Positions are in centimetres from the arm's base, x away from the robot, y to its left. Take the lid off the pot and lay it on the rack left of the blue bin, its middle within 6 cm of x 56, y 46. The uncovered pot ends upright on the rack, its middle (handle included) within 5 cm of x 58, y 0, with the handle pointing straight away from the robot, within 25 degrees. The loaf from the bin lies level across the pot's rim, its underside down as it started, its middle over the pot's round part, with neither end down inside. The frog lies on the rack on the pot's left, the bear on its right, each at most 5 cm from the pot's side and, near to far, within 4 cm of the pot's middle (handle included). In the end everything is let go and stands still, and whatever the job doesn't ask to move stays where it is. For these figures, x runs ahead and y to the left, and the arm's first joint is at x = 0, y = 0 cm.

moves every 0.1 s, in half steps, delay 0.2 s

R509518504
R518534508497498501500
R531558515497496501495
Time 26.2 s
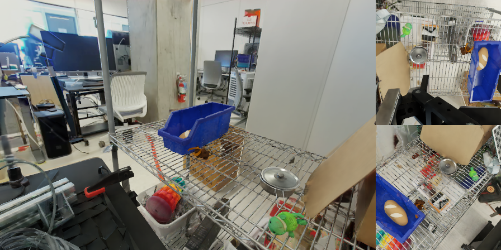C519 R514454335505598519423492564085e410393256

R542574520496494500495
R548584520496492498494
R551588519496492498500
R551586519496492498495
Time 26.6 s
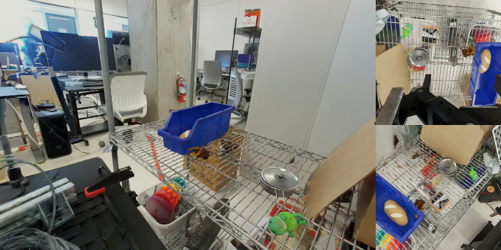C519 R518463338504599517423492563079e414392259

R551584519496492498500
R551582519496492498495
R551582519498492499500
R552580520497492501495
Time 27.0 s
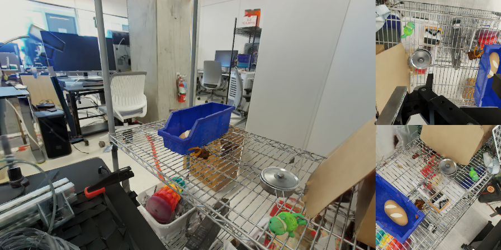C519 R524476340503599514421494561074e422392265

R552580522497492501500
R553578524498492499495
R556576528498492499500
R555576529498492499500
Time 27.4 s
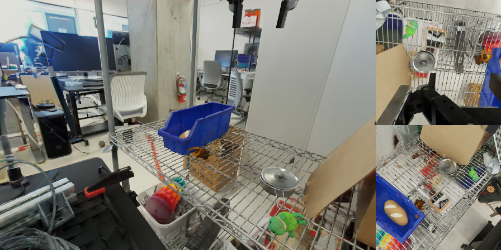C519 R530490342502599511420495560068e430393272

R557576530497492501500
R557578530499492502495
R559578531500492500495
R559578529500492500493
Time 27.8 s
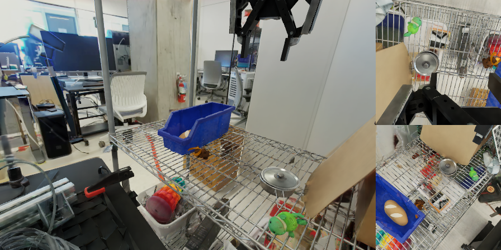C519 R536502345502600509418496557064e438396279

R559578529498492499500
R559578529498492499495
R561580530498492499500
R561580530500492500495
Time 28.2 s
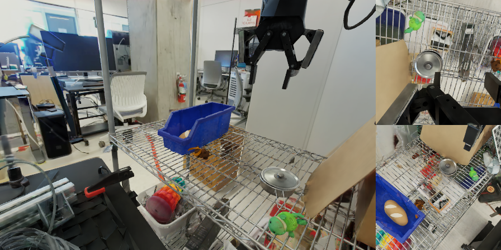C519 R542514348501600507417497555057e447401286

R562580528500492500500
R562580528500492500494
R563580526498492499500
R564580529498492499495
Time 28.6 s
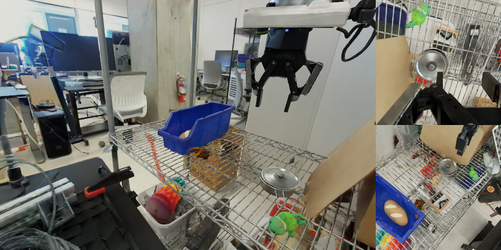C519 R548527351500600504415498553051e456407293

R564582529500492500500
R564582529500492500495
R564584529500492500500
R563584531500494500495
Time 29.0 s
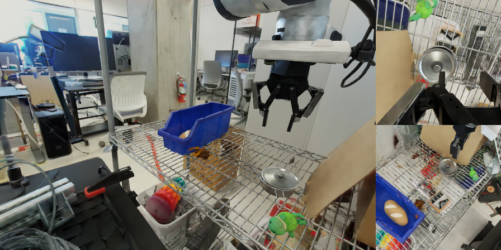C519 R555539353500600501413499550045e464416299

R562582532500494500500
R549558529502494501500
R543554527503494499500
R536548522503494499500
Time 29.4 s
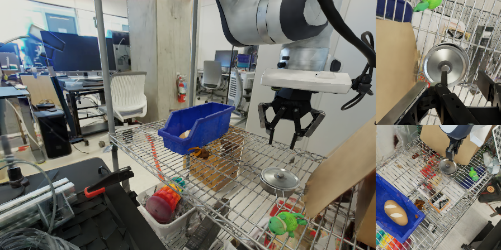C519 R561551356500600499413500548040e470425304

R534544518502494501500
R530534517
R524532514
R520528510
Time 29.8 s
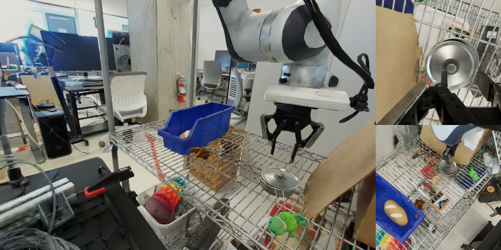C519 R564558358500600498412501547040e474432307

R516524509
R514520508
R513518510
R513518510
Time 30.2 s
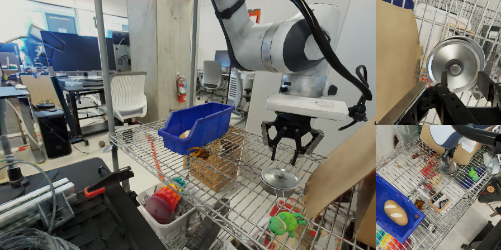C519 R565562358499600498412500547040e476436308

R513518510
R513516510
R514510508
R514506508505498498500
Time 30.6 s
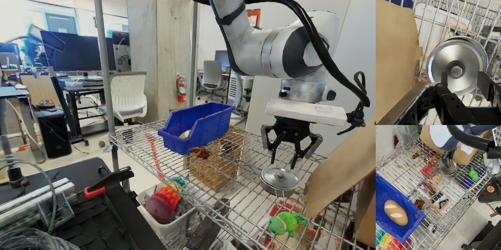C519 R566565358499600497412500547040e477438308

R511500509505498498500
R510498508
R510498508
R508498508
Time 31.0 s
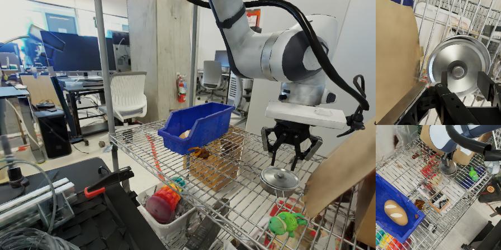C519 R566566359499600498412501547040e477439309

R507500505
R505500504
hold
hold
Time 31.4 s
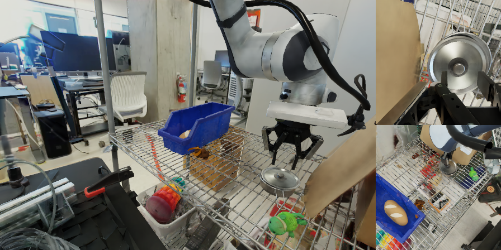C519 R567565359500600499411500546040e478439308

hold
hold
hold
hold
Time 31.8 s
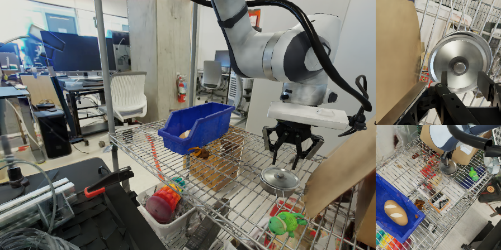C519 R567566360500600500411500546040e478440308

hold
R503514499
R506530500
R506540500
R506546500
R501540498
R497532497
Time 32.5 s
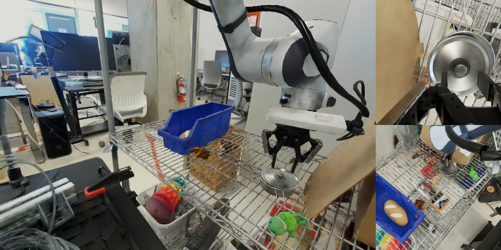C519 R567570359500600500411500546040e479442309

R497516497
R498506499
hold
hold
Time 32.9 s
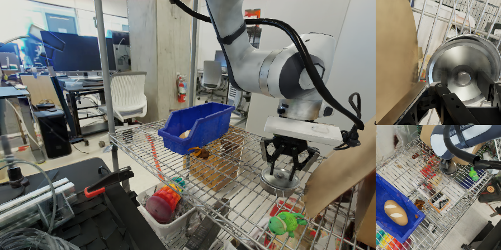C519 R567574359500600499411500546040e480444309

R498504499502498501488
R498508499502498501488
R498508499499500502463
R494510498499500502472
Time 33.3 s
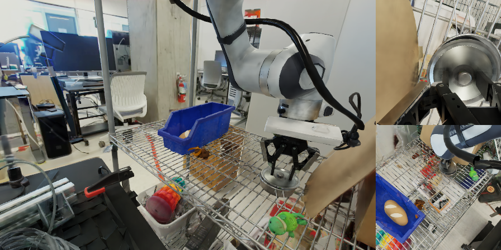C519 R568574359501600500411500546029e480444309

R494510498499500502472
R493512495499500502481
R493512495499500502482
R493512495499500502482
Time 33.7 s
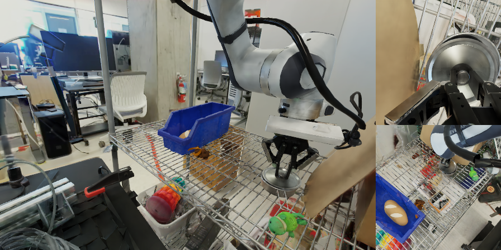C519 R568574360501600500411500546018e480444309

R493512495
R493512495
R493512495
R493510495
R493490495
R493468497
R472434510
R452400526
R430392538
R411396543497504503490
R401410541494506504490
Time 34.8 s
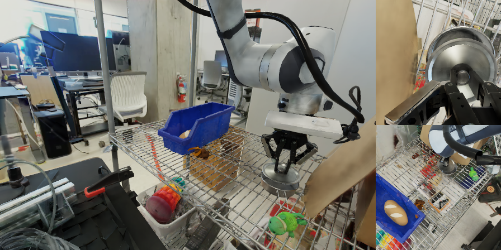C519 R567567364501600502410500544018e477441309

R398424536494506504490
R401432530493506501490
R407434526493508501490
R408434524493508501490
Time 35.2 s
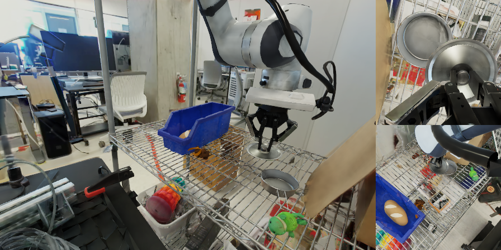C519 R555558374500600503410499544018e471433311

R410432523493506501490
R413430522494506500490
R412430524492506499490
R412430524492506499490
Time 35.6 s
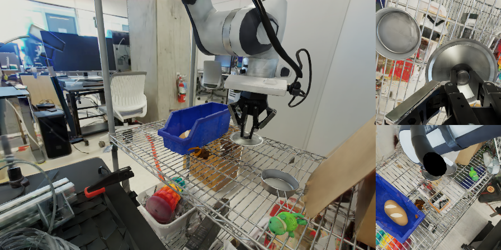C519 R544552382499600503411498546018e465427313

R412432524492506499490
R412436524492506499490
R412440524492506499490
R414444525494506500490
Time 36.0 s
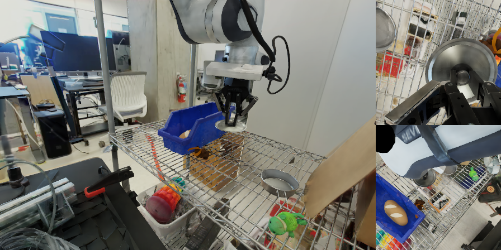C519 R532545391499600503411498546018e459423314

R413450527494506500490
R413454527492506499490
R413458527493506497490
R414464529493506497490
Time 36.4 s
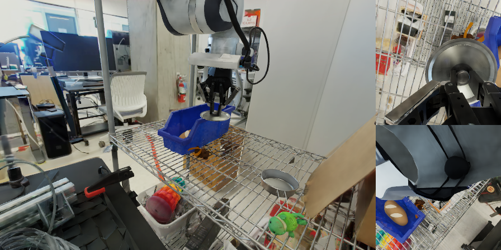C519 R521540399498600503412497547018e454420315

R414470529493506497490
R414472529493508497490
R416476530493508497490
R420476531493506497490
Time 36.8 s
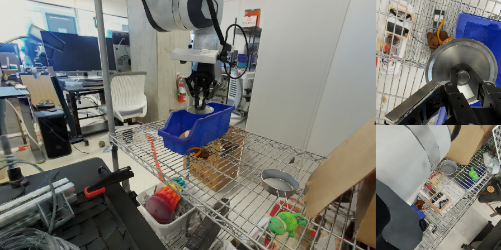C519 R508539408498600503412497548018e449419317

R422476532493506497490
R424476536493506495490
R427476539493506495490
R428478542493506495490
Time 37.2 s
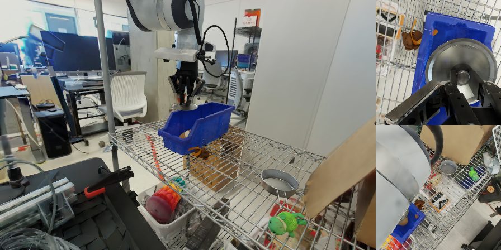C519 R495538415498600503413497548018e445419319

R430488544493506495490
R431498547493506495490
R434508548493508495490
R440524546493508495490
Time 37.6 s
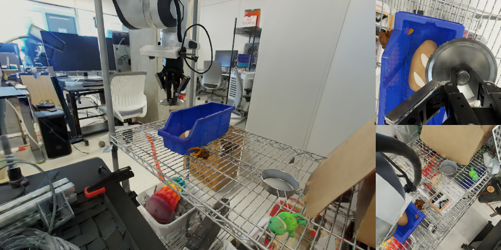C519 R483537423497600503413496549018e441420322

R444536546493506495490
R449544544493506495490
R458558539494506493490
R465566537494506493490
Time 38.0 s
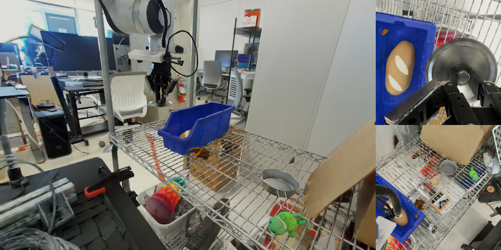C519 R472543430497600502413496550018e438425327

R470572535497506492490
R476578538499506493490
R479576535499506493490
R482568532499506493490
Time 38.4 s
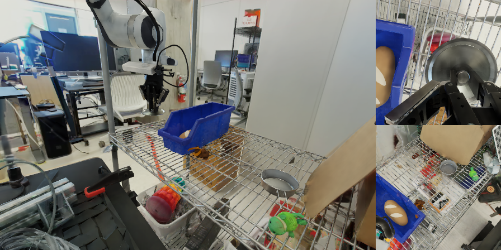C519 R465554434496600500414497551018e437432332

R488552528499506491490
R494540526499506491490
R498530521499504491490
R501524518499504491490
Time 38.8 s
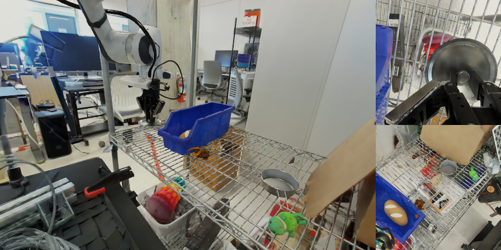C519 R461566437496600500415497552018e437440337

R503518514499504491490
R504514512499504491490
R502512510499504491490
R502508510499502493490
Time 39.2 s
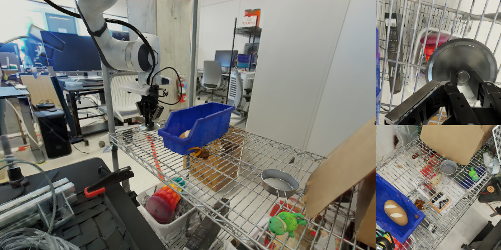C519 R460570439496600500415497552018e436444339

R505508509499502493490
R505508509499502493490
R506504507501502492490
R504498506501502492490
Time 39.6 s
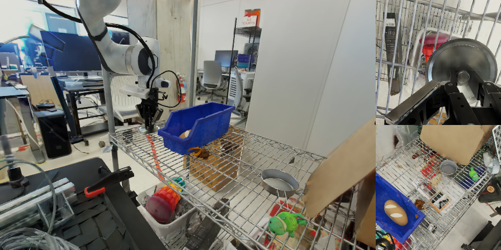C519 R460573439496600500415497552018e436446339

R505494504499502493490
R505490504499502493490
R505490504499502493490
R503490503499502493490
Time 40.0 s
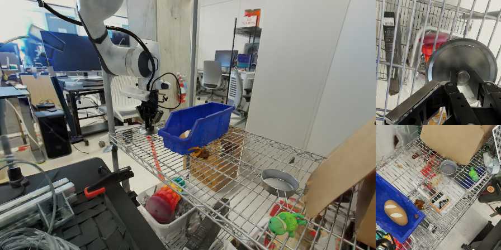C519 R460574439497600500415497552018e436447340

R502490501499502493490
R503492499
R503494497
R506494496
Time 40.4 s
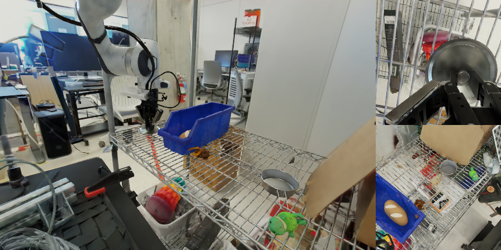C519 R460574440499600500415499553018e436447340

R504496495
R502496494
R500496496
R498496495
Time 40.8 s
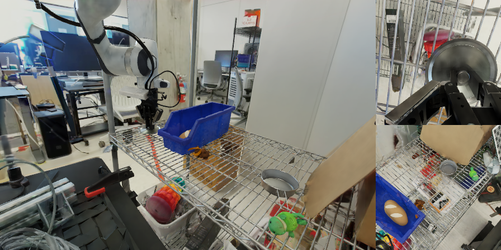C519 R461573440500600500415500553018e435447340

R498496495
R498496495
R498498495
R498498495
R498500495
R498500495
R500500496
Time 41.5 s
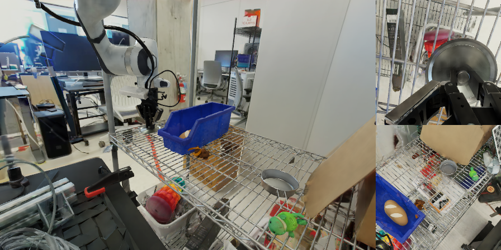C519 R461573440500600500415500553018e435447340

hold
hold
hold
hold
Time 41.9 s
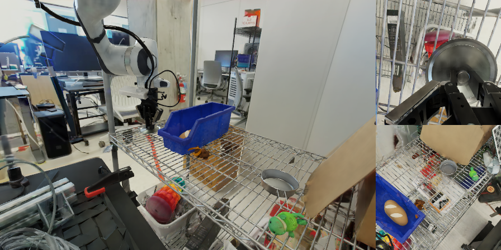C519 R461573440500600500415500553018e435447340

hold
R500512504
R501524507
R501534507
R502542510499502502490
R501542507
R501540507
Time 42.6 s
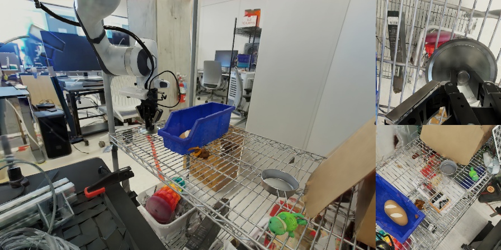C519 R461575439500600499415501553018e435447340

R504530512
R504522517
R505518519
R504516521
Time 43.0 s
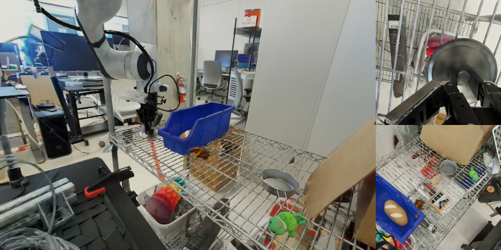C519 R460578437500600497415501553018e435449341

R504516521506500500522
R503514519506500500522
R502510512504500502522
R500504506502500501513
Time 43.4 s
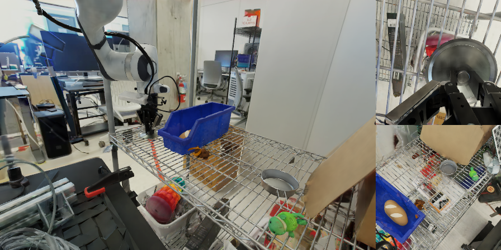C519 R461579439500600499415501553026e436450341

R499498502501500503505
R497496501
R496496498
R497498497
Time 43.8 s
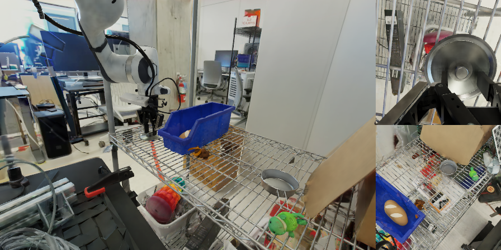C519 R461580440500600500416500554040e436452341

R495498496
R495498496
R495498496
R498498495
R496478488
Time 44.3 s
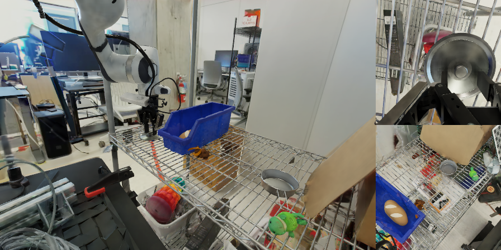C519 R461580440500600500416500554040e436452341

R493460480
R493418465500496500500
R494382448500492500500
R505372441501478498500
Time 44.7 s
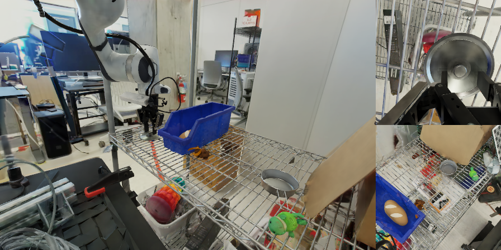C519 R461577440499600500415499553040e436448340

R518376436501462498500
R530390434502452496500
R540404434502448496500
R549416434502446494500
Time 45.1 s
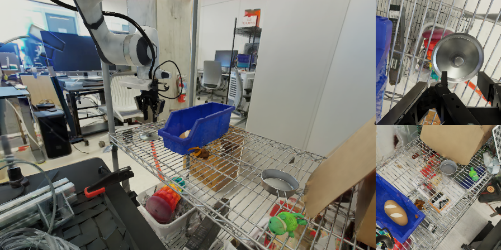C519 R463560436499600503408498540040e437435334

R556424434504444495500
R559438436504442495500
R561448437506442496500
R565462438506442496507
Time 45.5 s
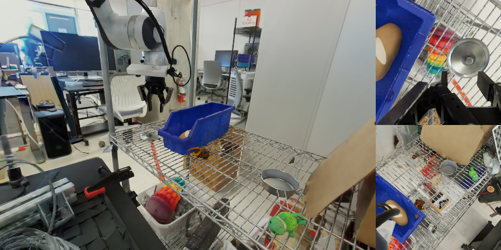C519 R471549430498600505401498513040e441426327

R567470439506442496507
R569480438506442496509
R574484438506444496500
R576490437506444496508
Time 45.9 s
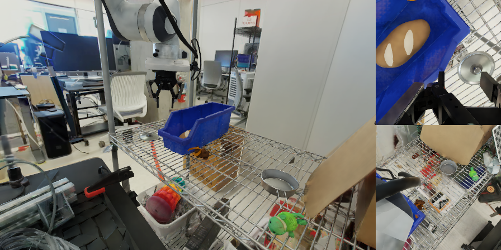C519 R482545422496600508401497484047e447421320

R578492437508444497500
R577492439507444499507
R577492441507444499500
R576492443506444500508
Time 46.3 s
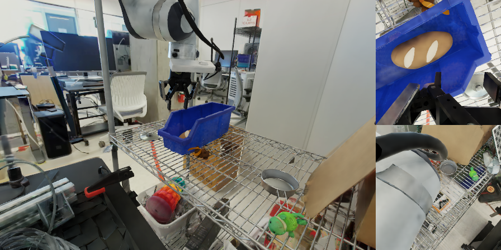C519 R495544414494599510410498456055e454420314

R573492444506444502500
R571496445503444503508
R570502447502444505500
R560528460502454505505
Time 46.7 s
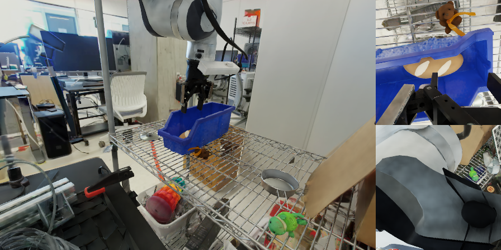C519 R507543405491599511426501432065e461420309

R554554470502462505500
R539566484500472504500
R523582497498482504500
R515590506499490502500
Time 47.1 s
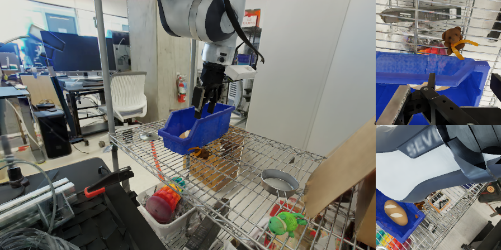C519 R515548398487599510442501418070e466423306

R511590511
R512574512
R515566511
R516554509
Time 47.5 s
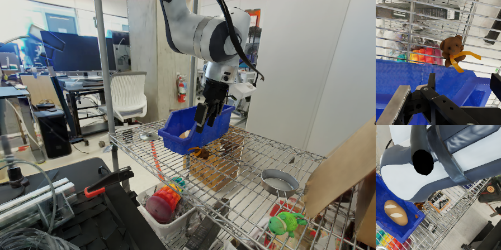C519 R515560397483598510445499416070e471429308

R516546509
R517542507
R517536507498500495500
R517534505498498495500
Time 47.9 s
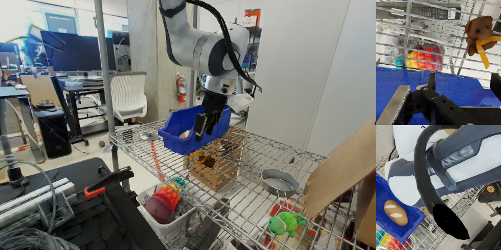C519 R515566398483598510445499416070e473433309

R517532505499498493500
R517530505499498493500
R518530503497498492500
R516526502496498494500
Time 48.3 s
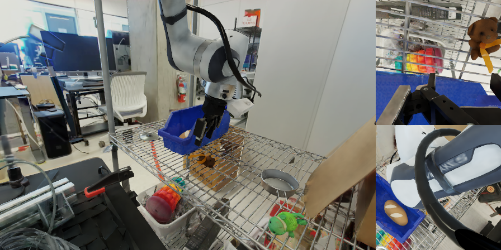C519 R515569398482598511445499416070e474436310

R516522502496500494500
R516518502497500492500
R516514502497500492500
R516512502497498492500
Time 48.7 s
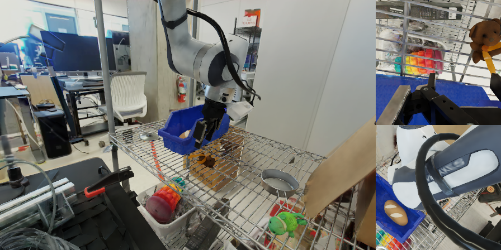C519 R515571398482598511445499416070e475437310

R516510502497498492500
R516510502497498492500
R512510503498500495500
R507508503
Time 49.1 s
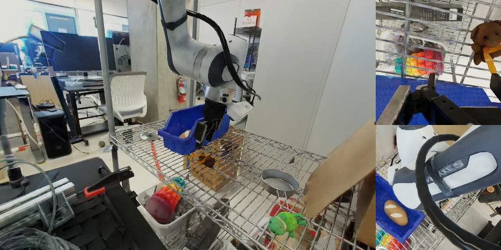C519 R516572398484598510446500416070e475438311

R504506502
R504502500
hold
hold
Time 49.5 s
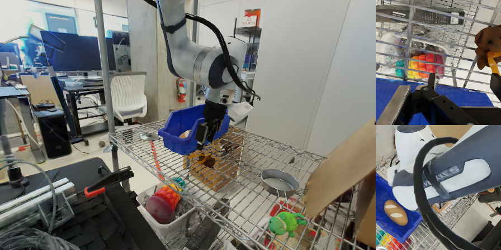C519 R517573398485598509447500415070e474438312

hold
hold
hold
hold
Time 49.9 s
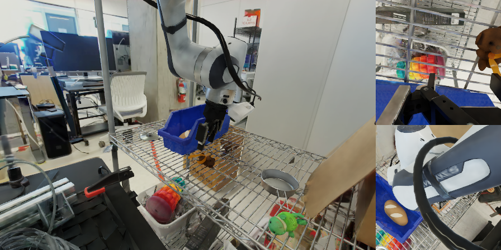C519 R517573398485598510446500416070e474438312

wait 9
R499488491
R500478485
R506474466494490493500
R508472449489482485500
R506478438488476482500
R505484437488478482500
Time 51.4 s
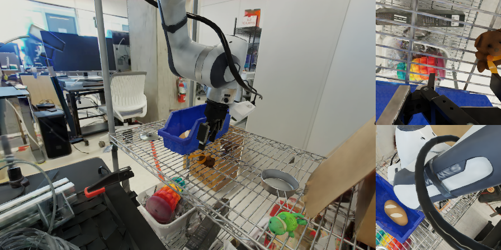C519 R519572396488599508448500415070e474437311

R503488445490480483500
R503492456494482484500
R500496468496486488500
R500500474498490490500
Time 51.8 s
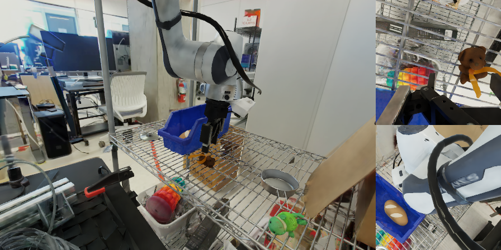C519 R520571389495600501456499410070e472433310

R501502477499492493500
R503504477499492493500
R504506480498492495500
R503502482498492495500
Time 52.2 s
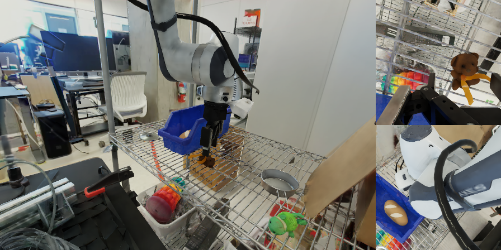C519 R520573386498600500458499409070e471432310

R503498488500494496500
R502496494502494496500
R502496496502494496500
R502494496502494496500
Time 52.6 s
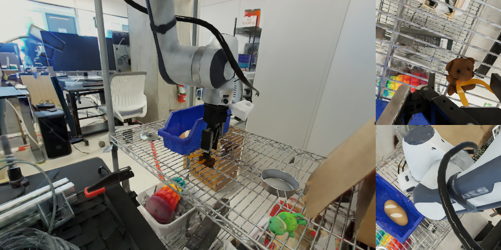C519 R521574385498600499459499409070e471432310

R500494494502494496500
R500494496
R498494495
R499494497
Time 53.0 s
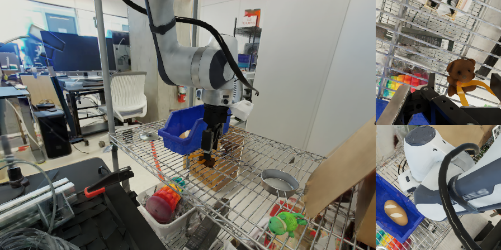C519 R521574385500600500460500408070e471432310

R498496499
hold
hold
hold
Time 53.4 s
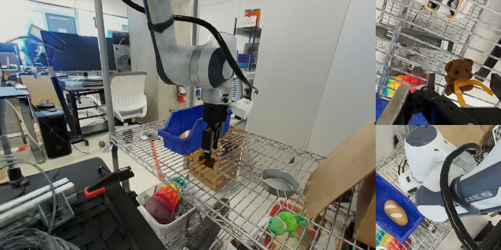C519 R521573384501600500461500408070e470431310

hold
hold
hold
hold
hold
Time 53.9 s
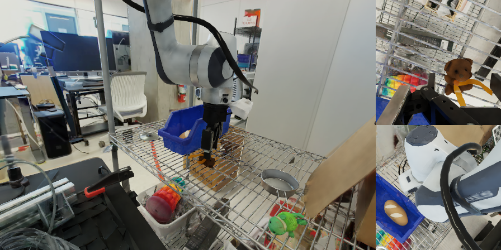C519 R521573384500600500461500408070e470431310

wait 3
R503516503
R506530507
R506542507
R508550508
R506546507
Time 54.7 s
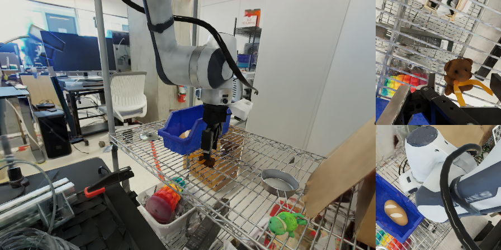C519 R520574384500600500461500408070e471432311

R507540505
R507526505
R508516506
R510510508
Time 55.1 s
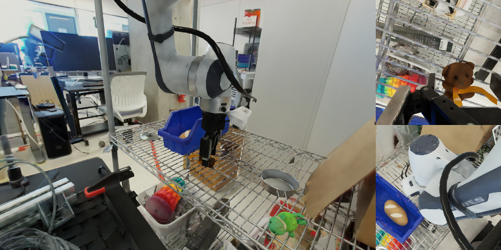C519 R520580383499600500461500408070e472434312

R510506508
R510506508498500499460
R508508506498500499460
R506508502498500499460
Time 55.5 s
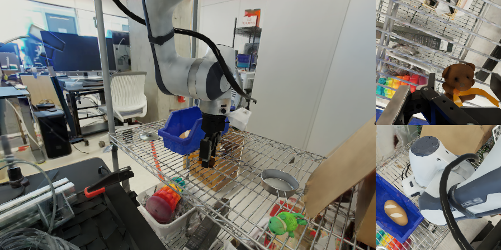C519 R520580384500600501461500408067e472435312

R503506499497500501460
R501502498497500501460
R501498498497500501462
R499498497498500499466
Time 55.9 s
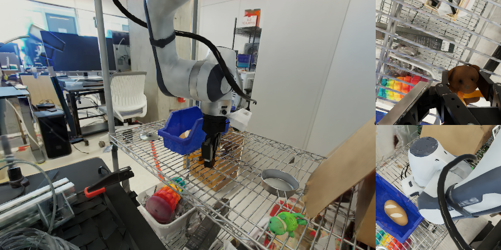C519 R521581385500600501461501408034e472436313

R499498497498502499466
R497498497498502499466
R497498497
R496498498
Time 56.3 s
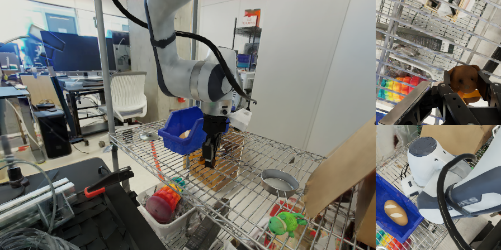C519 R521581384500600500461500408034e472437313

hold
hold
R499476497
R501454498
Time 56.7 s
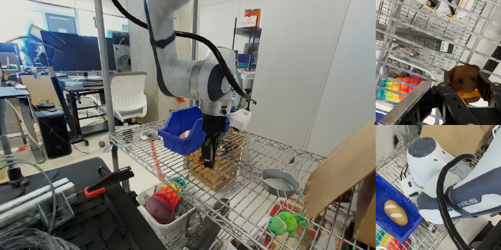C519 R521581385500600500461500408034e472436313

R504428491
R504406484
R502416475501516503490
R497434466501532503490
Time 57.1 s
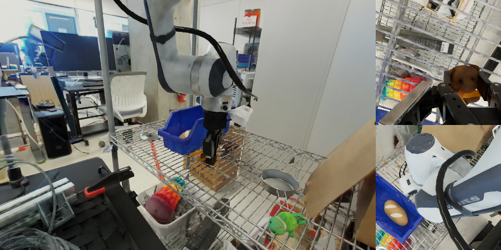C519 R523575385501600499461499408034e471434312

R494458458502546505490
R492476456502552505490
R494486452503556503490
R498490452503558503490
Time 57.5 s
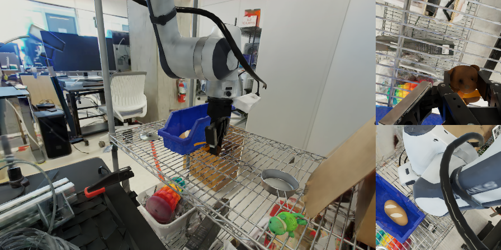C519 R525568381501600498444499417034e469428309

R500490452504558502490
R503488456504558500490
R502488458505558498490
R502488460505558498490
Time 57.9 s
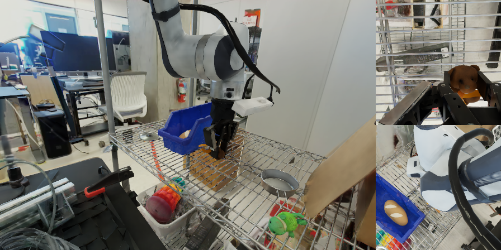C519 R526568374500600497423498437034e468426308

R502488460507556499490
R504488460507556499490
R504488460505558498490
R504488458505558498490
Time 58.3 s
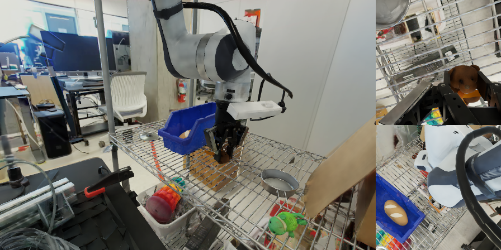C519 R529568368499600497408498461034e467424307

R504488460505558498490
R504488460505558498490
R504490460505558498490
R504490460505558498490
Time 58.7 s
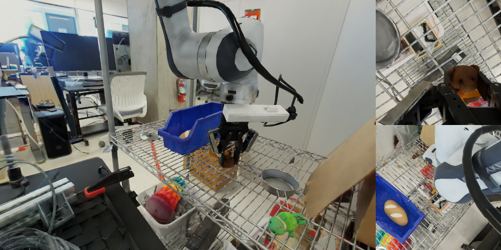C519 R531568362499600497400499490034e466423307

R504490460505556498490
R504490460505556498490
R504490458505558498490
R504490458505558498490
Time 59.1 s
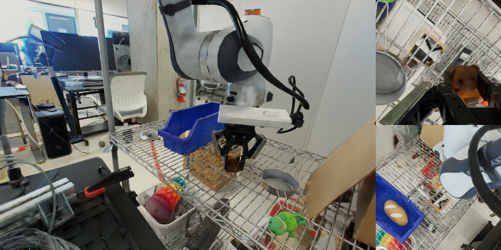C519 R533567356499600497402499519034e465422306

R504490458505558498490
R504490460505558498490
R504492460503558497490
R505492461503556497490
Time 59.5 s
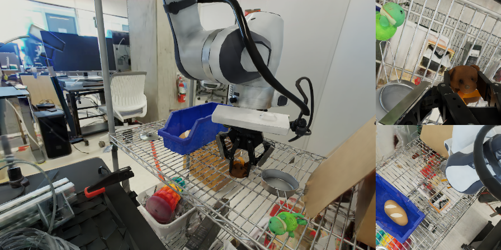C519 R535567350498600497412500547034e465421306

R505494463503556497490
R504494465505558498490
R502498468505558498490
R501500472504558495490
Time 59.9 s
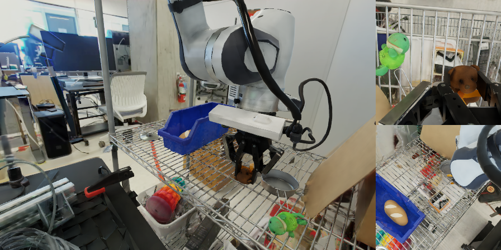C519 R538567345498600497429501570034e464421306

R498504478503542497490
R496510483503526497490
R496514488503514497490
R499518487503508497490
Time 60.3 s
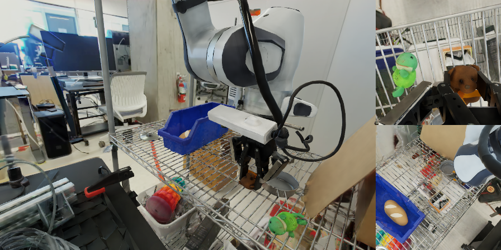C519 R539568341498600498447501585034e464421306

R499522487503506497490
R502524486503504497490
R502520490503504497490
R501516492
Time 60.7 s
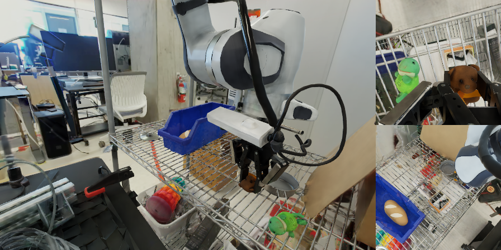C519 R538569340498600498449501586034e464421306

R502512494
R502510494
R502508494
R502508494
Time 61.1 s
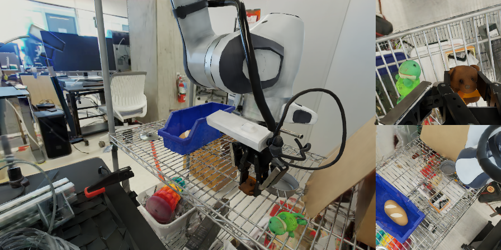C519 R538570339498600497449501586034e464422307

R500508494
R500506496
hold
hold
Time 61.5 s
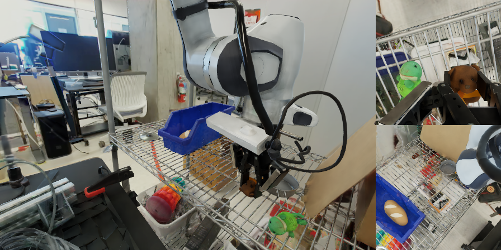C519 R539571339500600498451501587034e465422307

R498498504
R498498506
R498498504
hold
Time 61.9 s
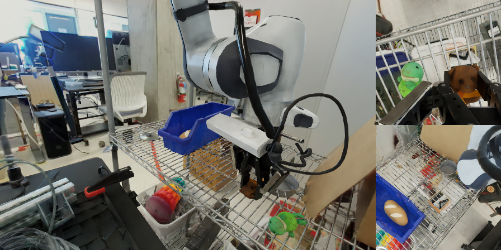C519 R539571338500600499451501587034e465422307

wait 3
R505514504
R508530506502502501490
R509542504
R510552502
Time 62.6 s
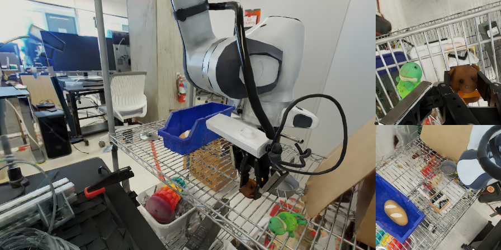C519 R538572339499600500450500587034e466423307

R507550499
R504544500
R504530502
R506520502
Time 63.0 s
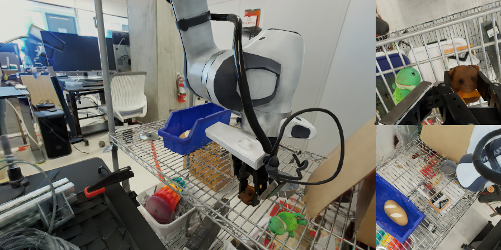C519 R538577338499600500451499587034e468425307

R507512503
R509508504
R507508503498500499519
R507508503498500499519
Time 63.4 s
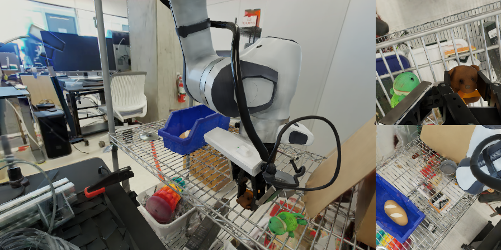C519 R538579338499600500451499587034e469426308

R506508502498500499519
R504508502498500499512
R502504501
hold
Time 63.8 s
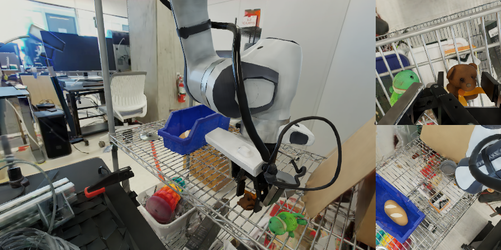C519 R539580339499600500451500587053e469427308

hold
hold
hold
hold
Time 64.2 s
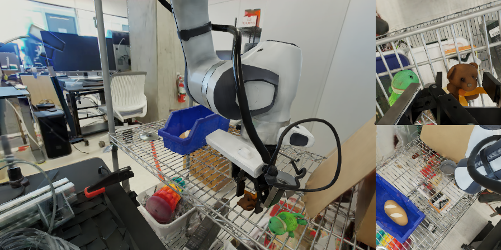C519 R539580339499600500451500587053e469428308

hold
R500498496
R500480496
R499464497
R500438496
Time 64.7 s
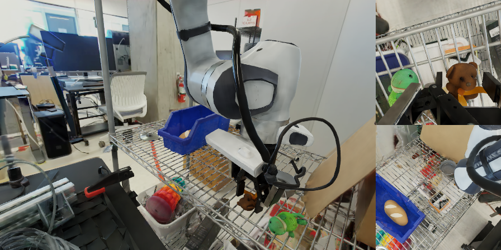C519 R539580339500600500450500587053e469427309

R498416495
R508412480500502504505
R518418462500502504505
R529442445500502504509
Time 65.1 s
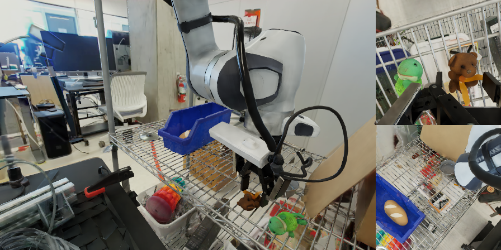C519 R542573339501600500451501587054e467424307

R538466436498502504505
R524484447
R526498454500498506507
R526504463500496506507
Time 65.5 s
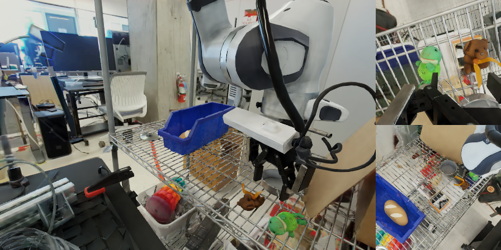C519 R549566332502600500454501589063e466421304

R528508468500496504505
R525510476500496504500
R518520482500496504500
R511524489500494504500
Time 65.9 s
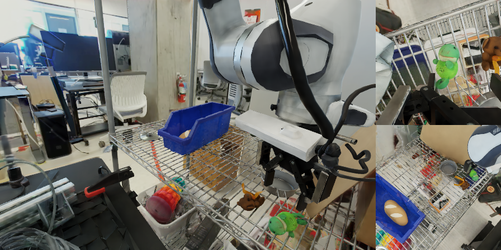C519 R552566327502600500455501589070e469422302

R507528494500494504500
R508528497502494505500
R507526499502496505500
R509524499503496503500
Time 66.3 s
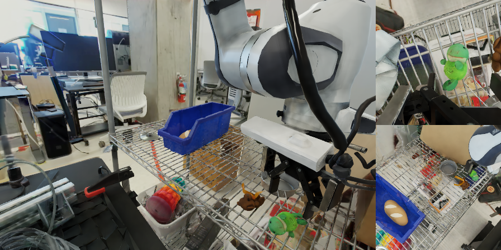C519 R553569325501600499455502589070e470424302

R509524499503496503500
R506518500503496503500
R506512502503496503500
R505508504506496502500
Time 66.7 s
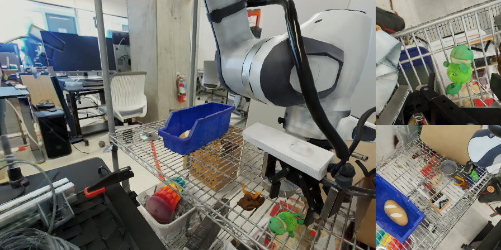C519 R554572324501600498455502589070e472426303

R502504505506496502500
R503504503506496502500
R503504503504496502500
R503504503
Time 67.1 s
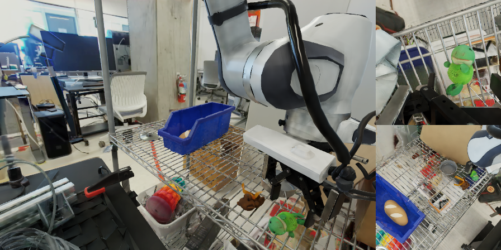C519 R554572325500600498454502589070e473426302

R501502503
hold
hold
hold
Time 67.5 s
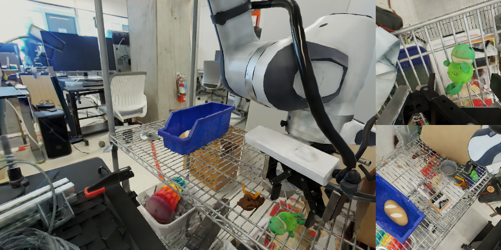C519 R555572325500600500453500588070e473427302

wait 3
R506514502
R509528504500498500500
R509540504
R507546503
R504540502
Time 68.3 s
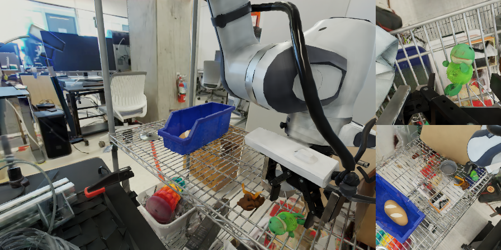C519 R555575325499600499452500588070e474428302

R500532500
R500518500
R502506501
hold
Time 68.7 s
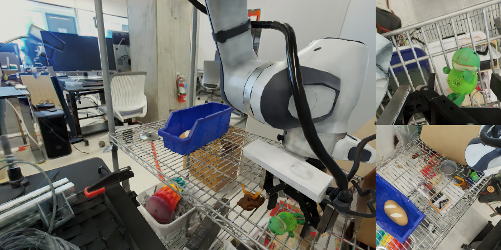C519 R555581325499600499452500588070e476432303

R504498502
R502498501502498501460
R500498500502498501460
R500500500500500500460
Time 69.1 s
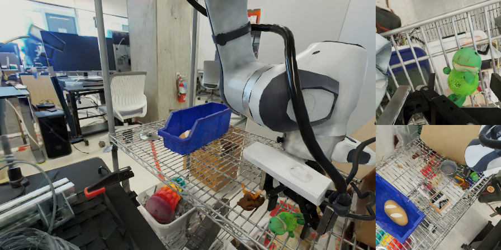C519 R555581325499600500452500588067e477432303

R498498499500500500460
R497498501500500500460
R497498501500500500461
R497498501500500500470
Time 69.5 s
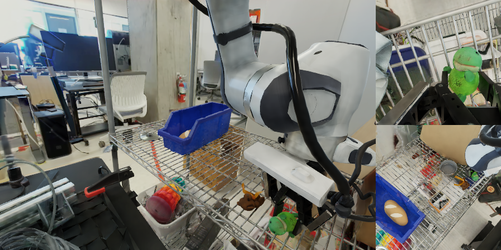C519 R555581325499600500451500587030e477432303

R498498499500500500472
R498498499500500500472
R498498499500500500472
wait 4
R498478499
R498458499
R494432504
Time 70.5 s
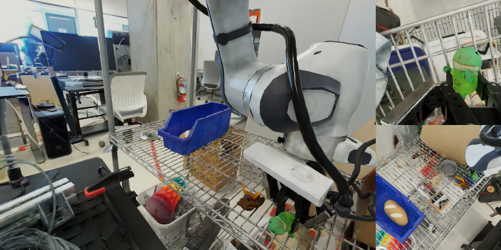C519 R555581325499600500451500587028e477431302

R485412505
R463418521497496503490
R443432537496490505490
R427458550494486504490
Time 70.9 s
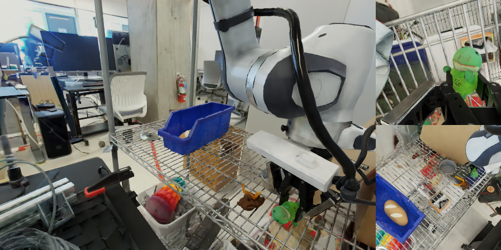C519 R557572328501600503451498587028e474427302

R422478556492486503490
R422490556492488503490
R426496558493488501490
R430494558493488501490
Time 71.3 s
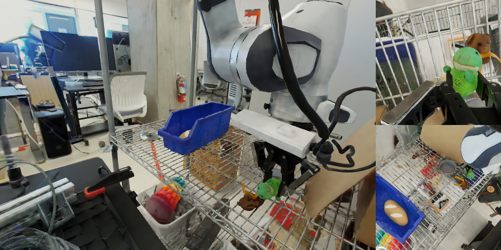C519 R547567339500600503444498583028e468422303

R434494559494488500490
R436492560494490498490
R436492560496490498490
R438492561496490498490
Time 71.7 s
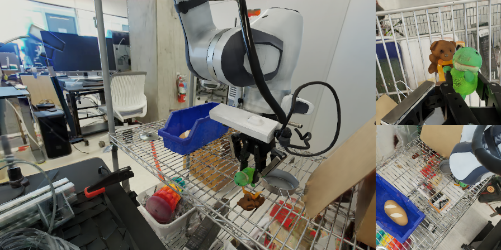C519 R537567350499600502438498578028e464421307

R438492561496488498490
R440492562494488498490
R440494560494490498490
R458494539494494498490
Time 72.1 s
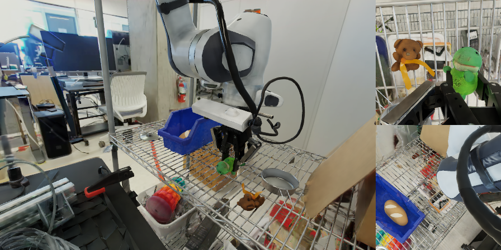C519 R528567361498600502432497573028e460421310

R464496535496494498490
R471496529497494497490
R473498528497494497490
R477498523495496496490
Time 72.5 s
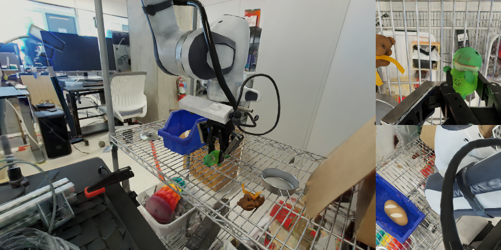C519 R521567368498600502428497569028e457420313

R482504518
R488510514
R494514510
R497520507496500498490
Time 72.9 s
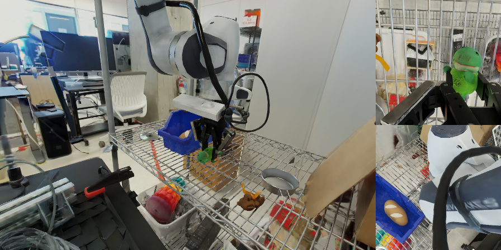C519 R517567372498600502426498567028e455421314

R497524507
R499526508
R500528511
R502524510
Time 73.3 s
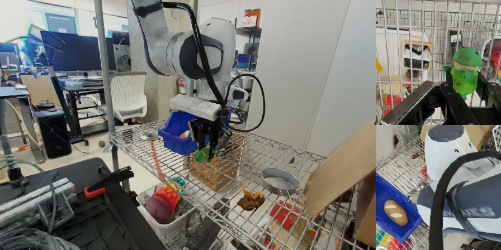C519 R515568373498600501426497567028e455421315

R506518507
R508514506
R510512506495502496490
R510512506495502496490
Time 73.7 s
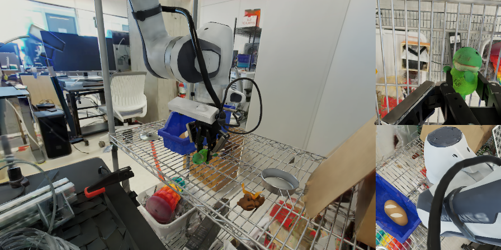C519 R514569373498600501425497566028e455422316

R510512506495502496490
R507512503
R506508500
R507504499
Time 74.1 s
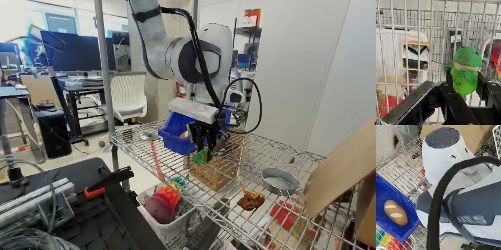C519 R515570374499600500426499567028e456423316

R505500498
R503498497
R499496497
R499498497
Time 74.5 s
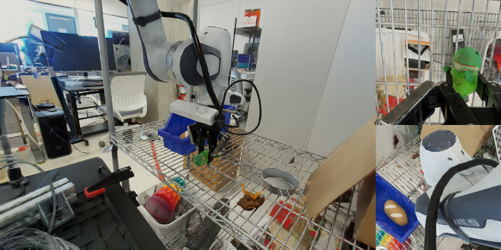C519 R516571375500600499426500567028e456424317

R496498498
R496498498
R496498498
R497498497
R497498497
R497498497
R497498497
R497498497
R497498497
R497498497
R497498497
R497498497
R499498497
hold
R498496499
R498496499
R499512502
R500528504
R501540507
R501552507
R501554507
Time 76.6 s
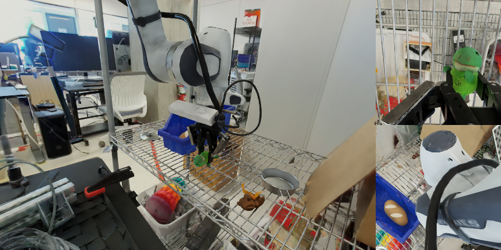C519 R515572374499600499426500567028e456424318

R502550510
R505538515505500498490
R508528518507500499490
R509520521507500499490
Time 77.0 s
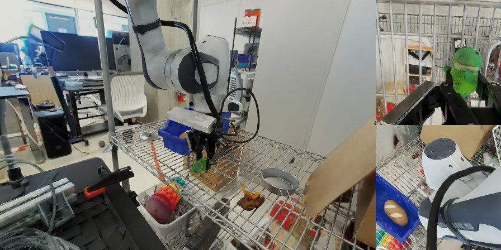C519 R514577372499600497426501567028e457426319

R509518521507500499490
R509516519507500499520
R509516519507500499520
R508516516504500500520
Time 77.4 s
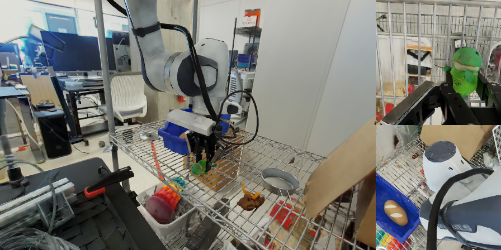C519 R514578372499600498426501567028e457427319

R506514511503500499513
R505510509
R502504505
hold
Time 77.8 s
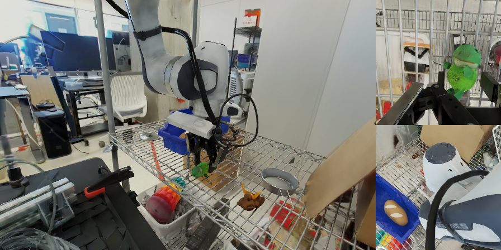C519 R515580374500600500426500567048e458429320

hold
R498496499
R499496497
R497496497
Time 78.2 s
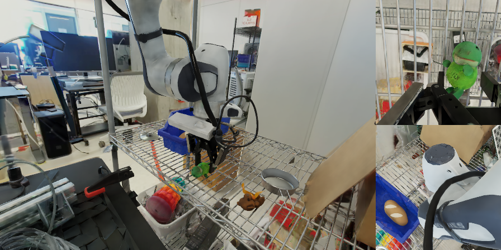C519 R515580375500600500426500567048e458429320

R497496497
R497476497
R497456497
R504428495
R508406490
R522412483497516503500
R536426476497532503500
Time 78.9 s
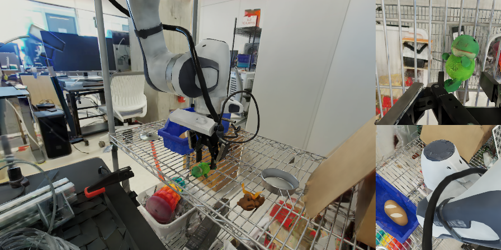C519 R517575377501600502426499567048e457427318

R553454472497546503500
R566476476497554503500
R576490480494558504500
R584498485494560504500
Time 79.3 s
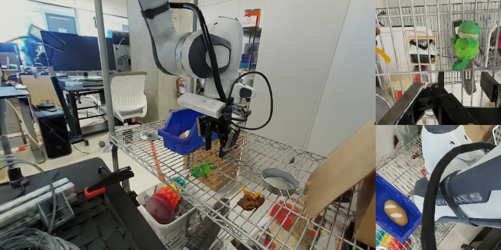C519 R525565374501600502438499578048e457423316

R589504489495562502500
R593508491495562502500
R594512492495560502495
R594510494497560503495
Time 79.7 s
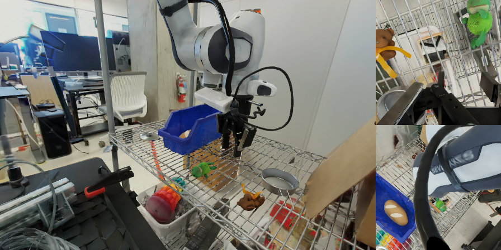C519 R537563372500600502463498593048e460426316

R596510494497560503495
R596510494497562503500
R596508494495562502500
R591510495495558502500
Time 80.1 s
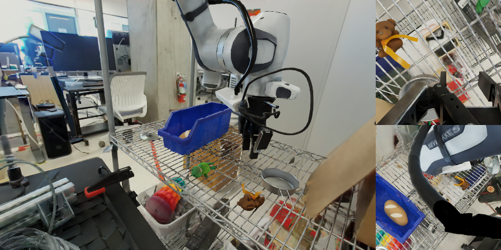C519 R550563370500600502491498600042e465433317

R568510498495544502500
R559516499495542502500
R551518497495542502500
R545518497495540502500
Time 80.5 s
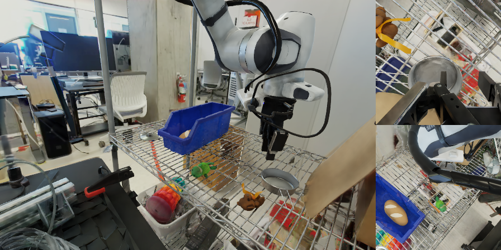C519 R561564369500600502515498599042e469439318

R536524498495528502500
R525528497495518502500
R519528497495512502500
R514528497495510502500
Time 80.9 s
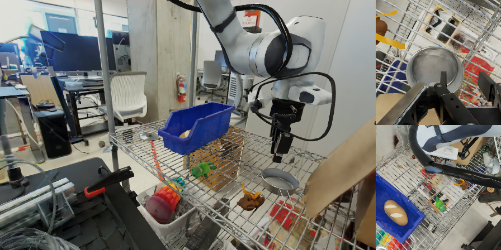C519 R567566369500600502528498596042e472445319

R512524496495508502500
R510522496497508503500
R510522496497508503500
R508518497497508503500
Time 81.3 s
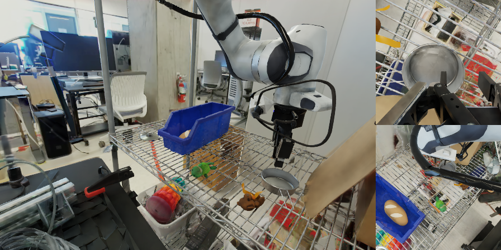C519 R568569369500600502530498595042e473448319

R505512498497506503500
R503508499497506503500
R501504498497506503500
R499502497497506503500
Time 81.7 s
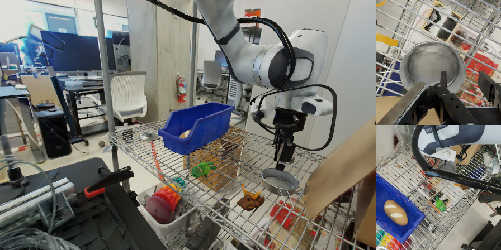C519 R569571369500600502530498595042e474450319

R499502497497506503500
R500504496497504503500
R502504496
R502502496
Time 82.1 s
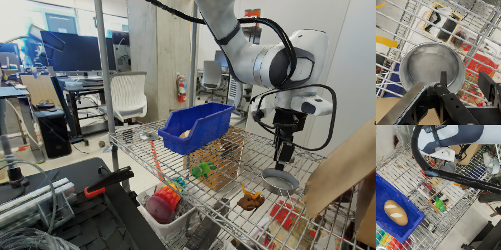C519 R569571369499600501532499595042e474451319

R503502497
hold
hold
R502498496
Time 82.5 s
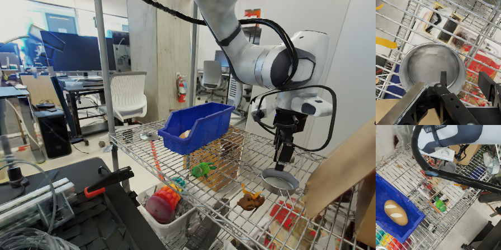C519 R569572369498600501533500594042e475452319

R500498496
hold
hold
hold
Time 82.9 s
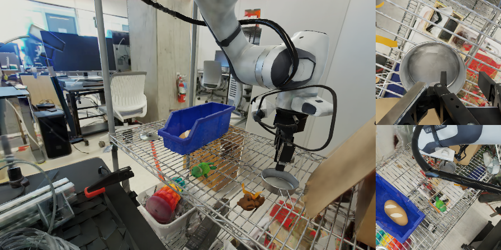C519 R569572369499600500532500595042e475453319

hold
R500512504500494500500
R504526512501486498500
R503538514501484498500
R504544517501482498500
R501542513503486499500
R501534509503490499500
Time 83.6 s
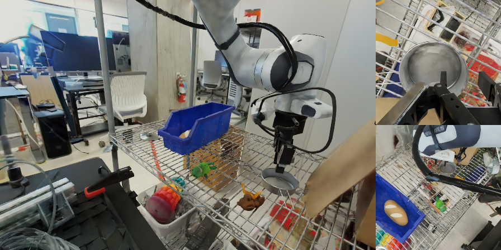C519 R569575369499600499528502596042e475454320

R503522508505492498500
R506512511505492498500
R508504512506494496500
R508502512506494496500
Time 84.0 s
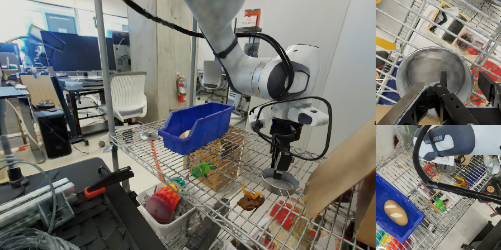C519 R568579368498600497527503596042e475457320

R508504512505494498460
R506504511505494498460
R504504510505496498461
R504504506504496500471
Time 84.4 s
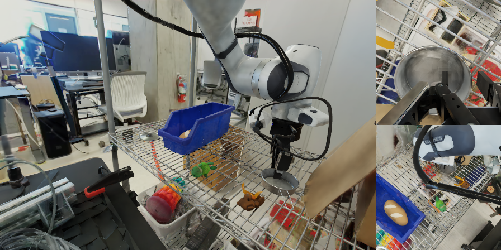C519 R569579369499600498525502597029e476457320

R503504503503498499480
R502502501502500501489
R497504501500500500493
R496504500500500500493
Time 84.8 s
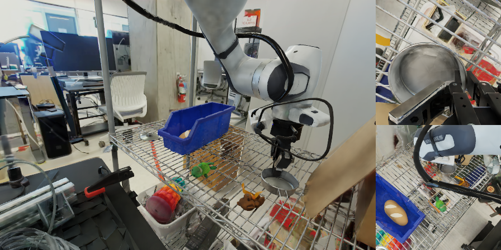C519 R570579370500600500524500597008e476457320

R496504500500500500493
R496504500
R496504500
R496504500
R496504500
R496482500
R496462500
R488422497500498500493
R479386493500496500493
R465392485497480501494
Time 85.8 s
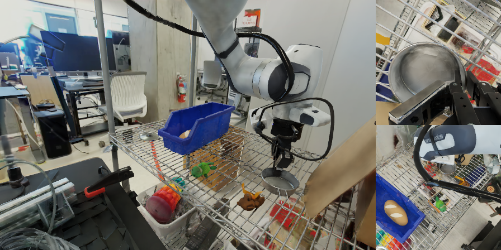C519 R570577370500600501523499597007e475455319

R452410476494464504494
R440438466491452505495
R434460461491448505495
R432472461492446503495
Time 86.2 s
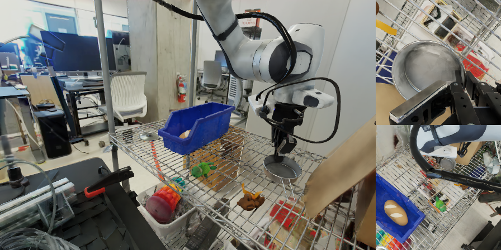C519 R568566371501600501509499600006e473447319

R432476461493446501495
R434474461494444500495
R434472461494444500495
R434470461494444500495
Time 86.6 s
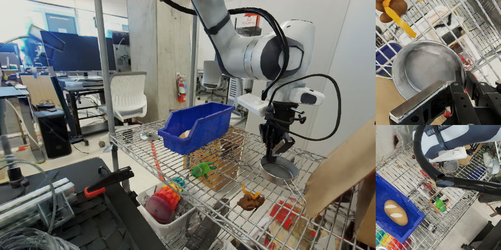C519 R560567368500600498481502598006e471441318

R434468461494444500495
R434468460494444498495
R434468460494444498495
R434470460494446498495
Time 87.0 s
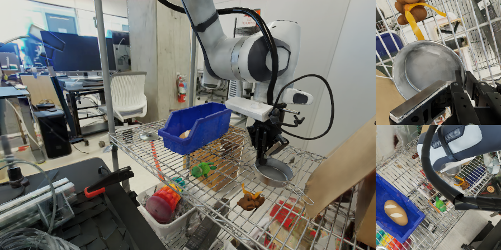C519 R553567366502600496453504588006e468435316

R435470458494446498495
R437470459494446498495
R439470459495444496495
R441470460495444496495
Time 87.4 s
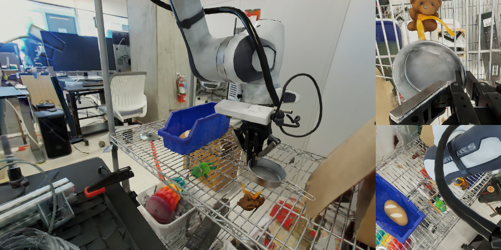C519 R545568363505600495430507571006e465429314

R441470460497446497495
R442470458497446497495
R442470458497446497495
R444470457497446497495
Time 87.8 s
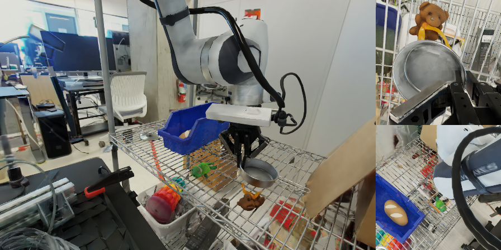C519 R537568360508600495412509547006e462424312

R444470457499446497495
R447472456500446496495
R449472457500446496495
R449472457500446496495
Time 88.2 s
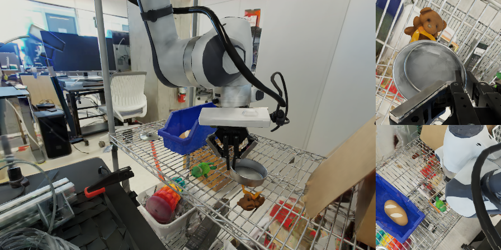C519 R529568358511599498403511520005e460420309

R449472457500446496495
R450472458500446496495
R452472458500446496495
R465472464499462497495
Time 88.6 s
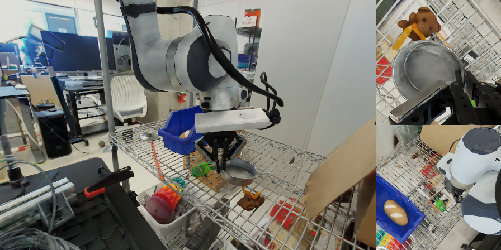C519 R522568355514599501401514491005e459416306

R471474466499464497495
R476476468500464496495
R482476471502468496495
R486482472501478498495
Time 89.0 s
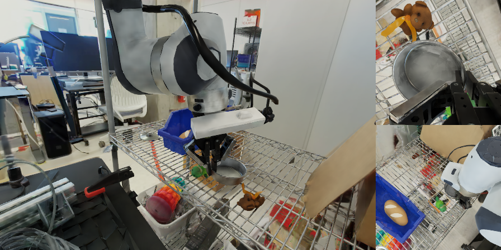C519 R516568353514599504406515469005e459414303

R490484472501486498495
R491486475499490497495
R491488475499490497495
R490490476499492497495
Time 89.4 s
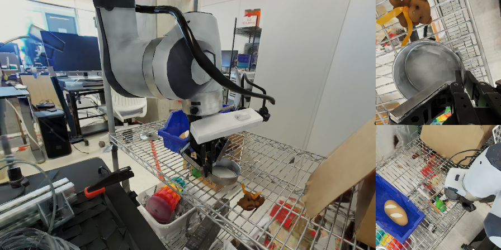C519 R514569351514599507410515459005e459414302

R495490476499494497495
R498488478
R504486480
R508484482
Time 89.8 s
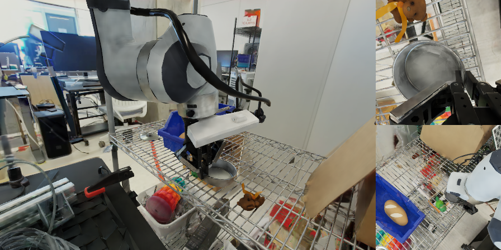C519 R511570351514599508412516455005e459414301

R510484482
R510484482
R508484482
R506484485
R502488490
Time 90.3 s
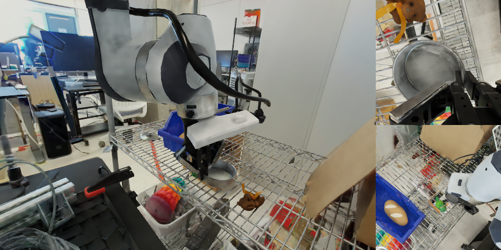C519 R512569349514599507412516455005e459413301

R500492496
R496498498
hold
R497504501
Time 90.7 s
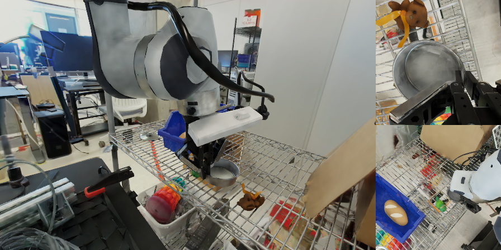C519 R512567348515599507412517455005e458412300

R499504502
R501504503
R502504501
R502504501
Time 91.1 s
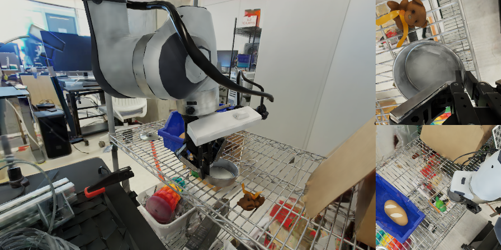C519 R512567348515599507412517455005e458412300

R502504501
R502504501
R502504501
R502504501
R502504501
R503502503
R503502503
R503502503
R501502503
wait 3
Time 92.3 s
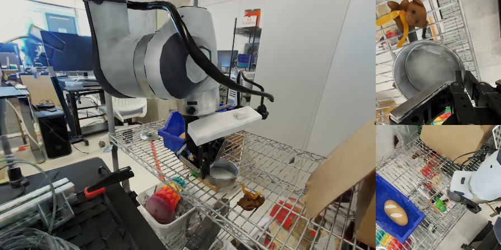C519 R512568348515599507412516455005e459413300

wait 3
R504514502503494499495
R508526501503486499495
R510542502503482499495
R512552503505480498495
R511552500505484498495
R508546497505488498495
R505534498505492498495
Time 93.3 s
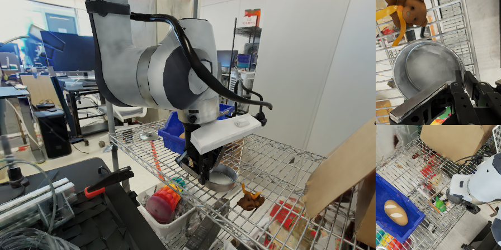C519 R512574348514599507416516449005e461416303

R503522497505492498495
R504510500505494498495
R506502500505494498495
R506498500503496497495
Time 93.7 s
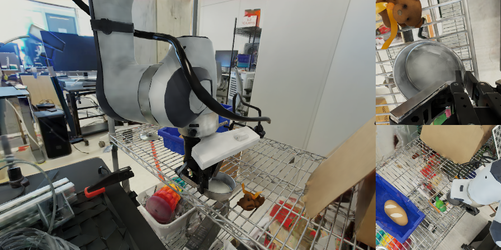C519 R512579347514599508416516447005e464419305

R506498500503496497495
R504498500503496497521
R504498500503496497521
R502500501503496499519
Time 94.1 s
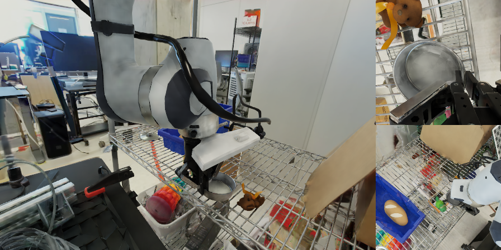C519 R512578347514599508417516447007e464420305

R499502497503498499510
hold
R497502497
R497500497
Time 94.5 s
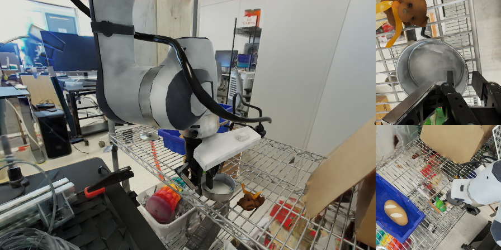C519 R513578348515598510418518446026e465420305

R497498497
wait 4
R497476501
R497454501
R496418520
R494386536497500503500
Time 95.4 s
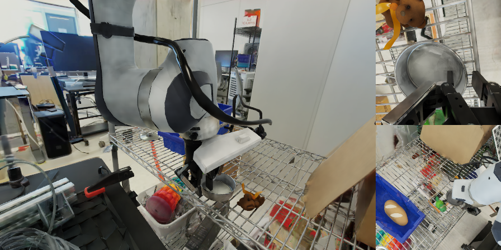C519 R513578348515598511418519446026e464419303

R490390556493502506500
R489402569493502506500
R489424578492504508500
R489444584494506508500
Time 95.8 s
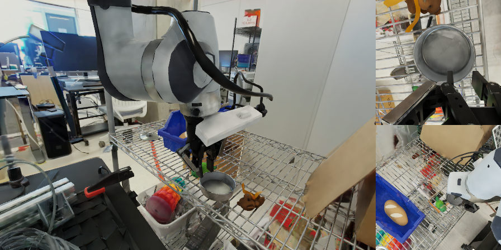C519 R513564355515598511418518445026e460413299

R492456588494508508500
R493460590494510508500
R494460593494510508500
R491460598494510510500
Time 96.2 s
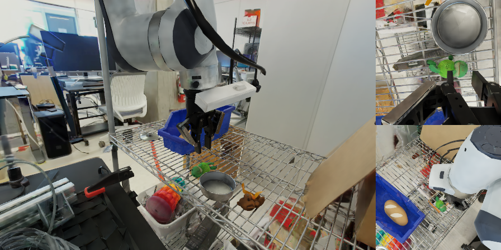C519 R512556367513599509418516445026e456410298

R488460601494510510500
R488466606494510510500
R488472608494510510500
R487476609495510511500
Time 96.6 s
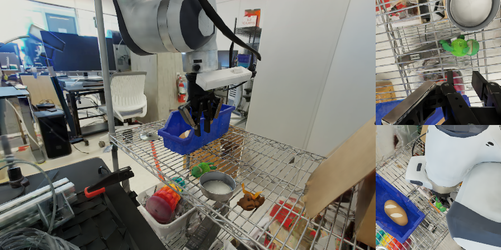C519 R512548379511599507417513445026e455410300

R488484612495510511500
R487490614495512511500
R486494616495512511500
R485504619495510513500
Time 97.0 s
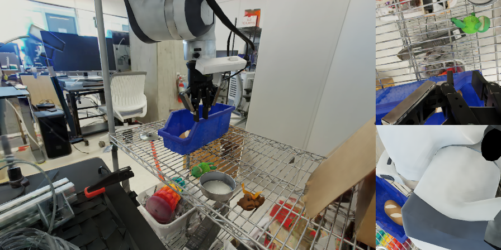C519 R511543392509599505416510446026e455413305

R484512621493510512500
R486520622493510512500
R486538618495510513540
R485554613495510511540
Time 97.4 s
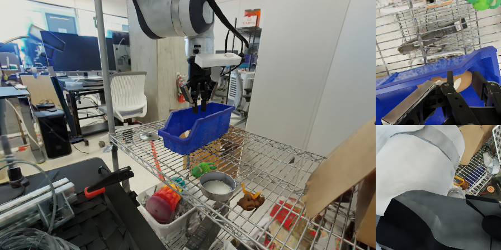C519 R511542407506600503415507448026e457420312

R486564607495510511540
R486578585496510509540
R488580564496508509538
R490576546497508507529
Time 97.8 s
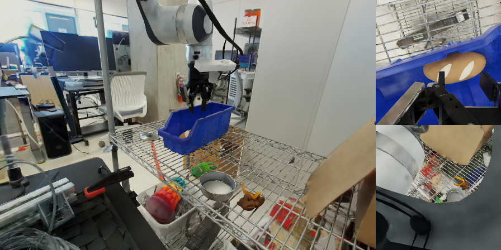C519 R510548419503600502414503449055e460431320

R491566533496508505521
R488552528496508505512
R487536525497506503500
R486530522497506503500
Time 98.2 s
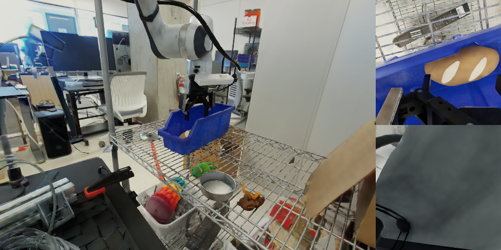C519 R510559423501600501414501449085e462440325

R486526518497506501500
R487526516497506501500
R486526514497506501500
R488528514497506501500
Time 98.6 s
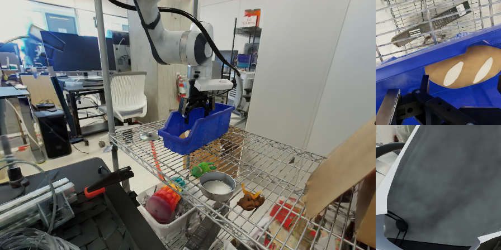C519 R510562424500600501414501449085e462443326

R488526514497506501500
R489522517498506499500
R489516517498506499500
R489512517498506499500
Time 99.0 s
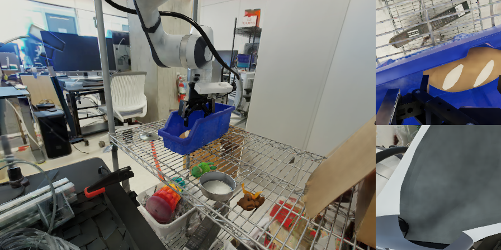C519 R510564424500600500414500450085e463445327

R489508517498506499500
R489508515498506499500
R488508514498506499500
R488510512
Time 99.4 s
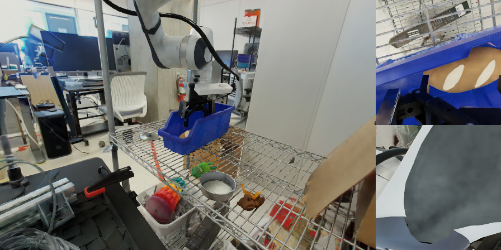C519 R510565424500600500413500450085e462446327

R490508509
R495504502
hold
R502496494
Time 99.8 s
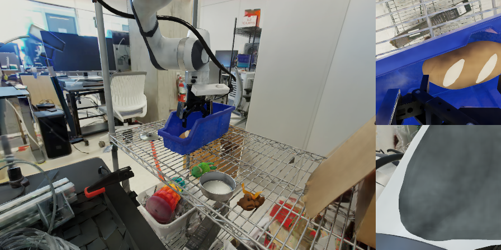C519 R508566426501600500413501451085e461447329

R502496494
R499496497
R497498497
R497498497
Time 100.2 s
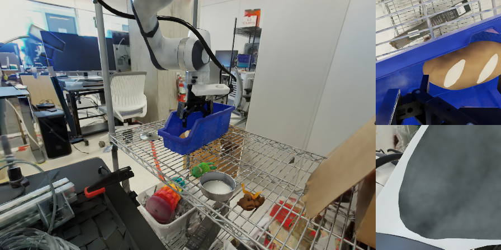C519 R509566426501600500412500452085e461448329

R497498497
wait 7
R496498498
hold
hold
hold
hold
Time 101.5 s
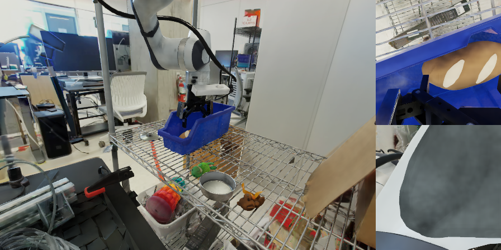C519 R509566426500600500412500452085e461448329

hold
hold
hold
R499506497500510500500
R497514497500520500500
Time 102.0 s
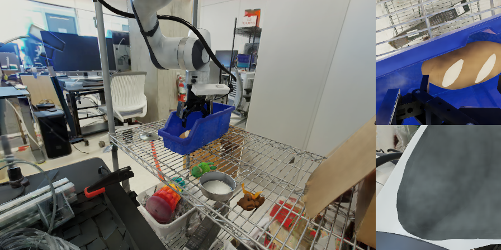C519 R508566426500600499412500452085e461447329

R496520498500524500500
R498526499500526500500
R501532503501520498500
R507540505502514496500
R510546508502510494500
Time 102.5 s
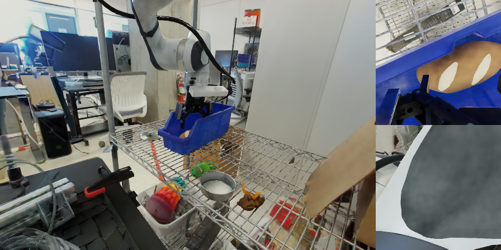C519 R507568424498600499408498460085e461447329

R510552513504508495500
R509544515504506495500
R511534515504506495500
R513524516502506494500
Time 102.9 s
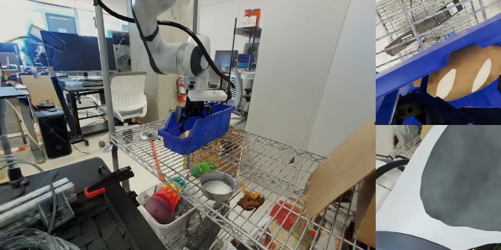C519 R506572423498600498408497461085e462449329

R512516518502506494500
R512514518502492494500
R512514518502476494500
R512514518502462494500
R510514517502454494500
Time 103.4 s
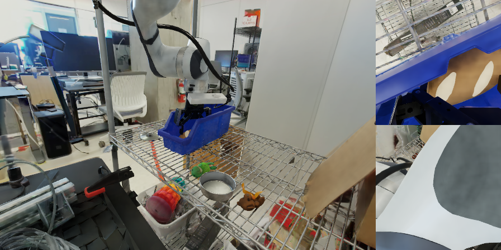C519 R506573423498600499409497459085e462450329

R510514517504450495500
R508514516503448497500
R509514515503448497500
R512514514503448499500
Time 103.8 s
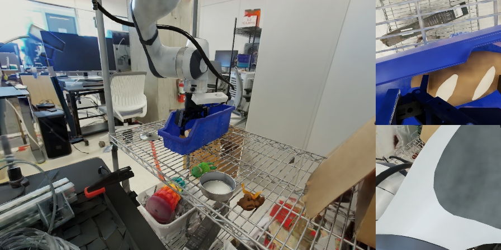C519 R506573423499600498421498439085e462450329

R510512513503448499500
R510512513503448499500
R509512510503450499500
R509512510503450499500
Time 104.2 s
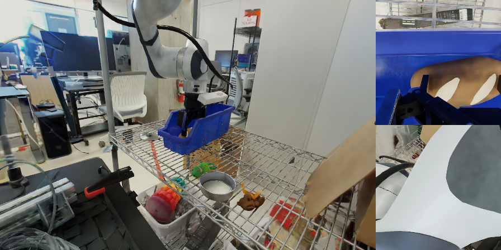C519 R506573424499600499439499421085e464450328

R509512510503464499500
R507512509503478499500
R506492511503488499500
R506472511501492498500
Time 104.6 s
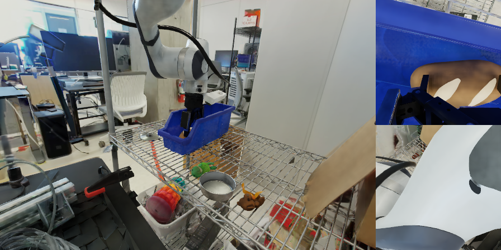C519 R506573424499600499455499411085e465450327

R512466512501500498500
R519462512501508498500
R517470505498536499500
R512482503497564501500
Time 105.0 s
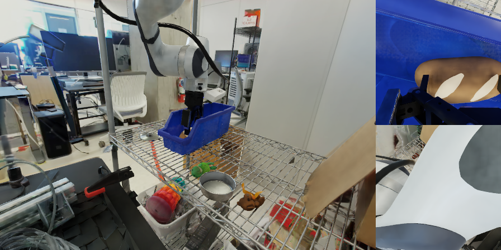C519 R507570425500600501457501410085e465450327

R506492500497582501500
R505498498496590498500
R504498500496594498500
R501496503496596498500
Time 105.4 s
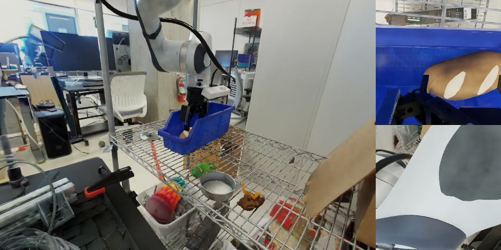C519 R508568425498600501429500430085e464449327

R503494503497568497500
R505494504497540497500
R505494504498520495500
R506496502497512497500
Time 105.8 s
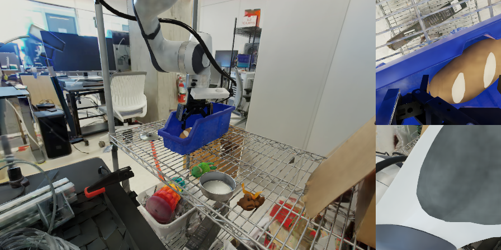C519 R508568425498600501408498460085e462448329

R506496502497508497500
R506496502499506497500
R503496503
hold
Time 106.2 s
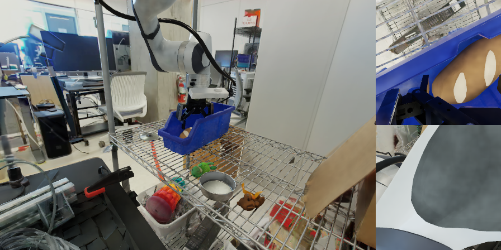C519 R509568425499600500407499464085e461448329

hold
hold
hold
hold
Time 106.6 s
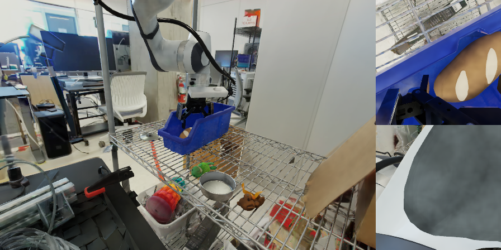C519 R509568426500600500406500465085e461448329

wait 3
R497510497
R493518495
R490528492
R489536491
R489540491
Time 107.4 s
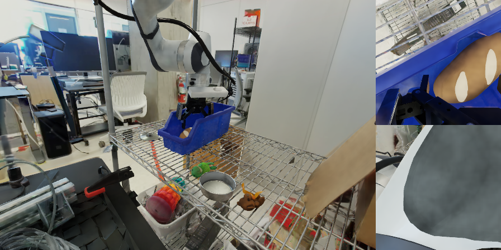C519 R508568425499600499406499465085e461448329

R490542494
R491544496
R492542499
R495534502
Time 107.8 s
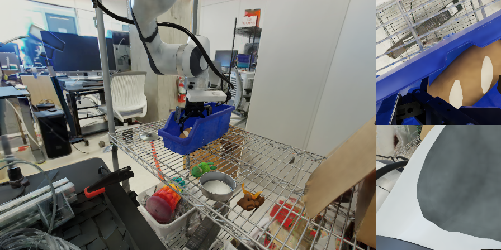C519 R506572423498600498406498465085e461449330

R498524504
R500518506
R500516504
R500516504504490495500
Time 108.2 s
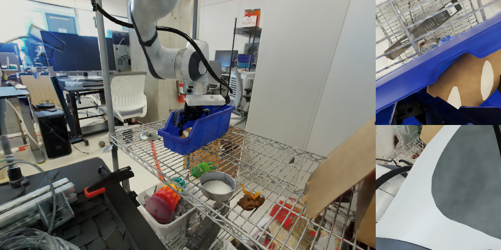C519 R506574423498600498406498465085e461450330

R501516503504480495500
R502514501502470496500
R503512497502464496500
R503512497501462498500
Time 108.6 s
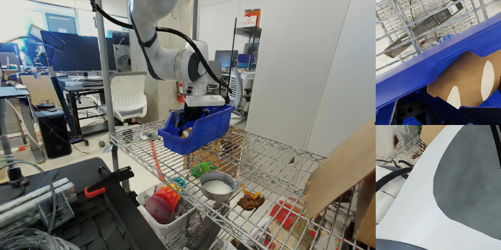C519 R506575423499600499408498461085e461450330

R502512496503460499500
R502512496503460499500
R502512496504458502500
R502510496504470502500
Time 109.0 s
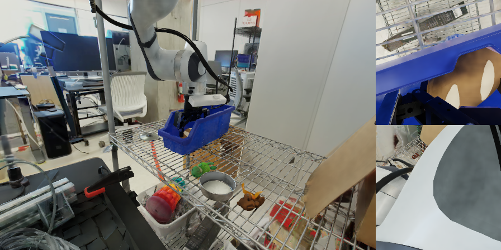C519 R506575423500600498416499446085e461450330

R502510496504480502500
R502514501504496502500
R501516503504510502500
R500518506504520500500
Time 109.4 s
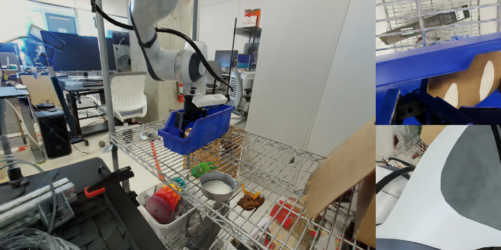C519 R506575422500600498421499439085e462450329

R501520507504528500500
R501522509504532500500
R502524512504532500500
R501526513503534499500
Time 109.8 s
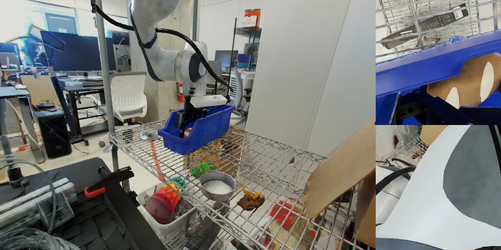C519 R506576422500600498414499448085e462450330

R502526516503534499500
R502524516503524499500
R504520517503514499500
R506514516505508498460
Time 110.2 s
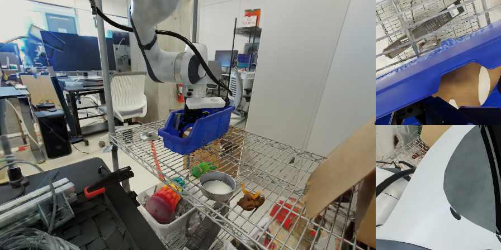C519 R506578422499600498407498463085e461451330

R506510516505506498460
R505508513505510498460
R504510512503516499460
R500510511503520499460
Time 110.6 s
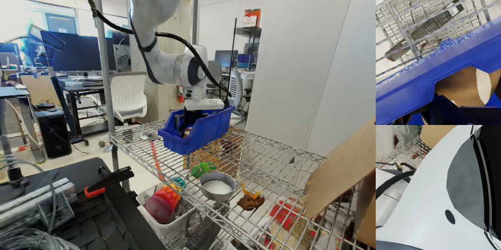C519 R506578422500600498406499467064e461452331

R497510512503522499460
R497510512503516499460
R499512508503510499460
R499512508502506501460
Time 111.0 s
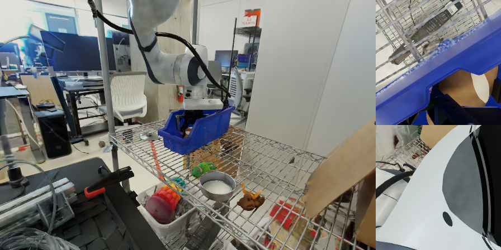C519 R506578423500600499403500477060e460452331

R501512507
R501512507
R501512507
R502510505
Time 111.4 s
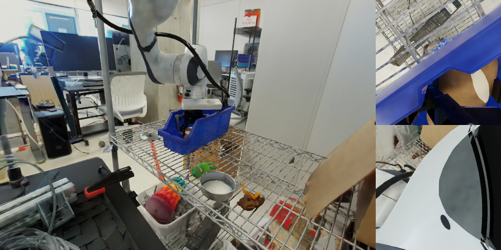C519 R506578423500600499402499479060e460452331

R500510504
R500508504
R499508502
R499508502
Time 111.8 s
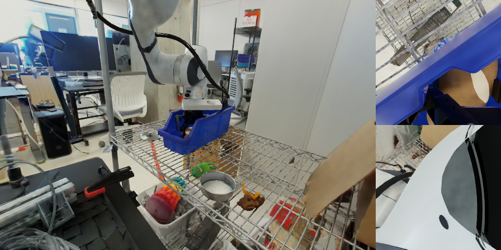C519 R506578424500600499402500479060e460453331

R499508502
R500488500500502500490
R501468498500504500490
R502424496500506500490
R502380494500508500490
R499340491500512500490
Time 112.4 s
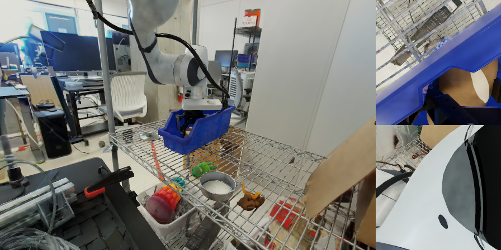C519 R507578424500600500402500481060e460451331

R494360482497508501490
R486354470495510502490
R480356459493514501490
R479348452492520503490
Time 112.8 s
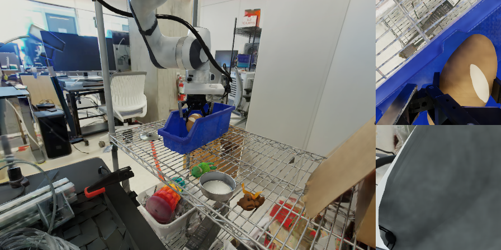C519 R509560428501600503401501486059e458444329

R486372425493524501490
R493402397493528501490
R496436379493528501490
R499464367492528503490
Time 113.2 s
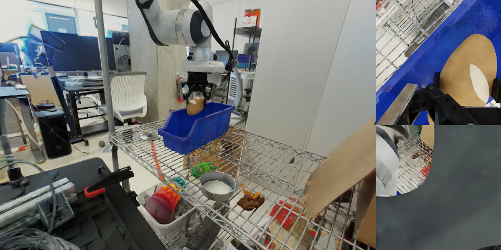C519 R510543425501600503400501498059e456434325

R500480366495528502490
R501486368497528501490
R501488368499528502490
R498486369499528502490
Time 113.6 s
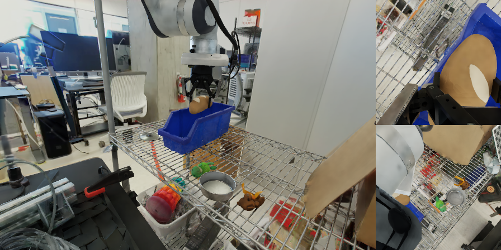C519 R513542411500600500401500513058e455425319

R496482375500526500490
R490478400500518500490
R484478413500516500490
R482478423500514500490
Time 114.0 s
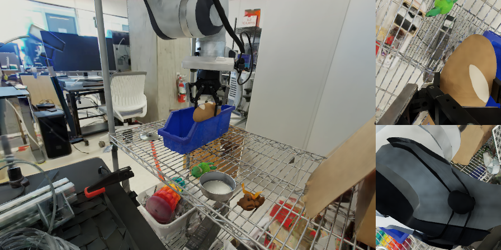C519 R517544396500600499404500527058e454419313

R484480428500512500490
R487480434500510500490
R486480440502508501490
R485478448502508501490
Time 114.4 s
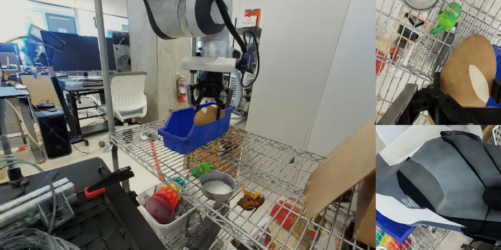C519 R517544389500600499406500534058e454416310

R485478453500506500490
R484478456
R484478456500504500490
R483478463
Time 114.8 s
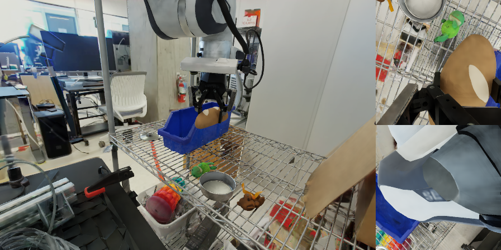C519 R518545385500600499407500537057e453414308

R484478465
R483478467
R482478471
R483480473
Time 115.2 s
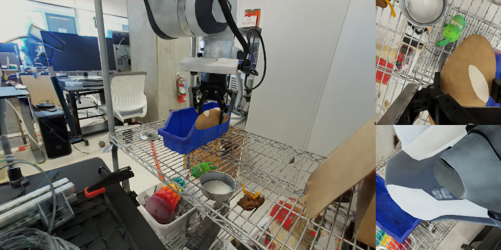C519 R518545383500600499408500539057e453414308

R482478475
R482478475
R482478475
R484478476
R483480478
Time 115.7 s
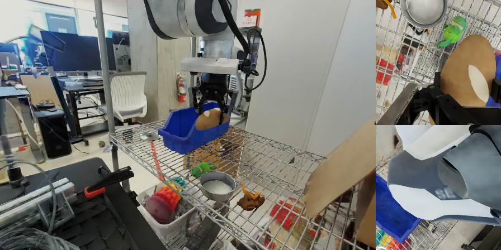C519 R518544382500600499408500539057e453413307

R485484483
R489492491
R493500497
R499504502
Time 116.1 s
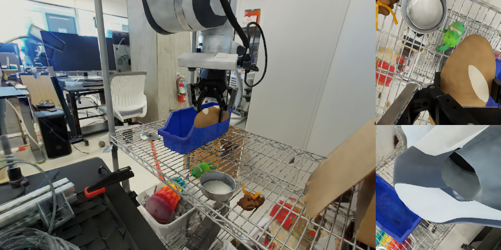C519 R516541379500600500408500540057e451411304

R503506503
R507506503
R507506503
R507506503
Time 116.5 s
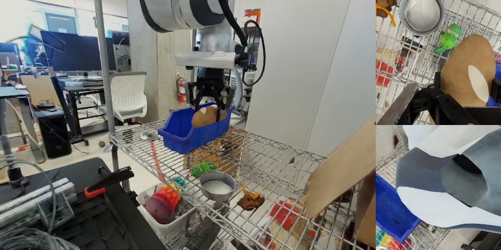C519 R515541379500600500408500539057e451410304

R507506505
R505506504
R504504506
R504504506
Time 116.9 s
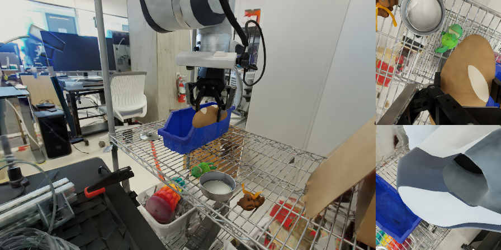C519 R516541379500600500408500539056e451410304

R504502506
R505500504
hold
hold
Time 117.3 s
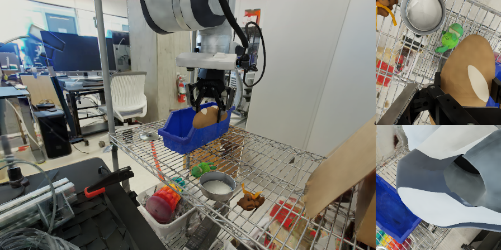C519 R516542380500600500408500538056e451410304

hold
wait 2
R501510483501502503490
R503520467
R503534445504502506490
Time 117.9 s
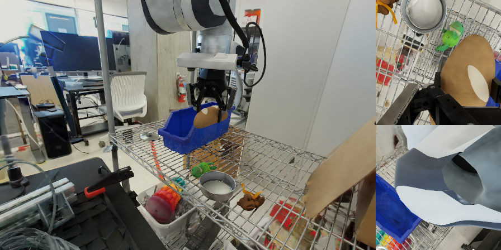C519 R516542380500600500408500539056e452411304

R503544432506500507490
R500550426508500508490
R497550425510500508490
R494548426510502508490
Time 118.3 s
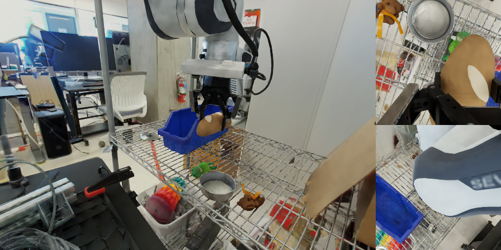C519 R519548371498600500408498538056e454411302

R494548426510502508490
R497548429510500508490
R499550435510500508490
R501558446508502506490
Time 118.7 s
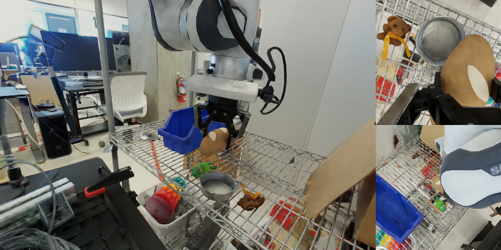C519 R520555359494600503408493538056e458412300

R500566459507502503490
R493568475506502502490
R488564488
R486552498
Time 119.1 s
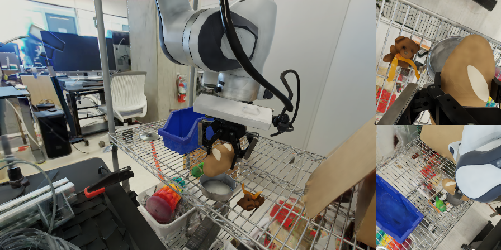C519 R522564351491599505408490537056e463415298

R487542501
R492524503
R497512503
hold
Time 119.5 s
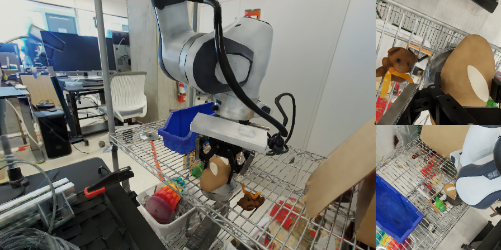C519 R520572350490599505408489537056e466418300

hold
R498498504504502500520
R499498502504502500521
R497498501503502499521
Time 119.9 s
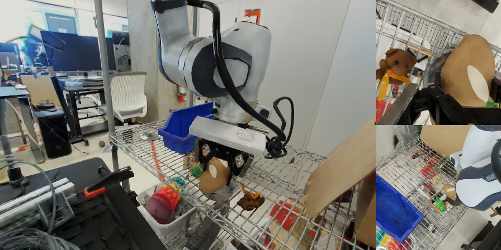C519 R520572351490599506408489537056e467419300

R496500498503502499514
R494500498500500500505
R495500496
R495500496
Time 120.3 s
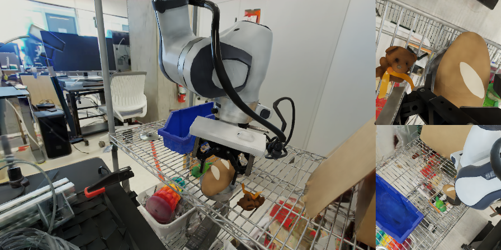C519 R520572351491599507408489538077e467419300

R500500500
R500500500
hold
hold
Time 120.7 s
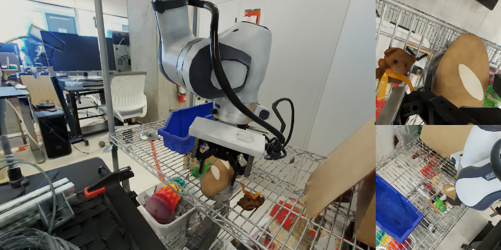C519 R520572351491599507408489538077e467418300

R503482499
R503462497
R506436496
R505412493
R500396489
R495390485
R491388481497500503506
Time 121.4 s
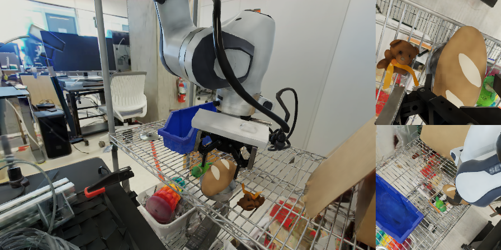C519 R522565352492599508408489537077e464415298

R489392480497500503506
R487420479
R489450480
R489476480495502502500
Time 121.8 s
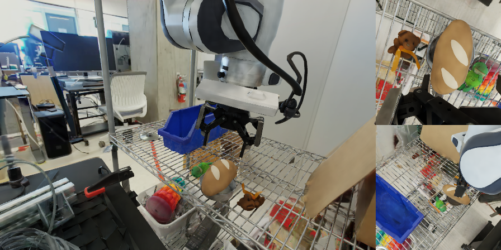C519 R522551353491599509408489536082e458409294

R491490481495502502500
R492494482495502502500
R495492485495502502500
R496490488
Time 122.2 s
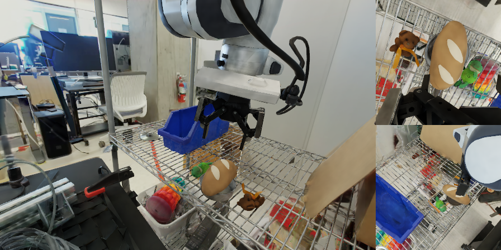C519 R521549352491599509408488536082e456407292

R497490492
R499492497
R498496499
hold
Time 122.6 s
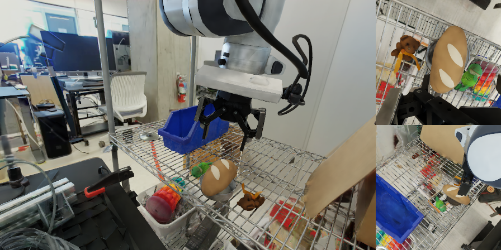C519 R521548350490599508408488537082e455406291

hold
hold
hold
hold
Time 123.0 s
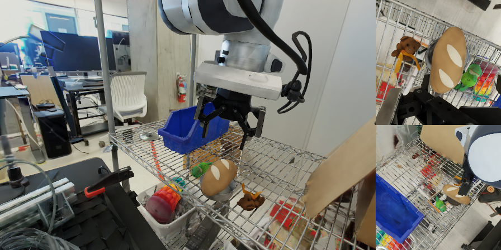C519 R521547350490599507408488537082e455406291

hold
hold
hold
hold
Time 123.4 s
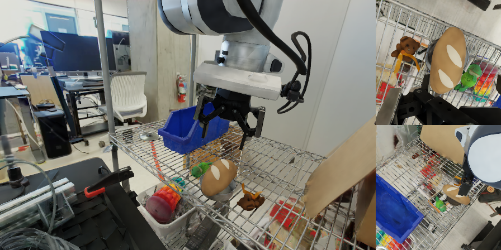C519 R521547350490599507408488537082e455406291

hold
hold
hold
hold
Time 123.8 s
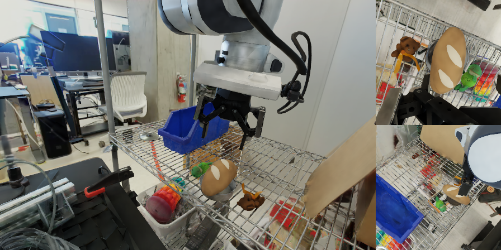C519 R521547350490599507408488537082e455406291

hold
hold
hold
hold
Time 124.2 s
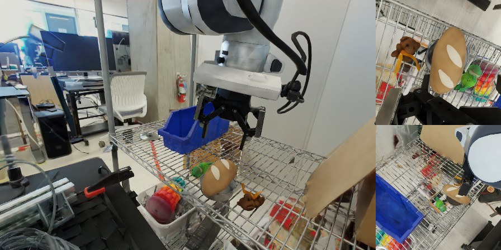C519 R521547350490599507408488537082e455406291

done
